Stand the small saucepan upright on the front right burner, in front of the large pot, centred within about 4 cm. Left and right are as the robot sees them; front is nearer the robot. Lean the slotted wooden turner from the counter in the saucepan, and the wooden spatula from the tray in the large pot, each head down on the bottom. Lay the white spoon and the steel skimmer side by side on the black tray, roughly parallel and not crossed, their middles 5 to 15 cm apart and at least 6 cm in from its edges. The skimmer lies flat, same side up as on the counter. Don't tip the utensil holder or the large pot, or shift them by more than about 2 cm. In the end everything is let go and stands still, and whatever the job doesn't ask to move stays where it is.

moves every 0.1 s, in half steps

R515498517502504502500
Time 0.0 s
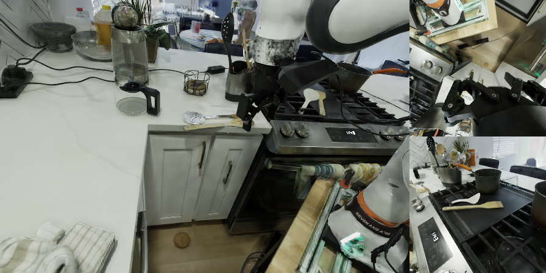C539 R551573356515599500419513443085e653483315

R531498533504508502500
R563494567507516507500
R588490596511522509500
R611486618515526513500
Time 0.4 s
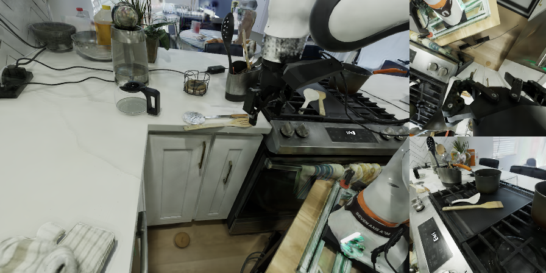C539 R559573365514599501414512450085e656484313

R624486625517526515500
R630486625519526516500
R630486623519526516500
R628488621519528516500
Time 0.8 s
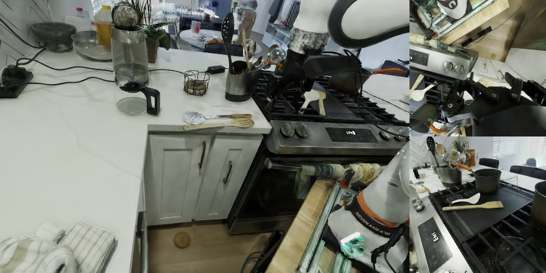C539 R577571384508599506407510466085e665487305

R628490621519528514500
R628494621519528512500
R628498621521526512500
R628504619523528510500
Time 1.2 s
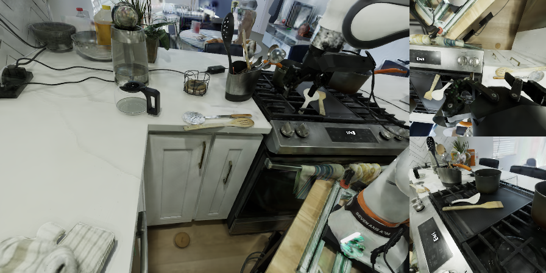C539 R596570403503599514402506482085e668490299

R631508617525528508500
R633516612528530506493
R635520608532530505493
R640530602536532501486
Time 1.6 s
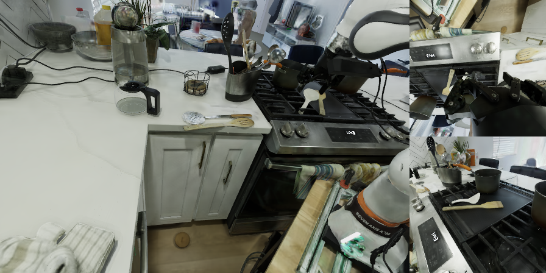C539 R616572421503596527400504499076e665491296

R642536596538534499491
R641546588542538498484
R640556582545540496491
R630560573543538494486
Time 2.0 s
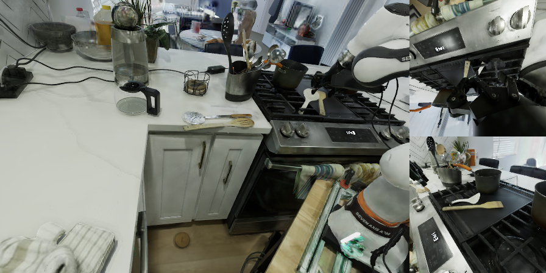C539 R637578434512588546402503519058e656490294

R621562566539536493493
R602554557533530495490
R586550553528526496495
R563540543520520498494
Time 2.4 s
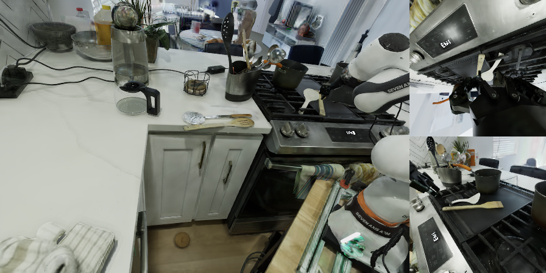C539 R654585442523577559406502534046e641487302

R547532536516516499500
R524520526508510501500
R510508519506506502500e483494539
R500498518
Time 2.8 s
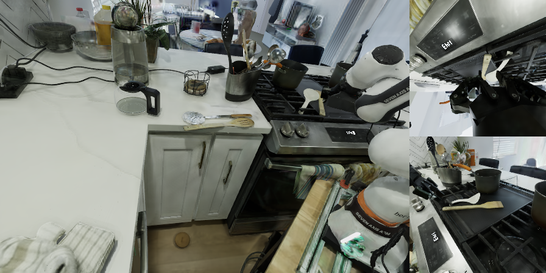C539 R658589444527575560408501540044e632486310

R498492518
R501492516
R503494516
R503496512
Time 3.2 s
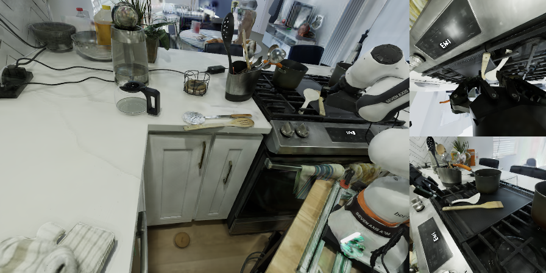C539 R658588445527574561408500540044e632486311

R503500510
R501502506
hold
hold
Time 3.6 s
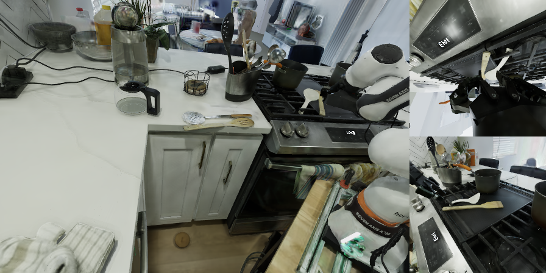C539 R658589446526575561408500540044e633485313

hold
hold
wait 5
R506518504506500497495
R511540509513500493495
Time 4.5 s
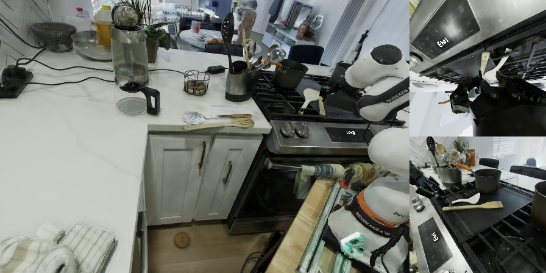C539 R657589447526574563408499539041e629486315

R521560514517500491492e272586637
R529578516519502490500e253620664
R533582511515504487500e286620655
R540584505511506487500e326614640
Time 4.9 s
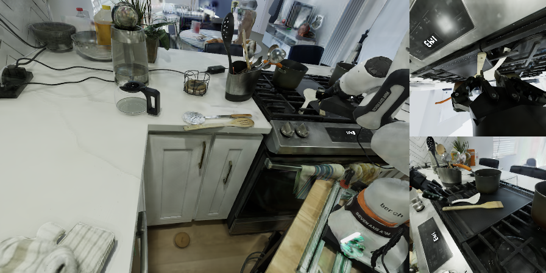C539 R656594451524569569407495537034e610493328

R545576496505508486500e370598610
R547556490503506484500e413574575
R539524493503504486500
R527510494501502488500
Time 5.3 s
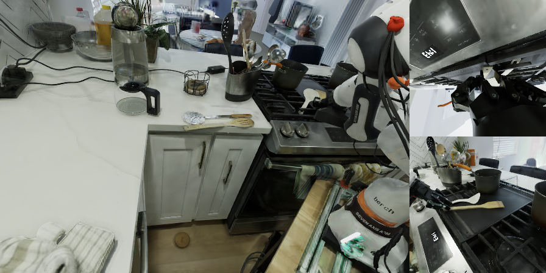C539 R659603451528567569408497540034e597502341

R519502494501500492500
R518496496503500492500
R518494496503500492500
R518496496503500492500e502498500
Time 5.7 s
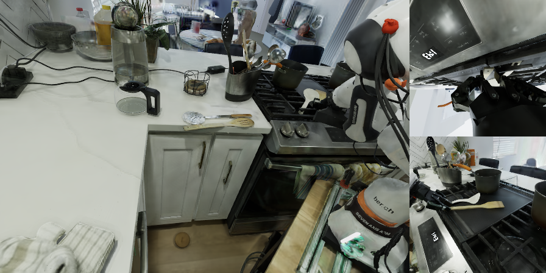C539 R659604451528567569408498540034e596503342

R518494496503500492500e502498498
R512496495
R504500494500500498466
R500500498500500500466
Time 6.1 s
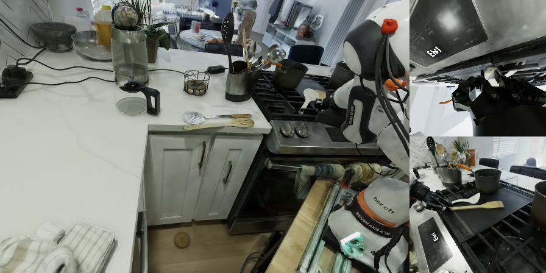C539 R662603450531565569408500540028e596503342

R496500500500500500469
R496500500500500502476
R496500500500500502477
R498500500500500502477
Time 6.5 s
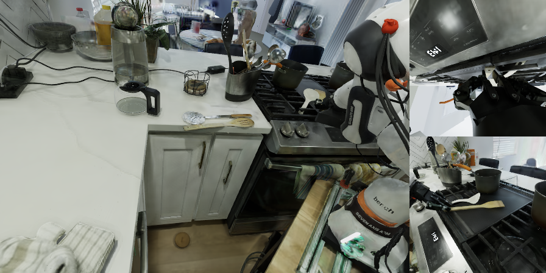C539 R662603450530565569408500540023e596503341

hold
hold
hold
hold
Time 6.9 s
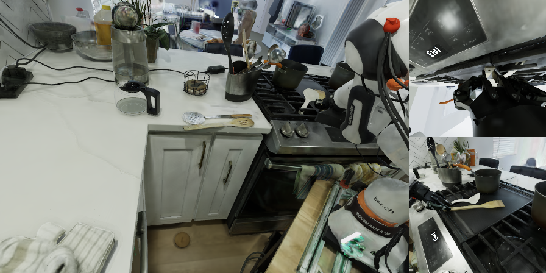C539 R661603450530565569408500540023e596503341

hold
hold
hold
hold
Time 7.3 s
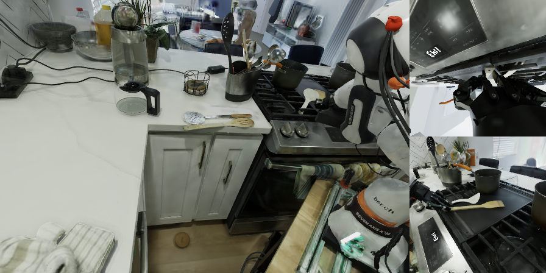C539 R661603450530566569408500540023e597502341

hold
R500476500
R500450500502500498490
R514412505
R525386510502502500490
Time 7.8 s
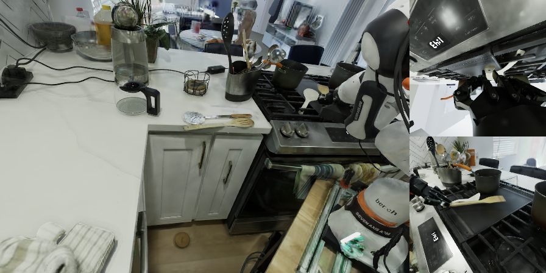C539 R663594450531564571408500540023e601498333

R544366520
R555356533498504502490
R573354544496504504490e714428394
R586352555492504503490e720446410
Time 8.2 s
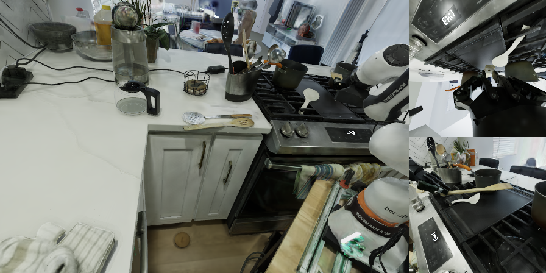C539 R671576452532564570409499542023e621488317

R611360568485506507490e715460446
R632368577479506510490e694472484
R647382593471508516490e668478534
R650396605464508519490e631482583
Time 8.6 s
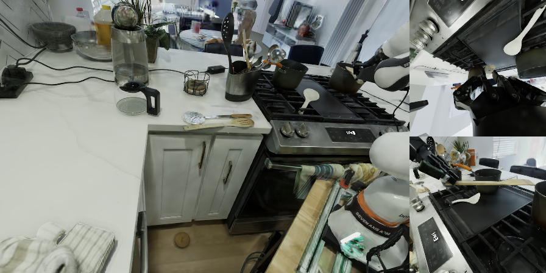C539 R689562458531573560411500546023e646484313

R628410627462504521490
R602418645464502519490
R579432659464500519490
R570442666464500517490
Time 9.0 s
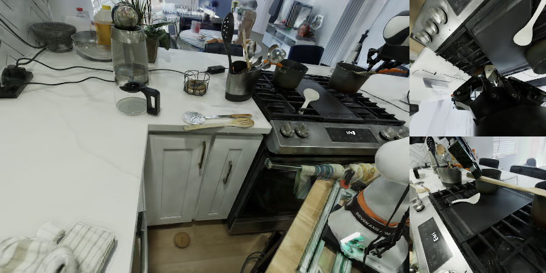C539 R705556472521588542412499547024e656483332

R561454656469502515490
R558464645473502512490
R548466620479502508490
R540464596486502505490
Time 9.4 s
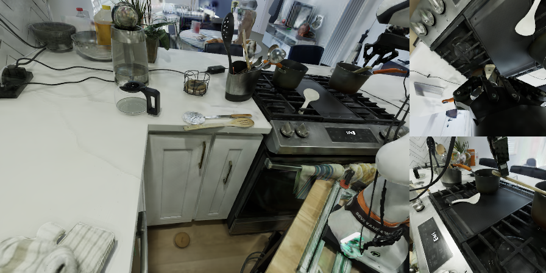C539 R711557489514595527411500546024e655489359

R531456567494504503490
R523450542
R514444525
R511440515506504501490
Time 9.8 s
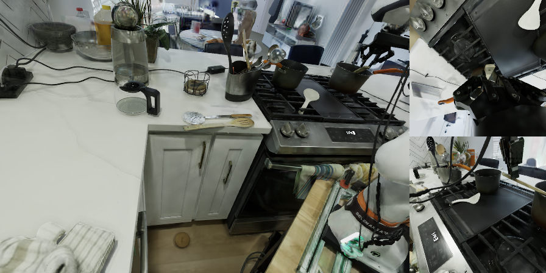C539 R714559494514596523411502546024e655494369

R507440511506504501490
R507442509508504501490
R505450508506504501490
R504466504504504502490
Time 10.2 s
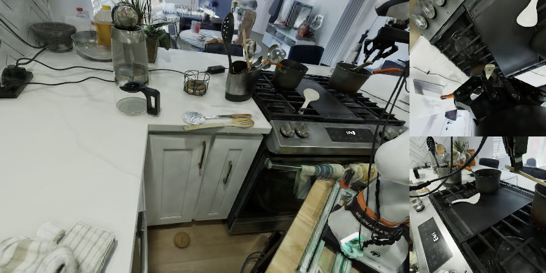C539 R715553495514596525411501546024e656494369

R498484502
R498496500
R496504500
R496506500
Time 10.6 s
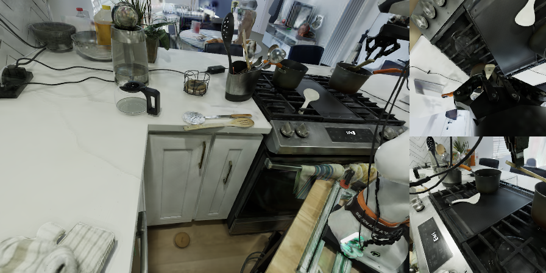C539 R715551495513596525412500547024e656494369

R496506500
R498506500
R500504500
R502504498
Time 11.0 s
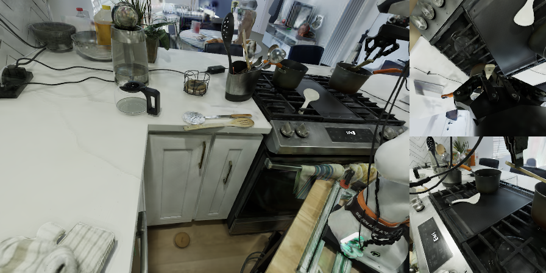C539 R715551496513596525412499548024e656494369

hold
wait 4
R507512513494500503490
R514522525487500507490
R523532540481498510490
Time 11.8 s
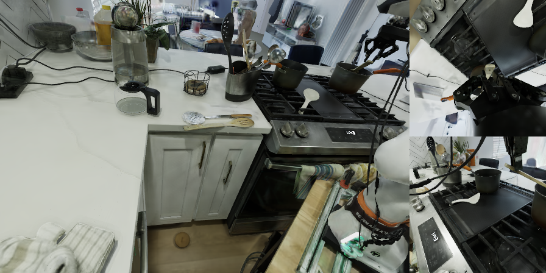C539 R715554495510597521413499549024e657496372

R529536557479496510490
R531532561481494508490
R529528561484494505490
R520516550488492501490
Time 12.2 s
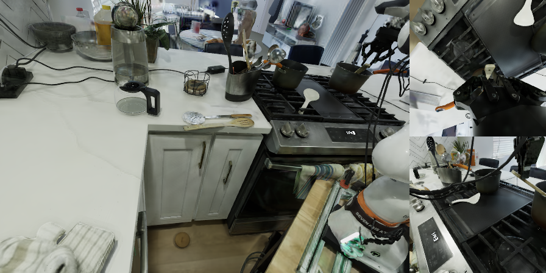C539 R718560500505599512413498550024e663506384

R513504539494492499490
R506496529496492500490
R502492520498492500490
R501490516500494500521
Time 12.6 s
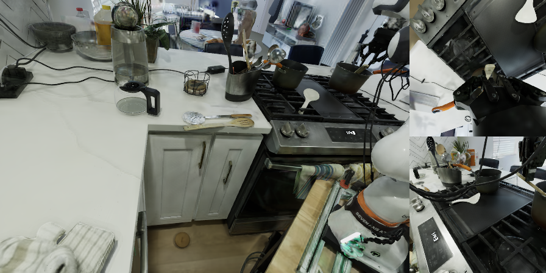C539 R719561503504600509413499550024e666513389

R501490514500494500521
R499490512500494500521
R499490510502494500512
R501492510502494498500
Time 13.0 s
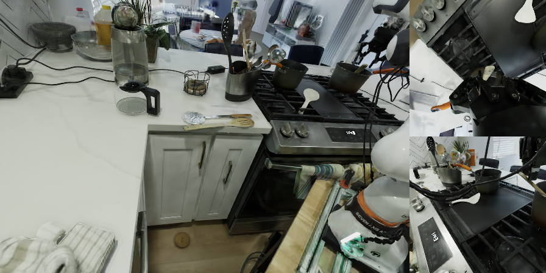C539 R719560504504600509413499548044e667515391

R501494508
R500496504
hold
hold
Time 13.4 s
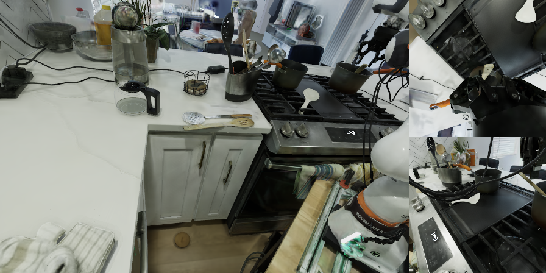C539 R719560505504599510412499547043e667515391

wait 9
R493480489504500498500
R488462479508500495500
R475452468510500495500
R462448455510500495500
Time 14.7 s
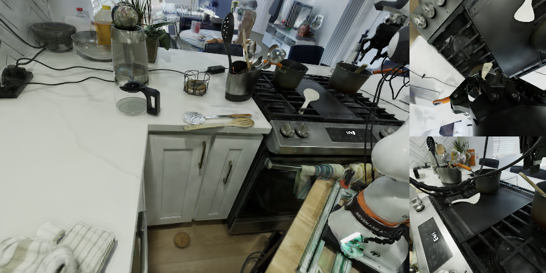C539 R719555504506599513412499547043e664511388

R435474440504502496500
R412502430500504500500
R380536420494508503500
R361556412490510505500
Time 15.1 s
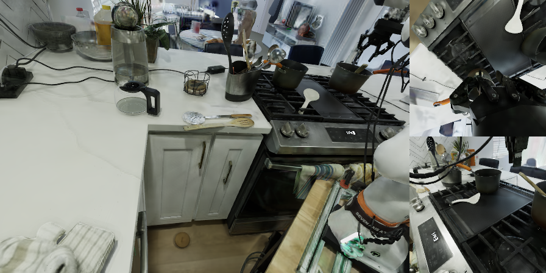C539 R707553497505599512412499548043e657500378

R349566407488512505500
R343568405488512505500
R343572405488510505500
R345574407490510505500
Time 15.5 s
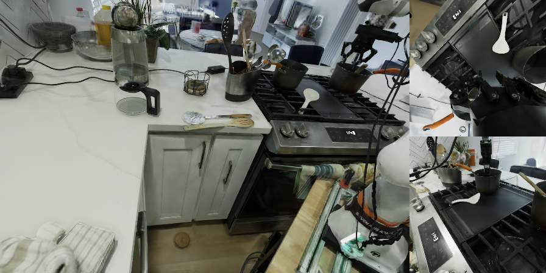C539 R684563486501600503415499552043e651493368

R355586416492508503500
R362598422494508501500
R381606436
R396612447
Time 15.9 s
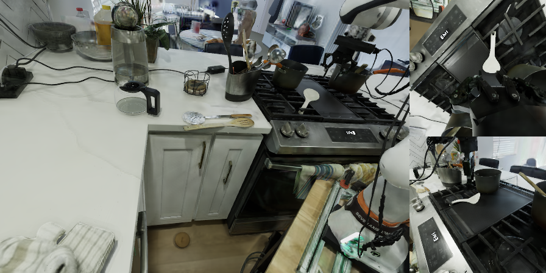C539 R664576477498600498416499554043e648489361

R417602459502502494494
R431590466504502494494
R448568474504502494495
R460550479504502494500
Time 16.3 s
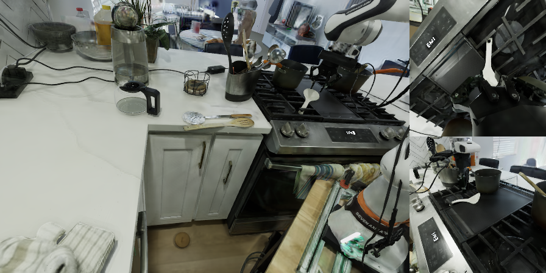C539 R655590474498600498416499555037e646489360

R473528484504500494500
R483512489504500494500
R489504491504500494500
R491500491504502494500
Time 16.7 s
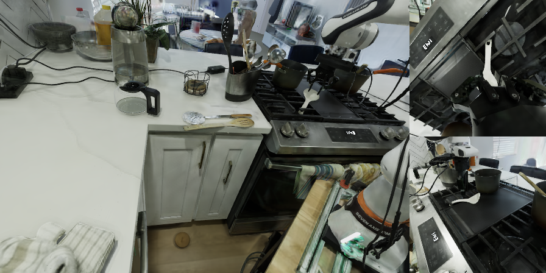C539 R653593473498600498416499555036e646489360

R491500491504502494500
R491500491504502494500
R489500491
R493500491
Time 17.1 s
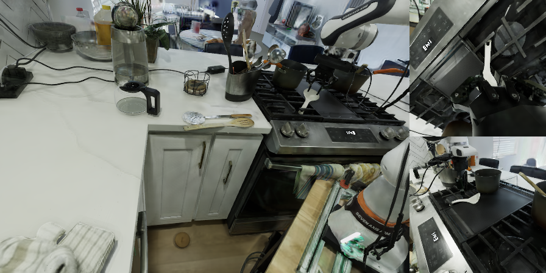C539 R652593472500600499417500555036e646488359

R496500496
hold
hold
hold
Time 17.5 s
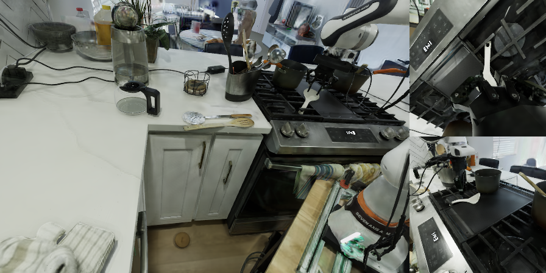C539 R652592472500600500417500555036e646488358

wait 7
R498520502
R494540499
R492554497
R488564495
R486556495
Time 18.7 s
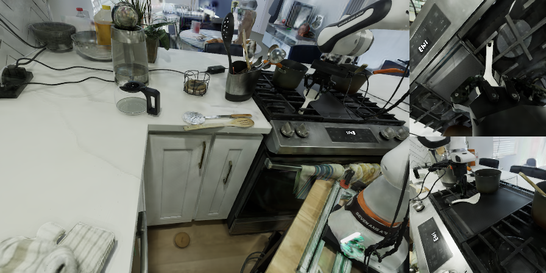C539 R652599471501600500417501555036e645489360

R486544497
R486532499
R488522501
R488516501
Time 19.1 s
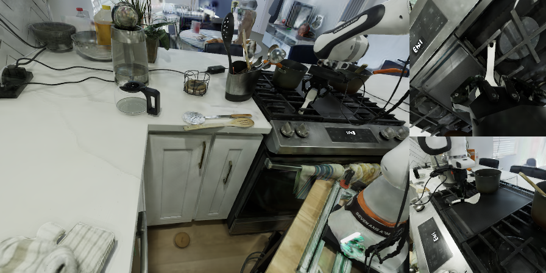C539 R652604471502600499416502555036e645490362

R486512499
R486510499
R486508499
R486506499
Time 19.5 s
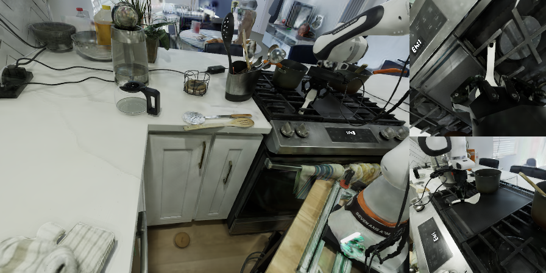C539 R652605471502600499416502555036e644490362

R486506501
R486506501
R488506499
R494504499500502504463
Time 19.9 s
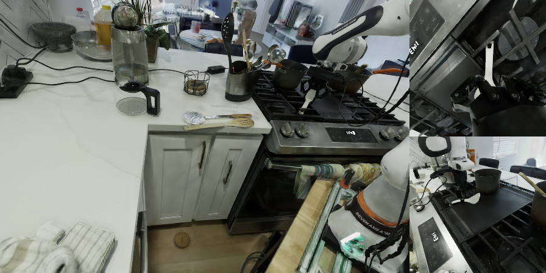C539 R651605471501600500417501556035e644490362

R498502500500502502463
R500500500500500500467
R502500500500500500476
R502500500500500500477
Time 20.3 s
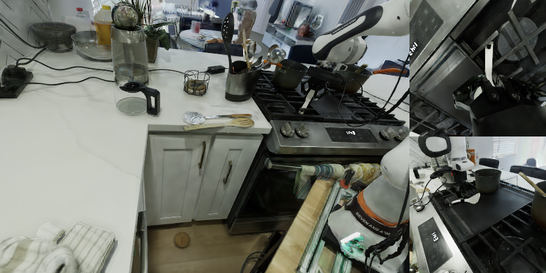C539 R650606471500600500417500556023e644490362

R502500500500500500478
R502500500500500500478
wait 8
R505494506
R509490513
R516484523
R519480532
R523470542498496500490
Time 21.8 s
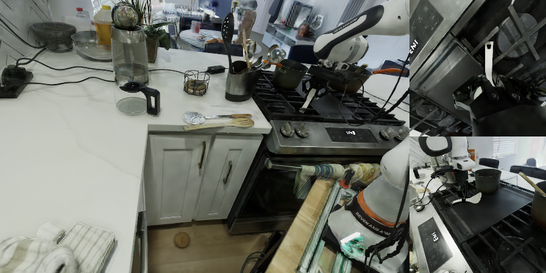C539 R652604473500600501418500557023e645490363

R526462546496492502490
R525454540492486501490
R521450534490480503490
R524456522488468503490
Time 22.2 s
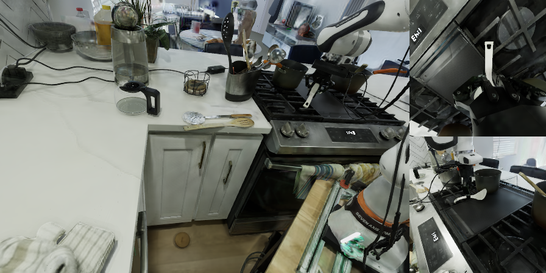C539 R656599478499600500415499552023e645491365

R527464514486458503490
R534478503482446502490
R538490497480436504490
R541498493480434504490
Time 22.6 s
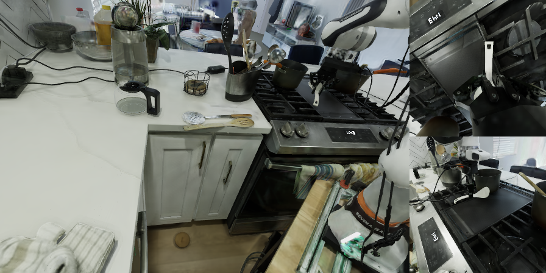C539 R662596478499600494404501529023e646493368

R539502491480434502490
R535502491482440502490
R531500491484446501490
R525496492486456499490
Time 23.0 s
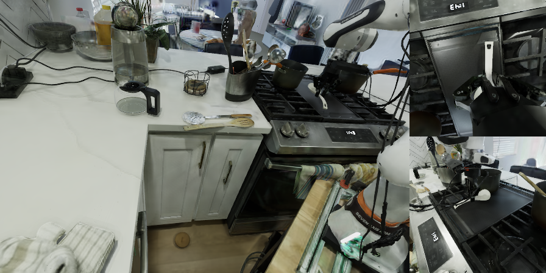C539 R666598476499599487400499501023e648495371

R523492494488466497490
R516490497490476497490
R512488499490484497490
R510486499492490495490
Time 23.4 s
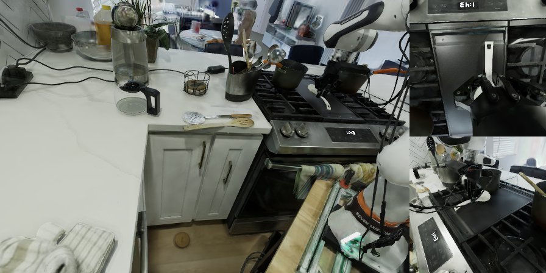C539 R668599476500599485400499491023e648496373

R508486499492494495490
R508486499494494496490
R508486499494494496490
R506488501496496498490
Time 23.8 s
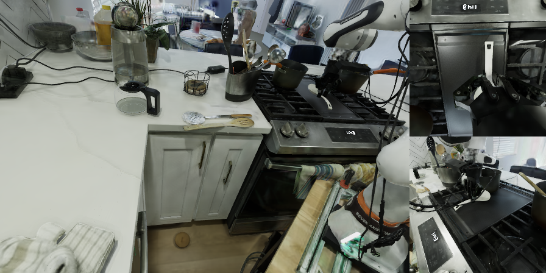C539 R668598476502599484401500489023e648496373

R504492500
hold
hold
hold
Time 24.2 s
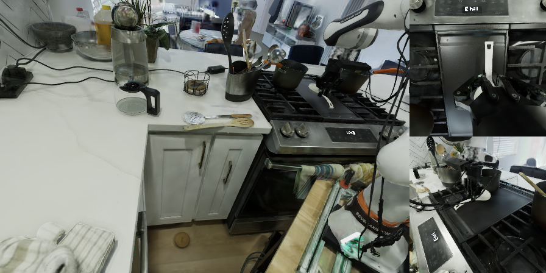C539 R669597476502598483401500489023e648496374

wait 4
R500512500
R500524500
R500530500
R500534500
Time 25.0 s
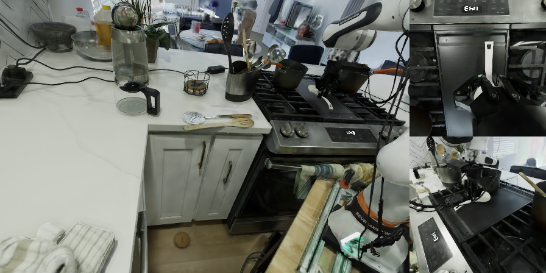C539 R669599475502598481401500488023e648497374

R500528502
R500522504
R499516506
R498512504
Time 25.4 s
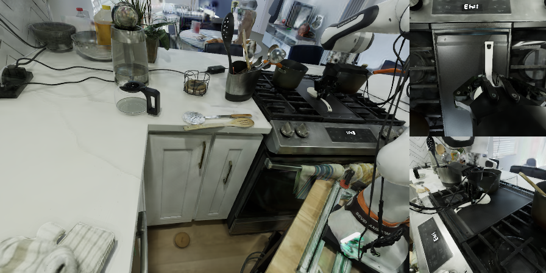C539 R669602475502598480401500488023e648498376

R498510504504500500521
R498508504504500500521
R498508504506500501521
R500508504506500501513
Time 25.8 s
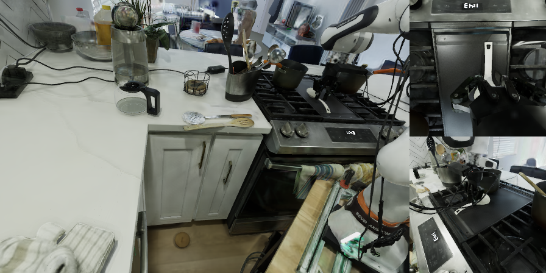C539 R669602476503598481401500488041e648498376

R500508502504500500505
R498506498
R498504496
R496500498
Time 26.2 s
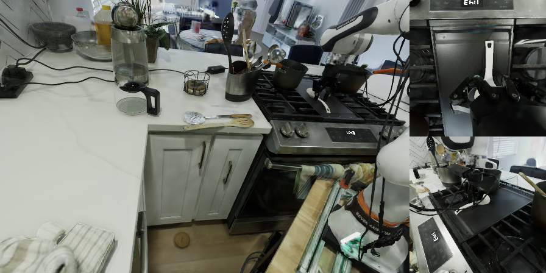C539 R669603476503598482401501488044e648498376

R496498498
R496496498
R498496498
R498496498
R498496498
R498496498
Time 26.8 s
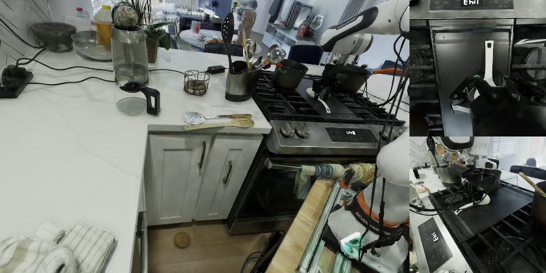C539 R669603476503598482401501488044e648497375

hold
hold
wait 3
R499476494
R501450490
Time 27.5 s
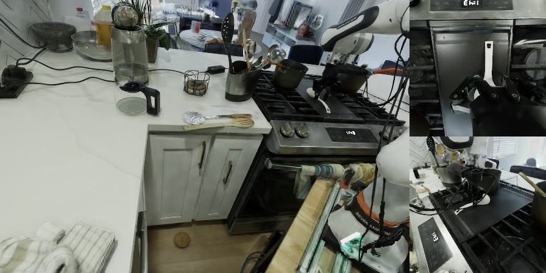C539 R669602476503598483401501488044e648497374

R500422476500498500500
R499402460498496500500
R494400423496486500500
R491408391496476498500
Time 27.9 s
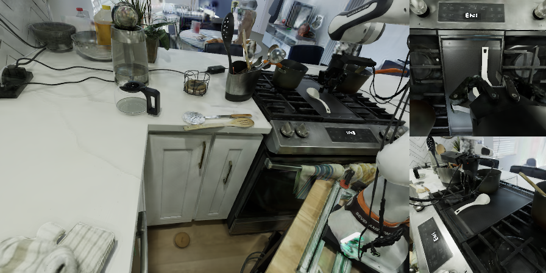C539 R668589472501599484401499485044e649492366

R483426364496466496500
R473440347496460496500
R447452345498450498500
R426460349500442500500
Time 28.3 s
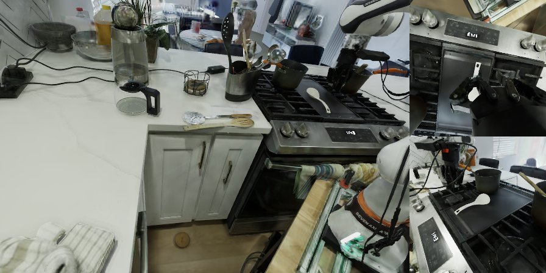C539 R662580454504599484406498465044e650485348

R395470365504434500500
R376478381506428502500
R360490404508424503500
R354498423510422503500
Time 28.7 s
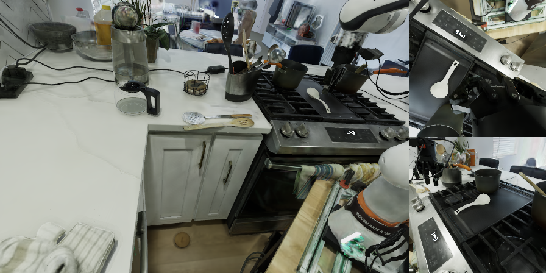C539 R641576436505599488425496434044e651482329

R350504441512422505500
R347508453511424507500
R345512461509426509500
R340514464507428509500
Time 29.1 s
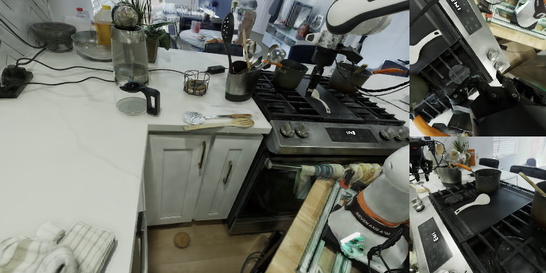C539 R616577428505600495457498410044e652483321

R338516468507432507500
R336520472505434506500
R333528476504438502500
R333536482502442500500
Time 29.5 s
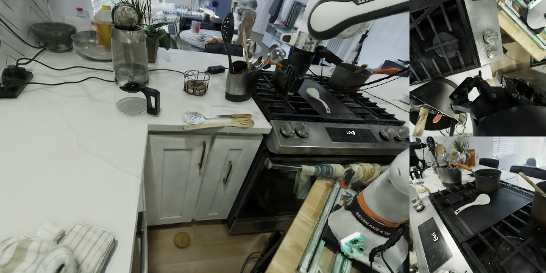C539 R592580421504600500490501400044e650482323

R332550490501450494500
R328556498499456490500
R325562507499462486500
R324564513499466484500
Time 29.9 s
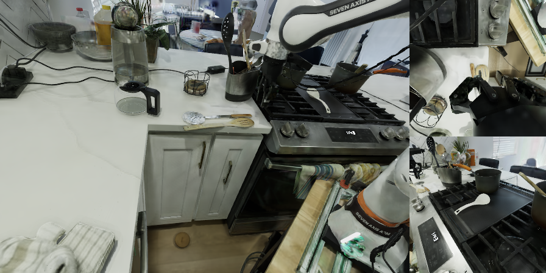C539 R568587415507600502515501401044e642483331

R331564524501476484500
R337564530501486486500
R356558540503494490494
R374552546502500494494
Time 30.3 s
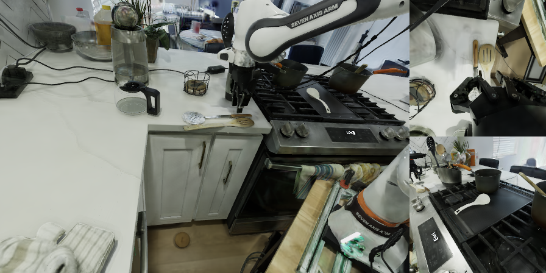C539 R547596414512599503526500403040e629487344

R400542546502504494494
R420532543502504496500
R445520535502506496500
R464510527502506496500
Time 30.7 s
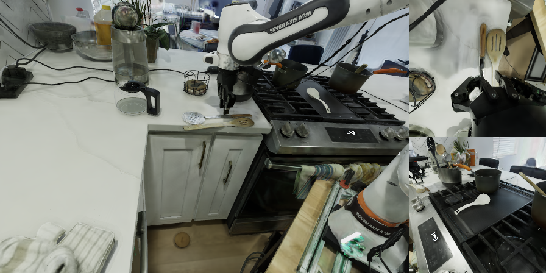C539 R538601418511599502526499403036e622491352

R478504522504506494500
R484500519504504494500
R489500515504504494500
R489500515502504494500
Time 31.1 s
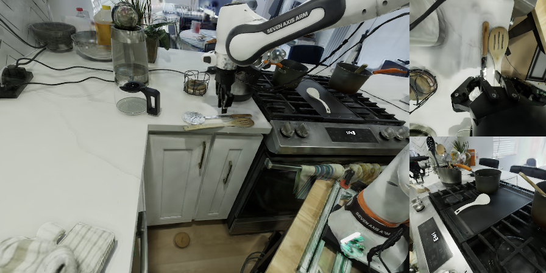C539 R536601419512599503525500403036e620491353

R491502511501504494500
R493502509
R498502506
hold
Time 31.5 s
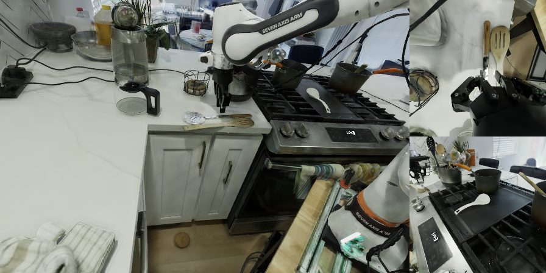C539 R535601420514599503524500403036e619493354

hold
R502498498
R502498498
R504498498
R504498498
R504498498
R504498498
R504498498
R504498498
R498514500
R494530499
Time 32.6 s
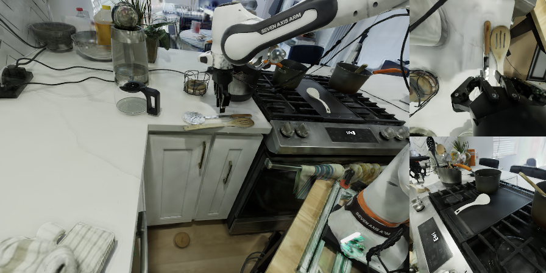C539 R535602420514599503524499403036e618493355

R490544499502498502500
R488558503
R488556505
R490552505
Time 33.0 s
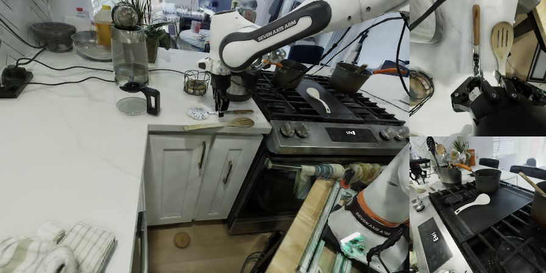C539 R535607420515599503525499403036e617494356

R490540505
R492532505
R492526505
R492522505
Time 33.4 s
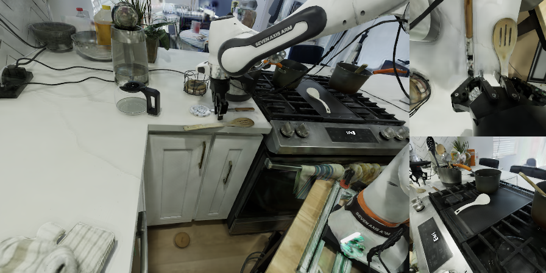C539 R534610420515599502525499403036e616495357

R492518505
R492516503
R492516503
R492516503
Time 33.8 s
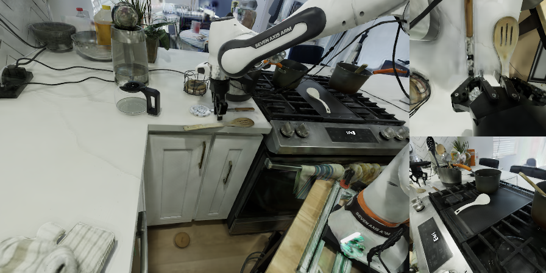C539 R534611420514599503525499403036e615495358

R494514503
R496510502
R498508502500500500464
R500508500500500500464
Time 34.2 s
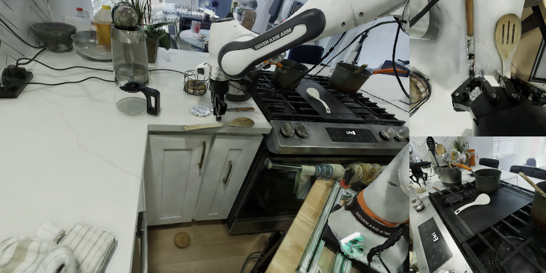C539 R533611420513599504525500403029e615496358

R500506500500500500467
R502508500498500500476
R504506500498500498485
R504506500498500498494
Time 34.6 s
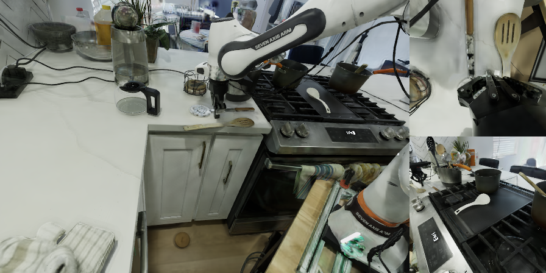C539 R533611420513599504525501403000e615495357

R504504500
R504504500
R504504500
R504504500
R504504500
R504504500
R504504500
R504504500
R504504500
R504504500
R504504500
R504504500
R504504500
R504504500
R504504500
R504504500
R504504500
R504504500
R504504500
R504504500
R504484500498500500514
R502462500498500500507
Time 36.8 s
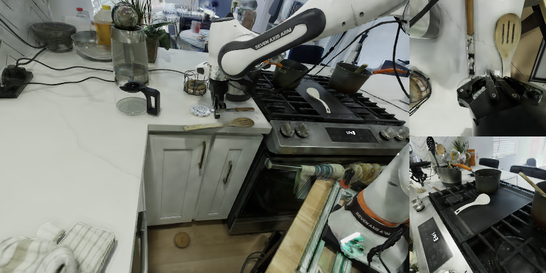C539 R533611420513599504525501403007e615495357

R506446504500500498513
R505430510502498498505
R517426532506498497517
R534428553512496495510
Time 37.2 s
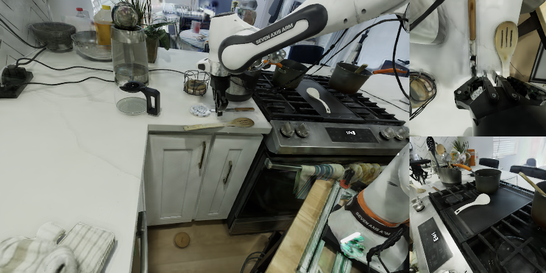C539 R535607423516599505524501403022e616495357

R543438564514496495517
R547448566514494495509
R538454553510494495513
R529458541508494497500
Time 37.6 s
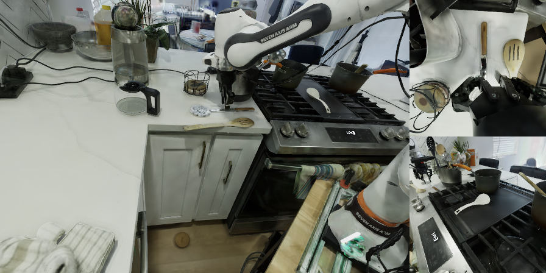C539 R542604433520597512524507403038e618494357

R514460521506494499500
R505462508504494500500
R498464502502494502500
R496464500
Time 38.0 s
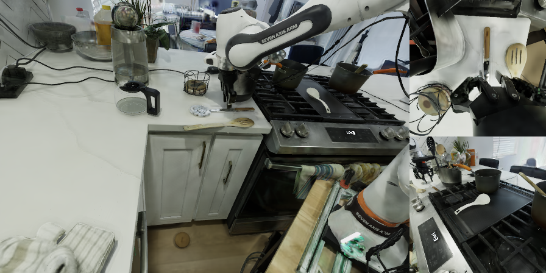C539 R544604435521597513524508403040e618494358

R496464498
R496464498
R498468498
R498478496
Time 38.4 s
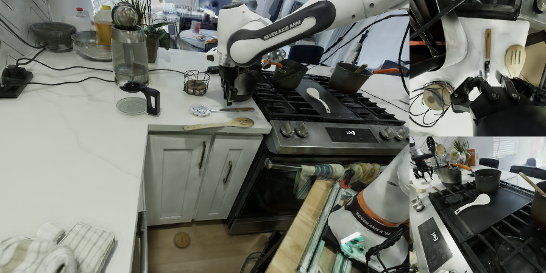C539 R544600436520597515526509404040e619493357

R499490494
R499500494
R498506496
R500508498
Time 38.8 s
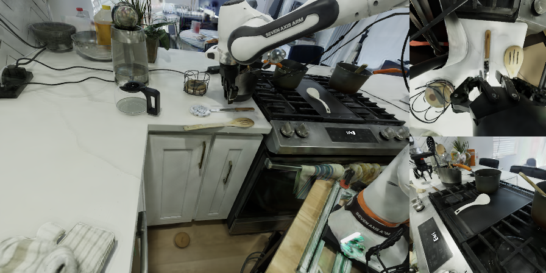C539 R544598435520597515527509404040e620493356

R498508498
R498508498
R498508498
R498506498
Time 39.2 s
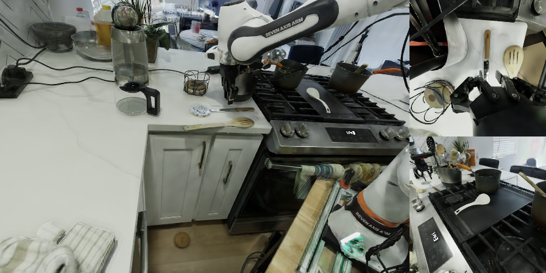C539 R544599435519597514527509404040e620493356

R498504500
hold
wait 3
R498518504
R498534504
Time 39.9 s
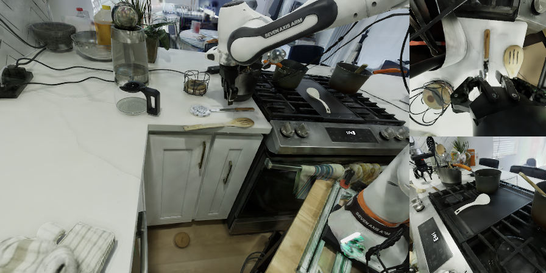C539 R544600435520597514526508404040e619493357

R496548506500502500500
R495556510
R495550510
R495542510
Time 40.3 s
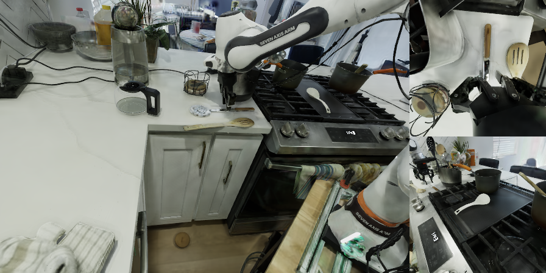C539 R543607435520597511527506404040e617495359

R497530508506502502500
R497522508506502501500
R499514508508504501500
R499510508508504501500
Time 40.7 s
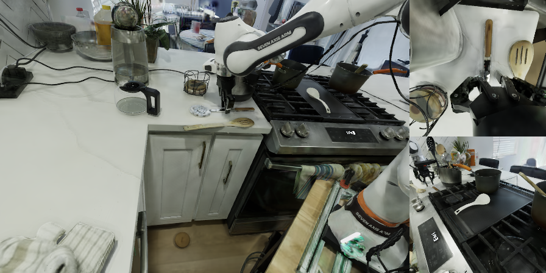C539 R543610435520597511527505404040e616496360

R499508508508504501500
R501506508508504501500
R501506508508504501500
R501506508508504501500
R501504508508504501500
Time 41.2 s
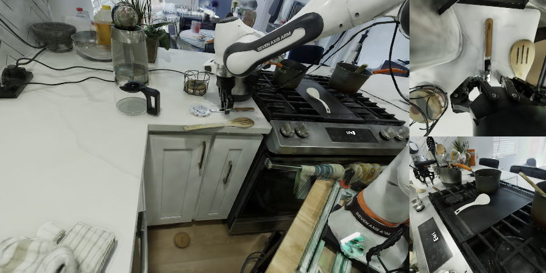C539 R543611435520597511526506404040e616496360

R501504508508502501500
R501502506506500501460
R502500502502500500460
R504500500502500500463
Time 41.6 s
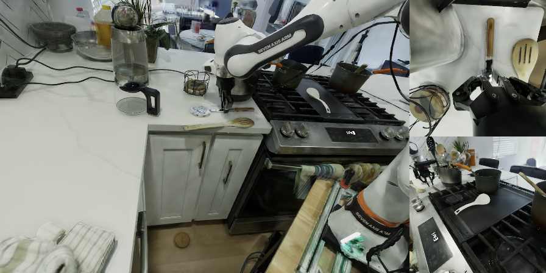C539 R543611436519597514525509404023e616496360

R504496496500500498472
R504496496500500498481
R504496496500500498484
R504496496500500498484
R504496496500500498484
R504496496
R504496496
R504496494
R504496494
R504496494
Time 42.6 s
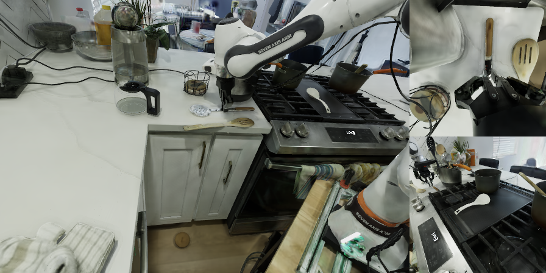C539 R543611436519597514525509404016e616496360

R504496496
R504496496
R502496498
R502496498
R502496498
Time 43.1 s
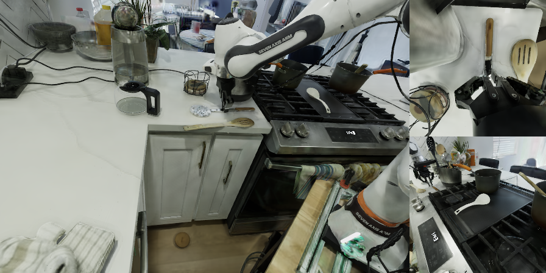C539 R543611436520597514525509404016e616496360

hold
hold
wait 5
R500478500
R500456498
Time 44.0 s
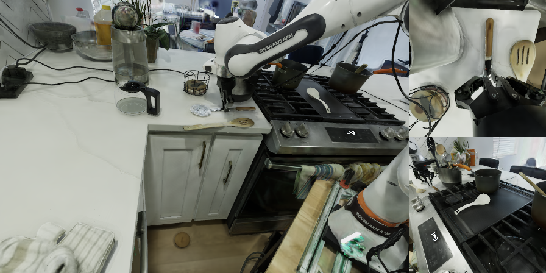C539 R544609436521597514525509404016e617495359

R501434492
R497418484
R501416462
R505420440
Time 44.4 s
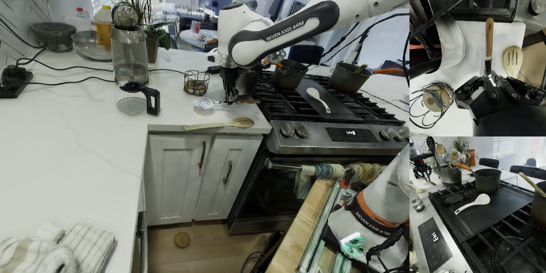C539 R545598434521596516524511404016e621492354

R520434427
R535448421
R568460435
R593466450
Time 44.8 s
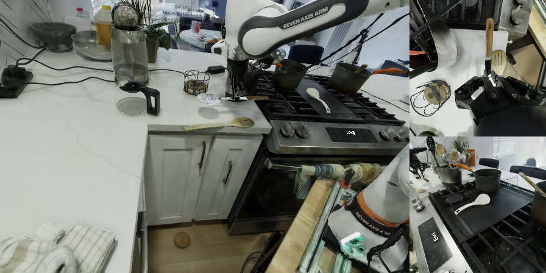C539 R550589425522596516524510403016e627487346

R626470479496500502490
R650470505496504504490
R662470528496510504490
R661468540496514506490
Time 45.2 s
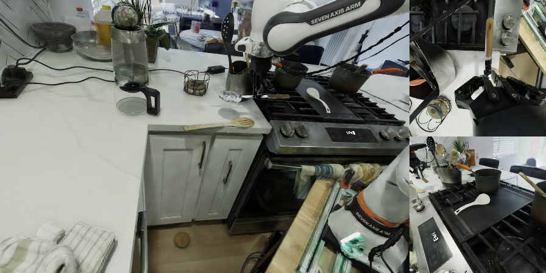C539 R572584426524596514519510402016e638484337

R655470547498520506490
R648470549498524506490
R647476544498530506490
R649482539496536504490
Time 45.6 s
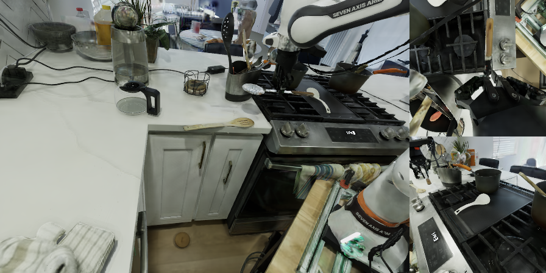C539 R596579434525596511502510401016e645482332

R652490529498544504490
R655496523498550504490
R655504513500558504490
R658508505500564502490
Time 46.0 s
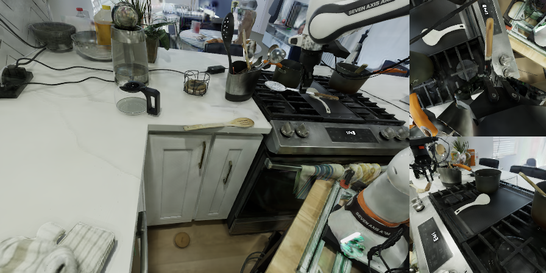C539 R622579438525597503476509403016e649482329

R656512505500568502490
R658514507502572502490
R655516523502574500490
R653518539502574500490
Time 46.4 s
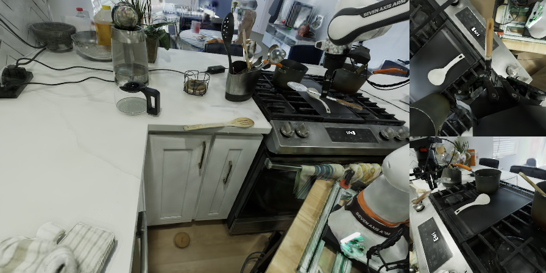C539 R647581439524597494442509419016e651482330

R643520568500572500490
R632522597498572500490
R615522630498570500490
R602524653496566500490
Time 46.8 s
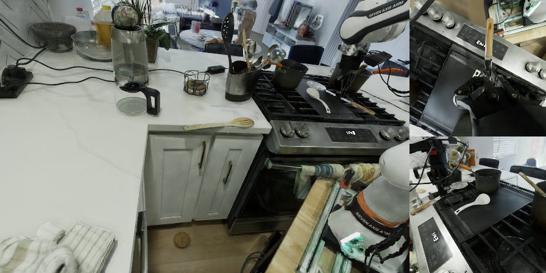C539 R668582448520597488417510446016e651484341

R592530666496562500490
R588534674494560499490
R580546667494550499490
R573556661494542499490
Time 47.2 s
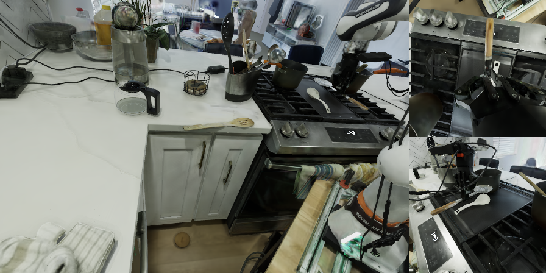C539 R681586467515597482405510472016e649491364

R558560641496532500490
R546562624496524500490
R534552601498518502490
R527542583498512502490
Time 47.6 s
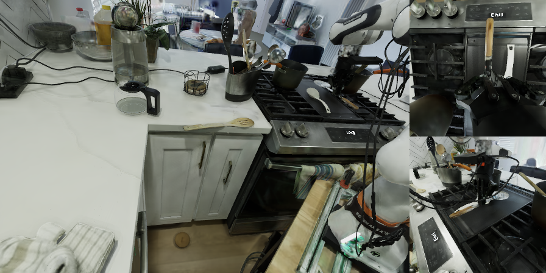C539 R688593481514597479402510484016e650501380

R517528560500508502490
R510516543
R503510530
R502506524
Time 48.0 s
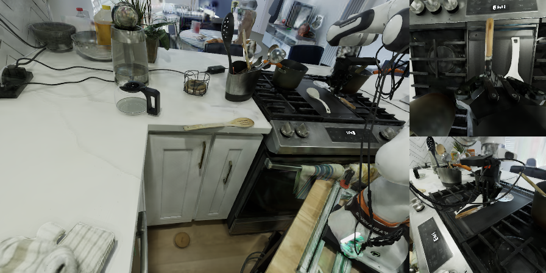C539 R689595485514597478402511486016e651506385

R502508522
R502510520
R502512518
R503510514
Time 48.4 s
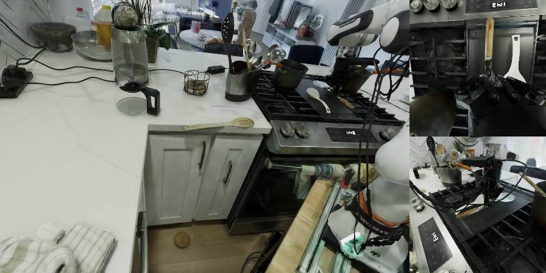C539 R690596486513597478401510487016e651507386

R499504510
R498498506
R498496502
R498494498
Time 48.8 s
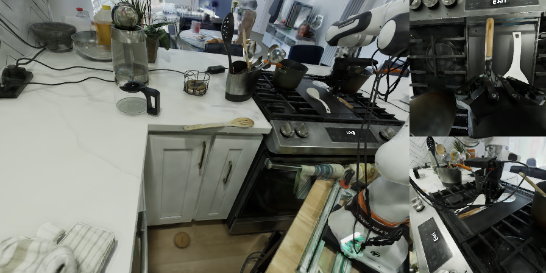C539 R690596488512597478401510487016e652508388

R500496496
R500498496
R500500496
R498498496
R498498496
R498500496
R498498496
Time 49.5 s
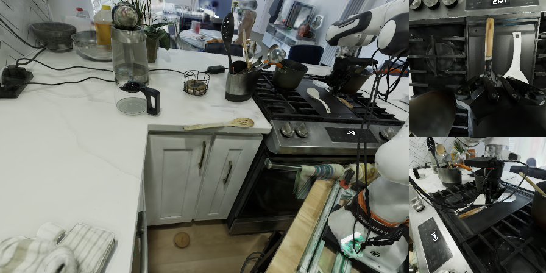C539 R690596488512597478401510487016e652508388

R498510496
R500522496
R500534496
R500544496
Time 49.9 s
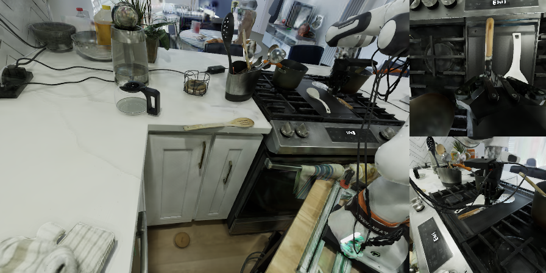C539 R689598487512597477401509486016e652509388

R502546502
R503544506
R503536508
R505528510
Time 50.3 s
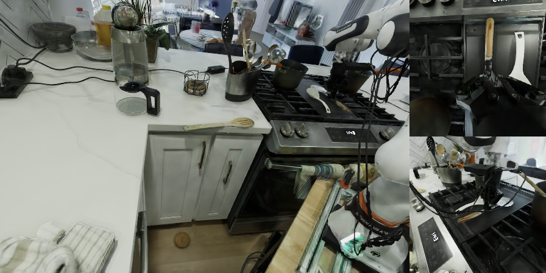C539 R689602486512596476401509486016e652509388

R505522510
R503518510
R503516510504500500524
R503516510504500500524
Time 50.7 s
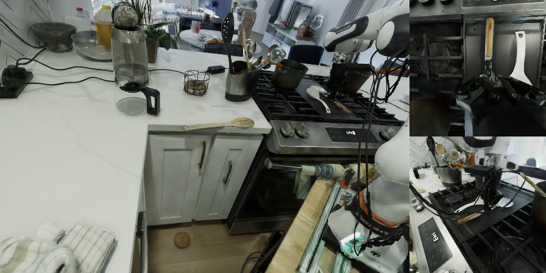C539 R689603486512596476401508486020e652509389

R503514510504500498524
R505514510504500498515
R503514508504500498507
R501512506
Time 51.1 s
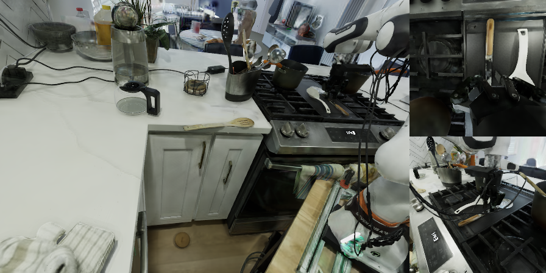C539 R690604487512597478401509486040e652509389

R502508502
hold
hold
hold
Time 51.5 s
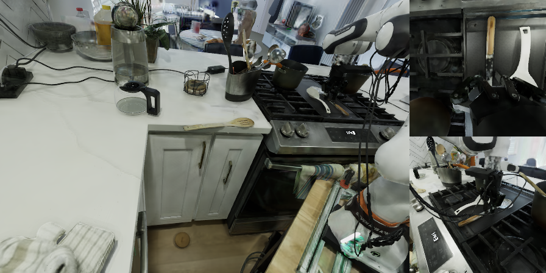C539 R690605487512597478401509486040e652509389

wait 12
R498474496
R499450490
R493422487500506500500
R488402481498512500500
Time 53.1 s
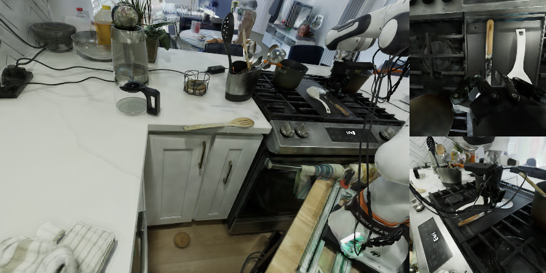C539 R689599487511597480401509488040e652507387

R469400485498528502500
R452406494500540502500
R431420504502556502500
R419432513502568502500
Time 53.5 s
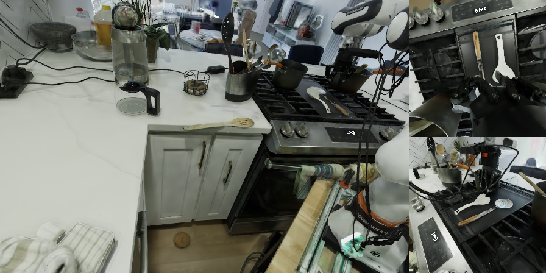C539 R682585487505598481401507509040e651504383

R410438517502574502500
R410438519502578502500
R410438519502580502500
R412438517502580502500
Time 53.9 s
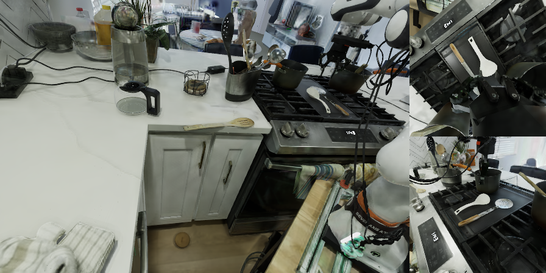C539 R668576490496599485412503547040e648503382

R414442515502580502500
R417446513502580502500
R421456511502580500500
R425466512504580500500
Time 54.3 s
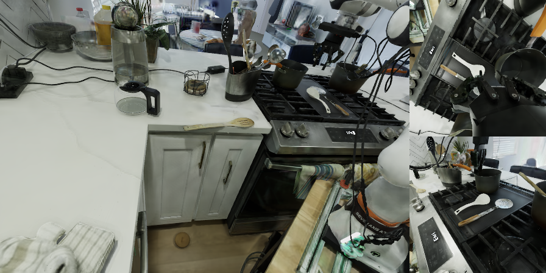C539 R655568493489599492438500579040e646501379

R429478514506580499500
R431490512508580499500
R435504507508580501500
R440510503510580501500
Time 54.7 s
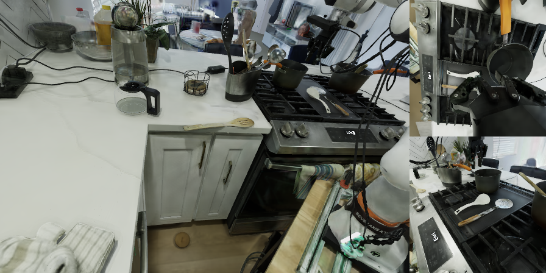C539 R644565497488599502475495597040e642498376

R446514499508574501500
R452516496508570501500
R462514495506560499505
R470514493504552496505
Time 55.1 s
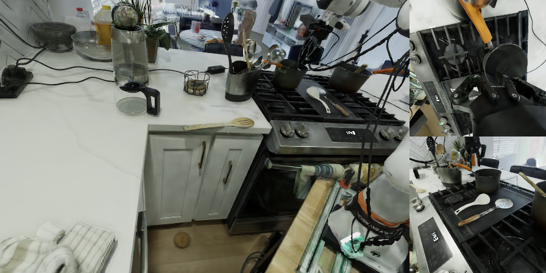C539 R635566499489599511510491599043e640495371

R483512493502538494500
R489510493502530494500
R499508494501518494500
R505506492501510494500
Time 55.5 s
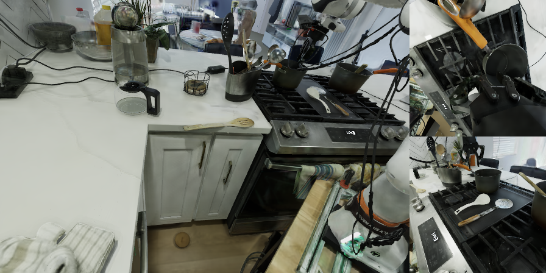C539 R632567499490599513525489596045e639494369

R507504493501504494500
R509504493
R507504493
R507504493
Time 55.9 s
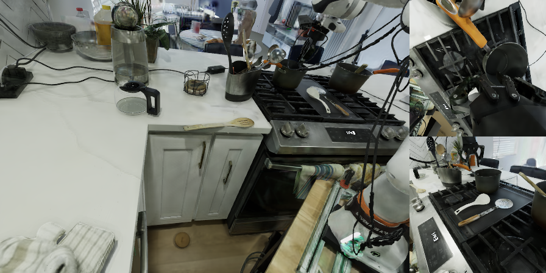C539 R633567498492599514526489596045e639494369

R502504494
hold
hold
hold
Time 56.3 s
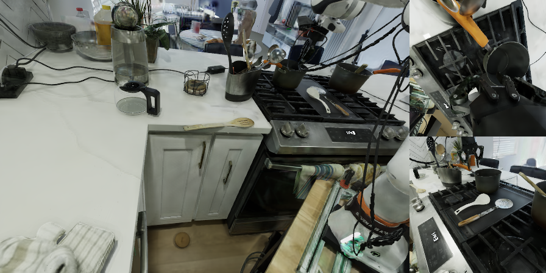C539 R633568498493599514525488596045e638494368

hold
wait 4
R494520503
R487540507500502502500
R483558509
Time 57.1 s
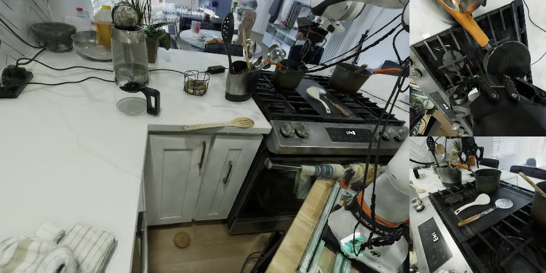C539 R633570498494599514526488596045e638494368

R481568512
R483564515
R485554515
R487540513
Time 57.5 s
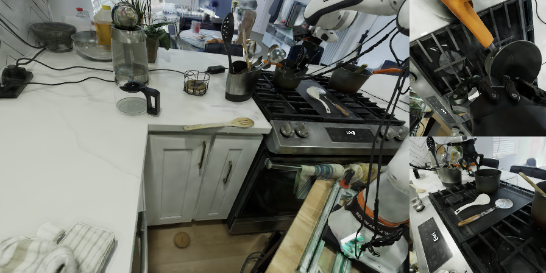C539 R632578498495599514526488596045e637495370

R489530513
R489520513
R489516511
R487514511
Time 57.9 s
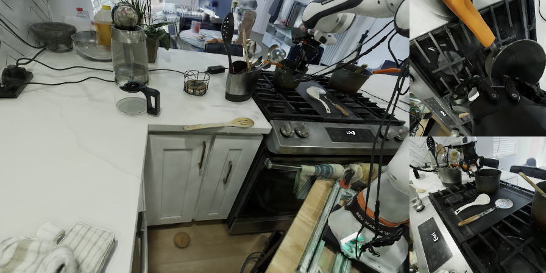C539 R632581498495599514526488596045e637495370

R487512511
R487512511
R489510511
R489510511
R489510511
R491510511500502504460
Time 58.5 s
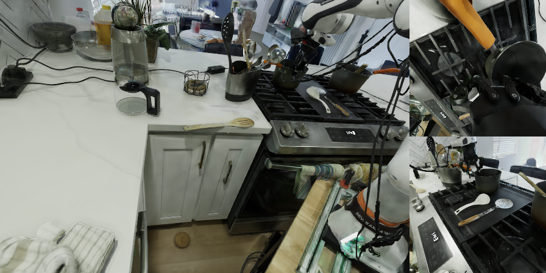C539 R631582499493599514527488596043e637495371

R495506510500500502460
R499502508500500500460
R501496508500500500468
R501494506500500500477
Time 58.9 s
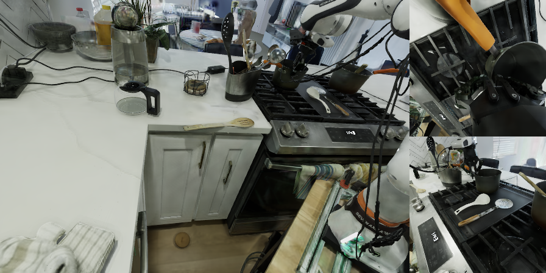C539 R630583499493599514527488596010e636496372

R502494504500500500486
R500498500498500500495
hold
hold
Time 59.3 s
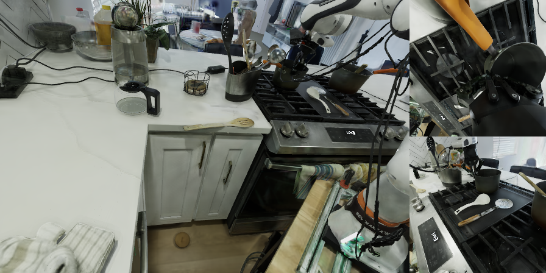C539 R630582500493599514527488596003e636496372

hold
hold
hold
hold
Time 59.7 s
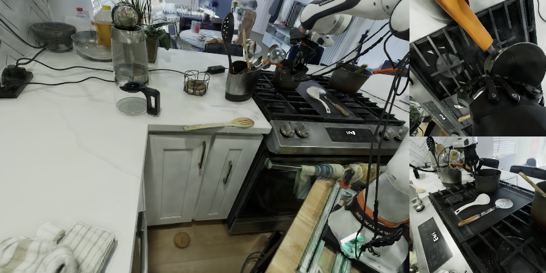C539 R630582500493599514527489596003e636496372

hold
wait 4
R510486499
R520472500
R540462503
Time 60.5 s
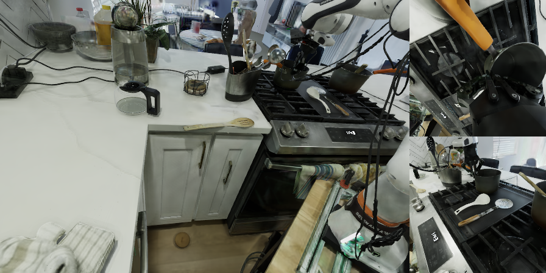C539 R632582499493599512528490596003e637496372

R557454509
R579444515
R597438518
R603436511
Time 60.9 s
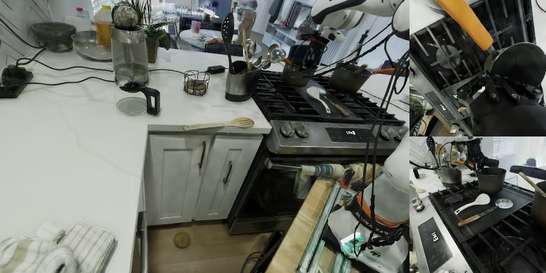C539 R643577500493599511529491595003e640496373

R604436503506500501497
R588440475506506501497
R573442448504510500497
R557444415504516500497
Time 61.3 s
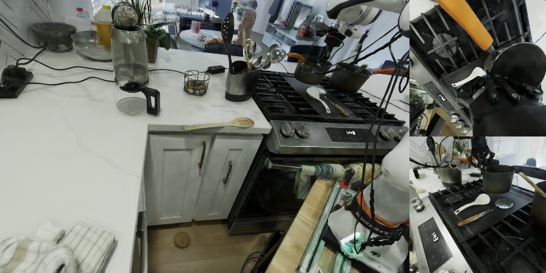C539 R658571498494599512533491594003e644495371

R550446386504520500497
R553454368504526500497
R554462360506528501497
R564476365506530501497
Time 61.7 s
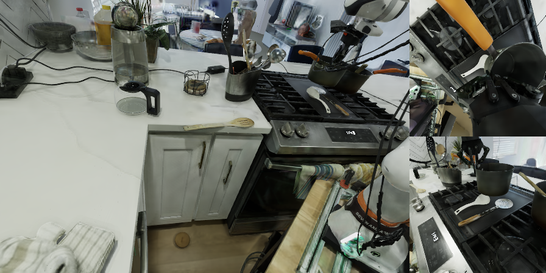C539 R668565483496599511545492589003e648488358

R571486373508530501497
R579498390510530501497
R588506403510532501497
R595514416510532499497
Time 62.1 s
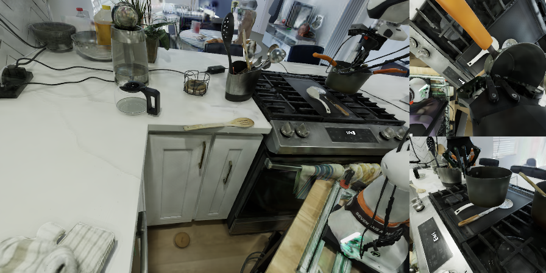C539 R681564468497599510559493580003e654484345

R600518428510530499497
R607524449510530497497
R609526465510528497497
R611530491510526497497
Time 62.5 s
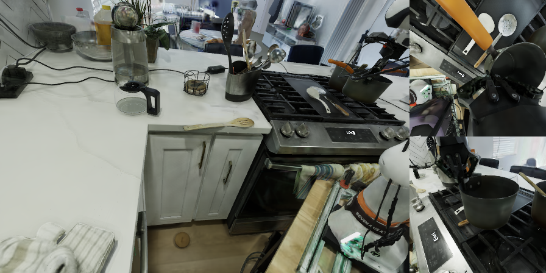C539 R699567459499599511571493570003e657484341

R613532516510524495497
R609536543508520495497
R607538565506518497497
R598532576506512495497
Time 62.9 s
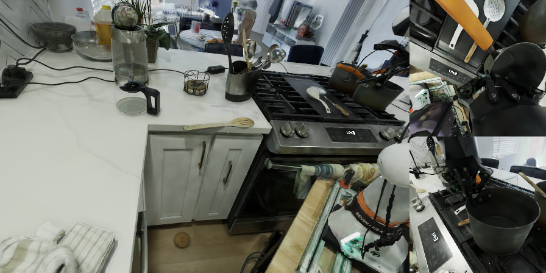C539 R714573461499599513580493560003e657485348

R594526578507508493497
R579518569505506492497
R566510556505502492497
R545500540504500494497
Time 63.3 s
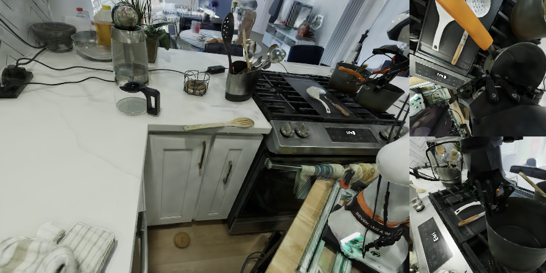C539 R724578468502599512582492556003e657490361

R530492527506498495497
R517486517506496497497
R511482511506496497497
R511482509506496499497
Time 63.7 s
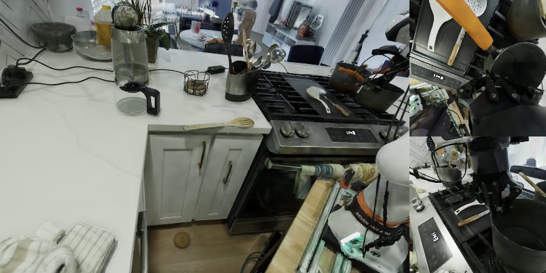C539 R725578470502599512582491556003e657491364

R509484507506496499497
R509488507
R506492504
R502496502
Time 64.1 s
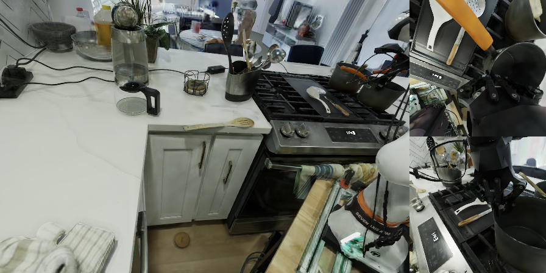C539 R727577471503599514582490557003e657491364

hold
hold
hold
hold
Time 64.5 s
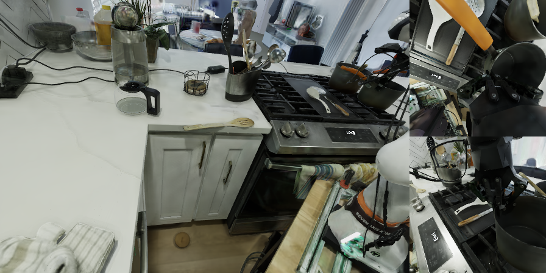C539 R727576471503599515581489557003e657491364

R496502500
R496502500
R496502498
R496502498
R498502498
R498502496
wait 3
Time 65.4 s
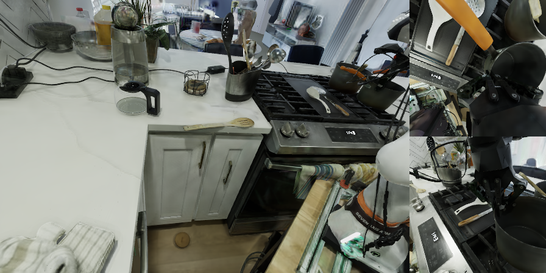C539 R727577471503599515581489557003e657491364

hold
hold
hold
hold
hold
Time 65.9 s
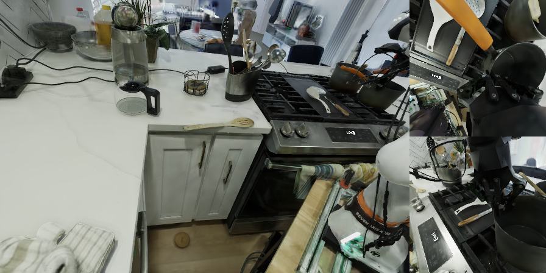C539 R726576471503599515581489557003e657491363

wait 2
R502514500
R502526502
R502532502
R500536502
R502528504
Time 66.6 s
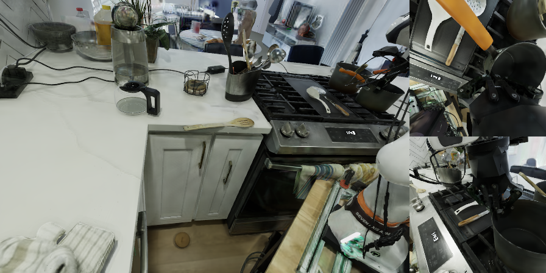C539 R726580470503599515582489557003e657491363

R501522506
R503516508
R503512510
R503510510500500500540
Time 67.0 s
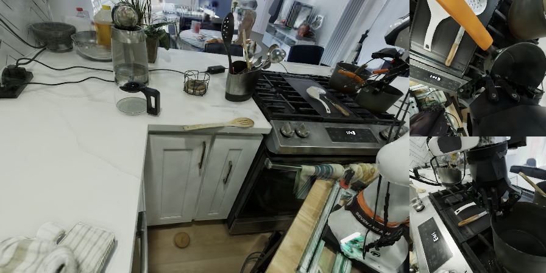C539 R726581470503599515582489556005e657491363

R503510510500498498540
R503510508498498500538
R502512504496498500530
R500514502496500502521
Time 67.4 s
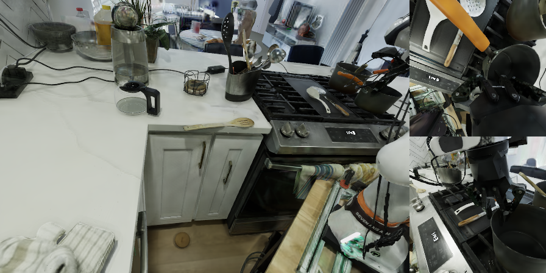C539 R726581471503599517582488557036e657491363

R502514500496500502513
R502510500
R504506498
hold
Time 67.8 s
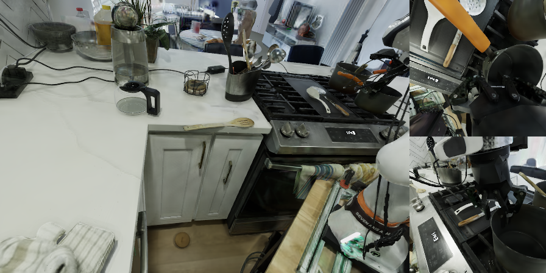C539 R727583471503599516582488557045e657491365

hold
R498498496
R496498498
R496498498
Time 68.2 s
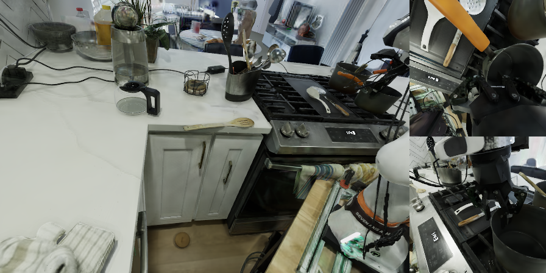C539 R727583471503599515582489557045e657492365

hold
hold
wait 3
R498476496
R497452492
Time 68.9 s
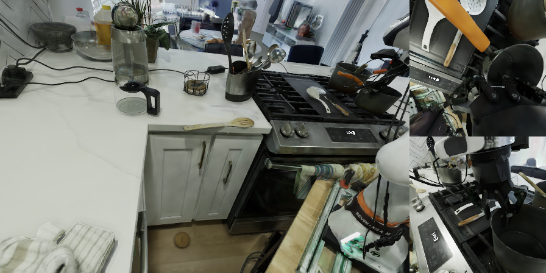C539 R726582471502599515582489557045e657491365

R493424485500498500500
R492404477500496498500
R479414466498486498500
R463430459496476498500
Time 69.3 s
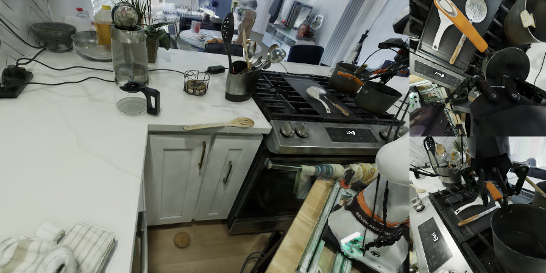C539 R725570469501599515579490560045e657489360

R434456448494458498500
R413474440492442497500
R391486431492430497500
R382490422492424499500
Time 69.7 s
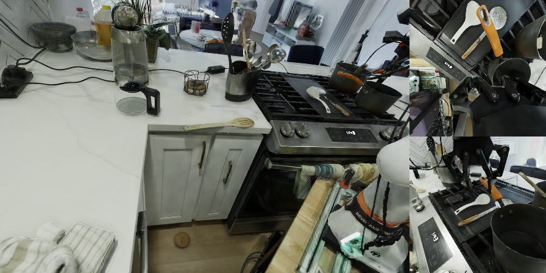C539 R713564464497599511559492580045e657486351

R378490418494420499500
R377490413494420499500
R379494416496418500500
R378498420496418500500
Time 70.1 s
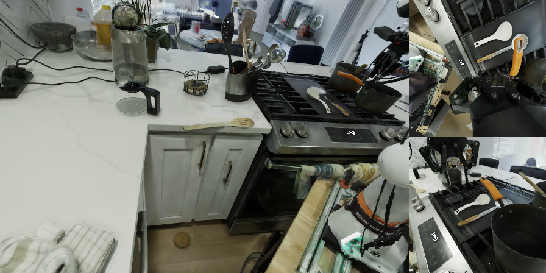C539 R695561454493600506523496597045e657483338

R382502424496418498500
R384508428498418498500
R385512434498418496500
R389516436500418496500
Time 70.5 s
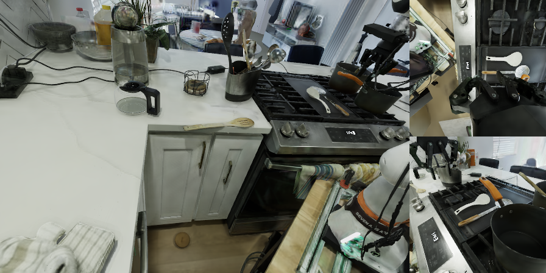C539 R677560446491600501481498598045e658483328

R391518441500418496500
R392522443500418496500
R392524447502416494500
R394526451502416494500
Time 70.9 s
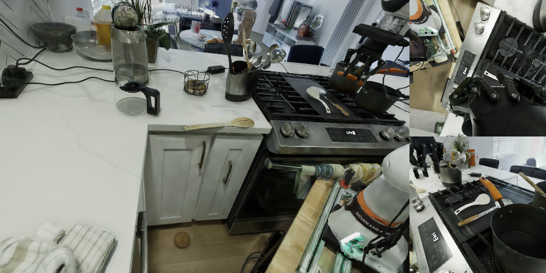C539 R659561440491600497443497582045e659483322

R393530455504416494500
R397532457504418494500
R399534461504418494500
R398534467506418497500
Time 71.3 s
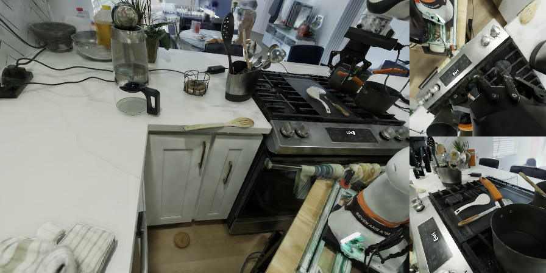C539 R642564434493600494415498552045e660483319

R398536473508418497500
R400538477510418497500
R397540479512418497500
R397540481512418497500
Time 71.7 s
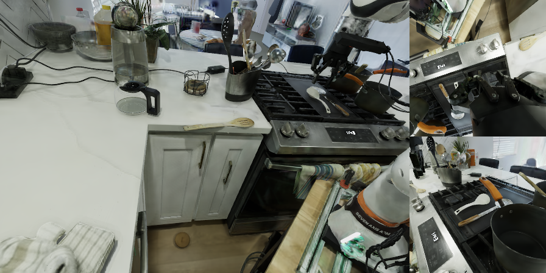C539 R625567430496600493401497513045e661484320

R397538481512416497500
R397538483510416497500
R397540483510418497500
R395542487510418497500
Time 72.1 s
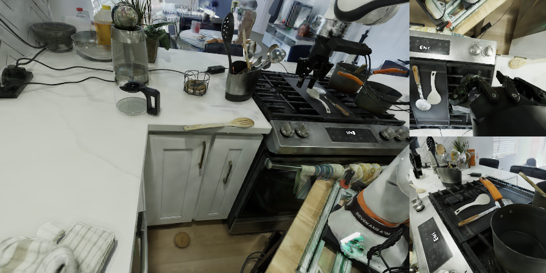C539 R609570426498600494404496472045e661483322

R395546487508418497500
R393546487506418495500
R391546485506418495500
R387544484507418493500
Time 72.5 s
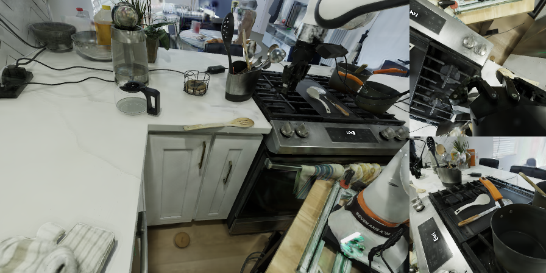C539 R593575421502600495424498435045e657483327

R385542484505418490500
R385540484503418488500
R385542482501418486500
R383542482502418482500
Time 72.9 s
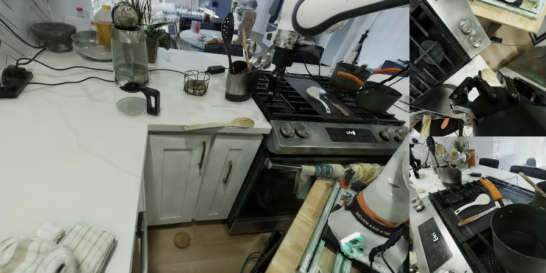C539 R576580415508600495456499410045e650482332

R385546478502420478500
R386546472500422472500
R390546473501424470500
R390546475501424468500
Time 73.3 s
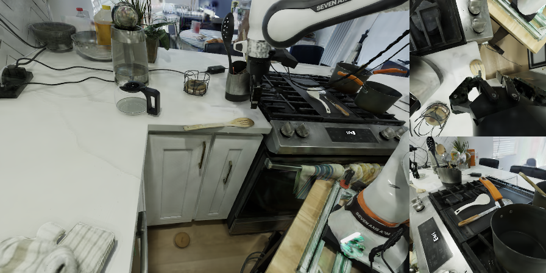C539 R559586407520598499494500400045e637484338

R397544487503432468500
R404544498505438468500
R413548511507450470500
R420550521508458475500
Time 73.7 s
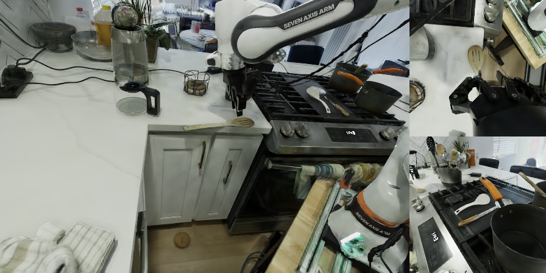C539 R546593404532595507523499403045e623488343

R435548529507472483509
R451544532507482489509
R470528528507490493506
R480512522506494495500
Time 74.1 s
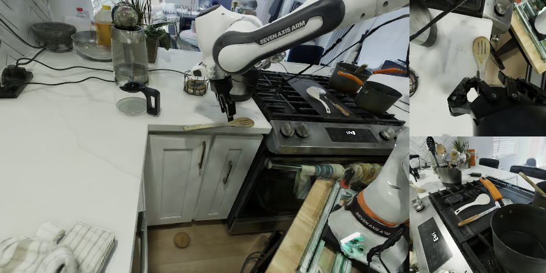C539 R540600405536593509531497405054e614492346

R487500517506494497500
R491496515506494499500
R493496513508496499500
R495498512508496499500
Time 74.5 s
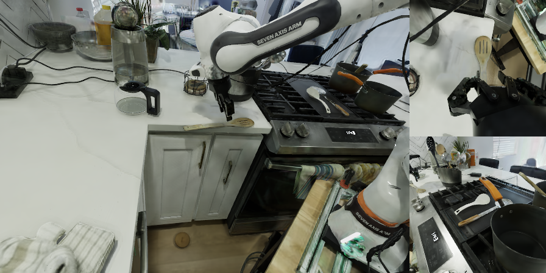C539 R539599407537592510532498405054e613493347

R495500508506496499500
R496500504
R496502504
R496502504
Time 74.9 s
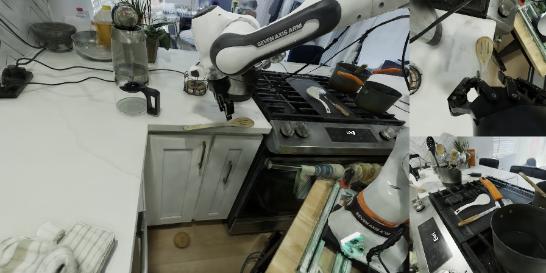C539 R539599407537592513534499406054e613493346

R498502504
hold
hold
hold
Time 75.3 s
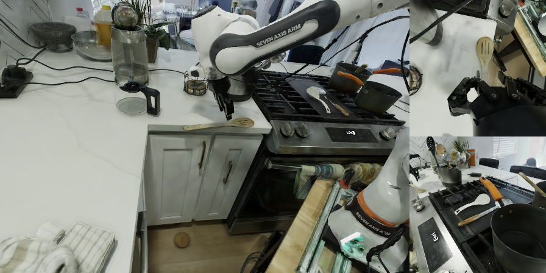C539 R539599408537592513534499406054e612493347

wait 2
R498518502
R496536504
R498548504500502500494
R500556504500502500494
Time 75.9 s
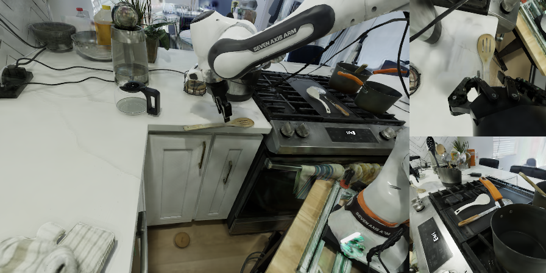C539 R538603408537592513533500406050e611494347

R504548502
R506540502
R506528501
R508520499
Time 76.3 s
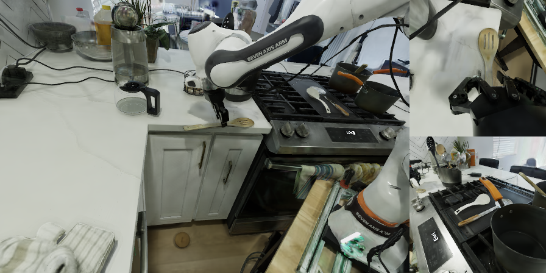C539 R537609409538592513533500405048e608496349

R508514499
R510512497
R510508497
R510508497
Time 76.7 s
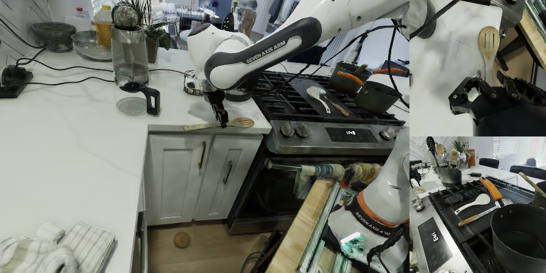C539 R537610409538592513533500405048e608497349

R510506497
R510506497
R510506497
R510506497
R510504497500500500460
R510500499500500500460
R506498499500500502460
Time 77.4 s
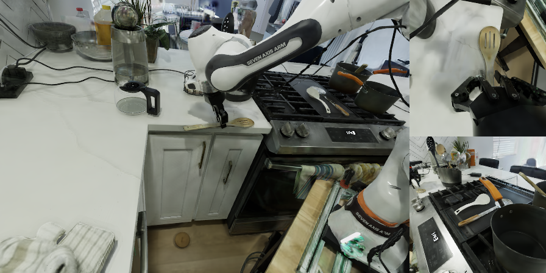C539 R538611409537592513533500405031e608496349

R506500495498500500465
R506502495498500500474
R504502498498500500476
R502502498498500500476
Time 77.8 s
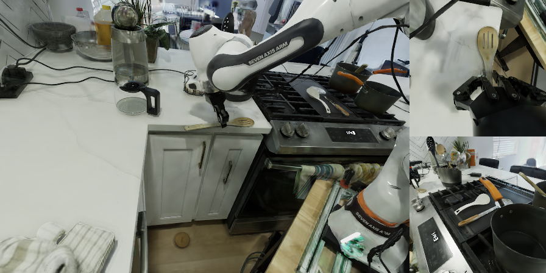C539 R538611409537592513533500405024e609496349

R500502496500500500476
hold
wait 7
R500480500
R502458500500500496490
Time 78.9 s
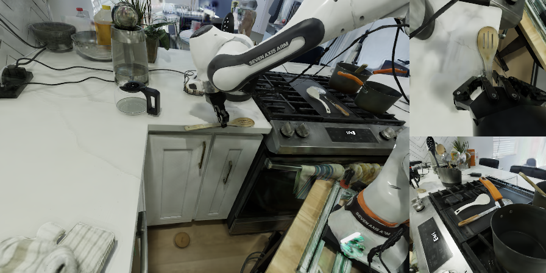C539 R538611408537592513533500406024e609496349

R506434502
R512412505
R531396515500500500490
R548390522500500504490
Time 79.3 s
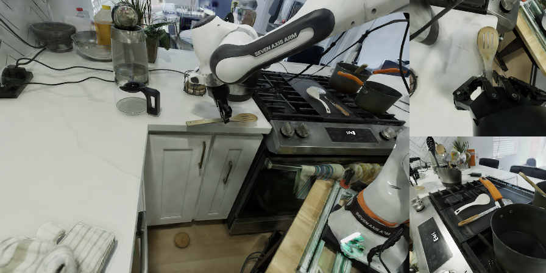C539 R540603408537592513532501405024e613493347

R585390535498498506490
R621392540496496506490
R647396544494494505490
R659398545494494505490
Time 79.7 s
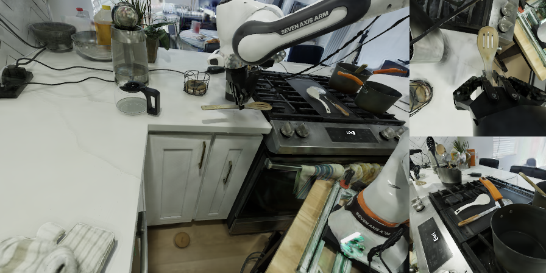C539 R554590415534593513531502405024e626487343

R661400542493492507490
R661402540493492507490
R659406539493492507490
R659410539495492508490
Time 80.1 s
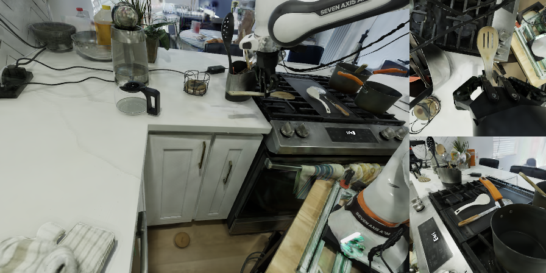C539 R577578423529595511532501405024e642483336

R659416539495490508490
R659420539493490507490
R661424540493490509490
R661426542493492509490
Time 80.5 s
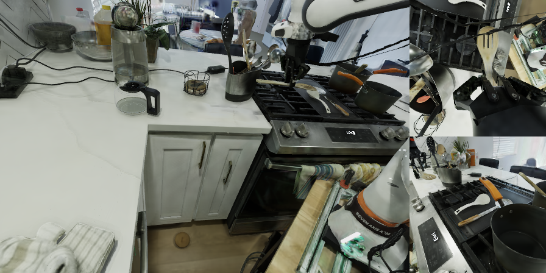C539 R600568430525596510533502406024e654482329

R661430544493492509490
R661434544493490509490
R661438544493490509490
R661442546491490509490
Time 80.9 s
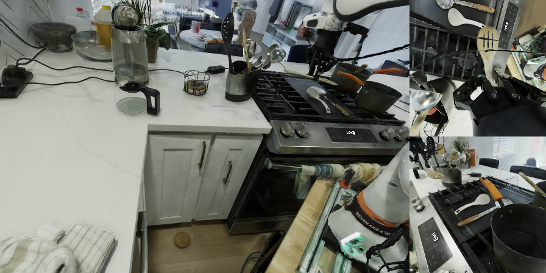C539 R624561437519598509535502406024e662483324

R661442548491490509490
R660440552491492509490
R662442554491492509490
R662444556491492509490
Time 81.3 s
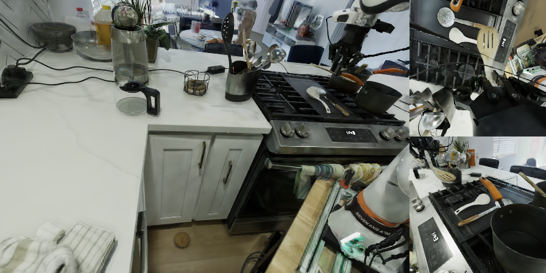C539 R648556444513599508536503407024e666484322

R662450558491492511490
R661454562489492511490
R659462564487492513490
R659466566487492513490
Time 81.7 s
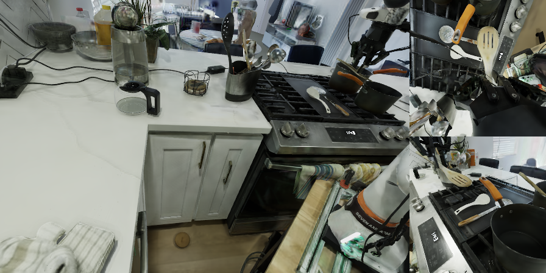C539 R672553450505600506538504408024e666484327

R659472570487492511490
R661474572487492509490
R651476569487492507490
R643476568488492505490
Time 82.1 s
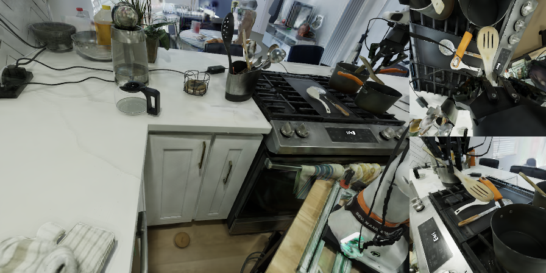C539 R695553457495600503538505407024e659484342

R621476564490490501490
R605478563490488499490
R578480555490488497490
R558478545492488497490
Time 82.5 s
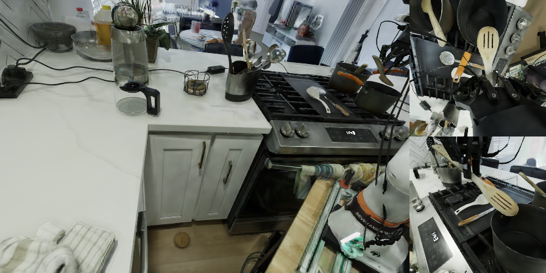C539 R711554462493600500538503407024e652489361

R531476535494488498490
R510472527496488498490
R498468520498490500490
R493466517500490502490
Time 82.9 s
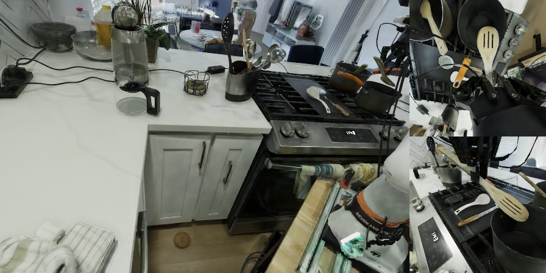C539 R714555465495600498538500408024e651493368

R491466513500490502490
R493468511500490502490
R495472512500492500490
R497476512
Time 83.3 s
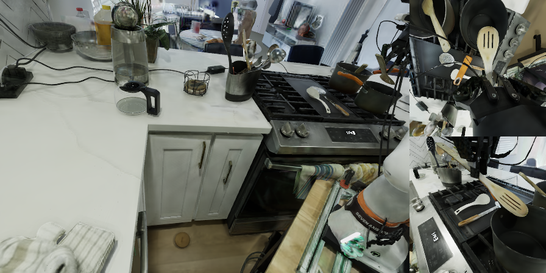C539 R713553465493600497541500409024e651493369

R499484510
R501490506
R502496502
hold
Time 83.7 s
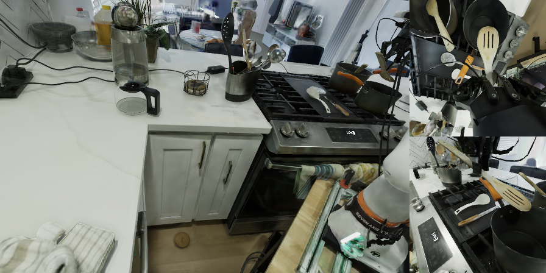C539 R713551467494600497542500409024e651494370

hold
hold
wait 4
R508518505500500504490
R519534510498500506490
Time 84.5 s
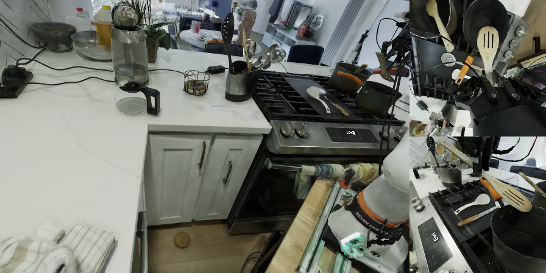C539 R714552467493600497542501409024e652495371

R535556515495500510490
R546570520493498509490
R552578524491498509490
R552578528491498509490e557556563
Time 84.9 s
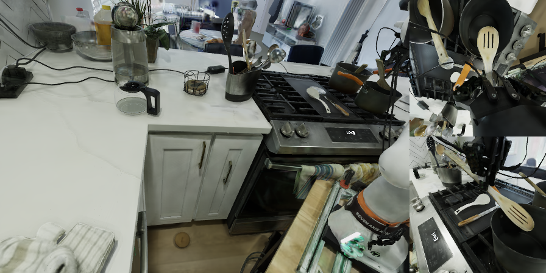C539 R719561468487599495542501409024e656500378

R550574530491498509490e564558556
R546566530493498509490
R542554528495498508490
R536544525495498508490
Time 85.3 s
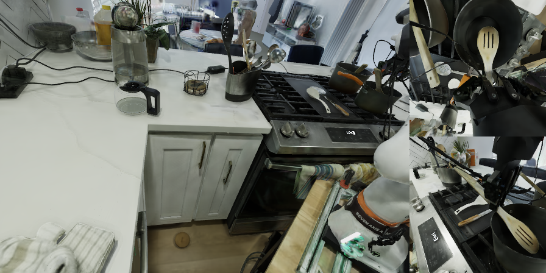C539 R726573471481598492542501409024e664507384

R528540524496498506490
R526540524496498506490e556548525
R522534522496498504490e553542518
R523528518498498504490
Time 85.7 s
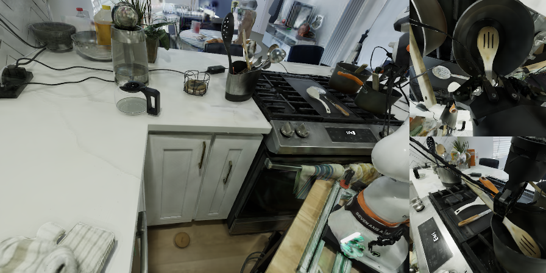C539 R729580473476597491543502410024e670513388

R521514510
R515504507
R507498507
R503496506
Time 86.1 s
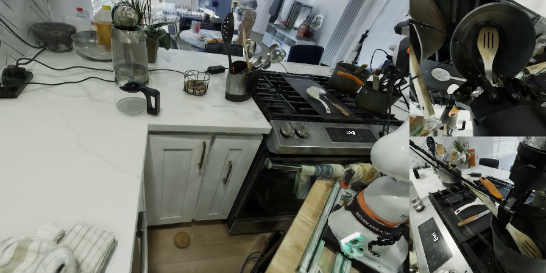C539 R731582474475596490543502410024e673515389

R503494506496500498518e518506498
R504496504496500498518e518504496
R506496502496502498518
R506494501496504496510
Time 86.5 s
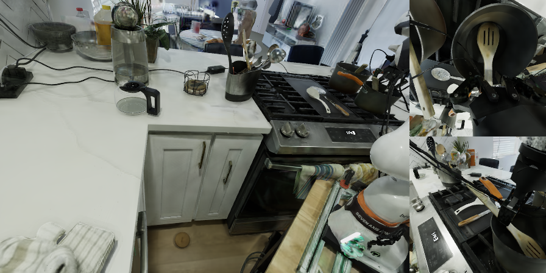C539 R731582474475596490544502410041e674516389

R502492502496504496500
R498494502
R498498502
hold
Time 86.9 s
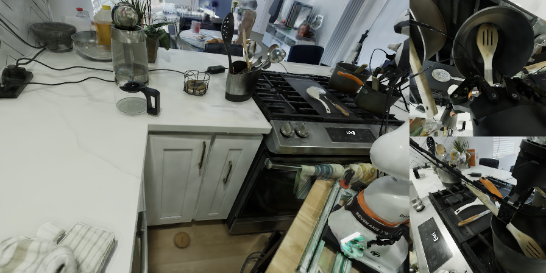C539 R731581475477597489543500410042e675516389

hold
hold
hold
hold
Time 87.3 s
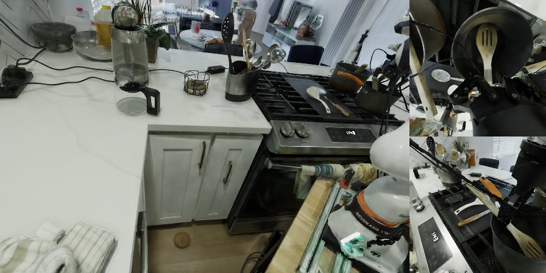C539 R731581475477597489542500409042e675515388

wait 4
R500480500505500492500
R500460500507500483500
R498422500514504471500
R490392497519506463500
R479378488519510463500
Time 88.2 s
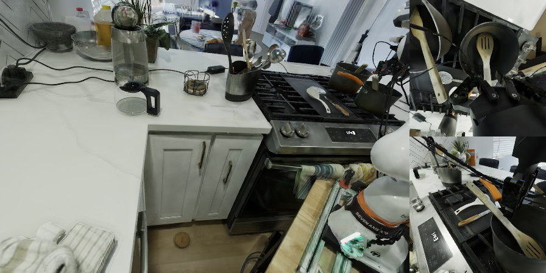C539 R733571477492599493542497409042e670510385

R470378479519512469500e434394402
R472400476516512475500e450410405
R476422476516512481500
R480448480513510487500
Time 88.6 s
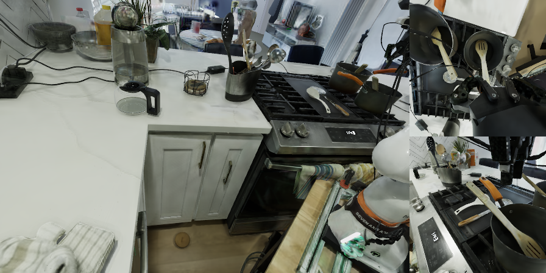C539 R730553475506600500536497407042e663499376

R481466484511506489500
R485488489509504493500
R489500491506502497500
R491508493
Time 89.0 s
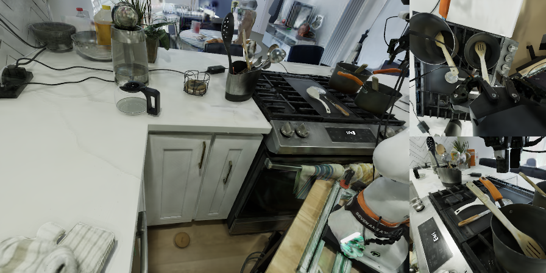C539 R729549474510599502534498406042e661496372

R495510494
R494510496
R494508496
R493508493
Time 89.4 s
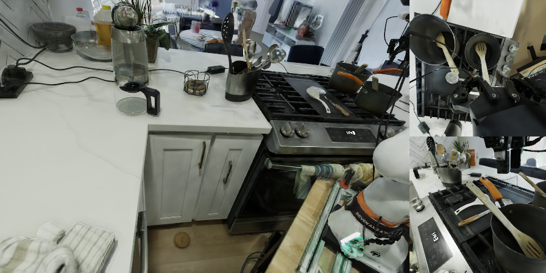C539 R729549474511599503534499406042e660495371

R493508491
R497508494
R500506496
R502504498
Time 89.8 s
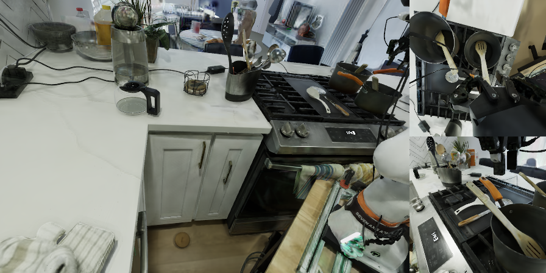C539 R728550473510599504534500406042e660494369

R504502500
R504500502
R504498502
R504498502
R504498502
R502498504
R502500504
R502500504
R502500504
R504500502
R504500502
R504500502
R502500504
R502500504
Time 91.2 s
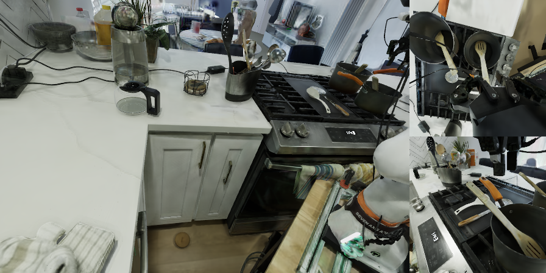C539 R728550473510599504534500406042e660494369

hold
hold
hold
hold
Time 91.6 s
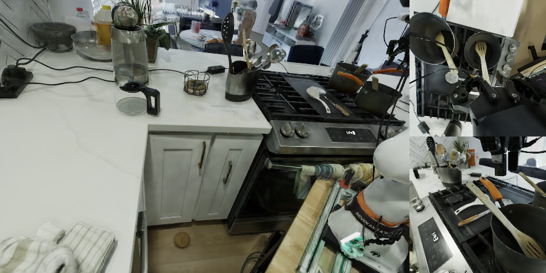C539 R729550474510599504534500406042e660494369

hold
hold
hold
hold
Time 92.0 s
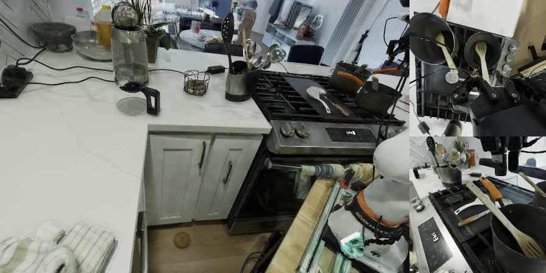C539 R729550474510599504534500406042e660494370

done
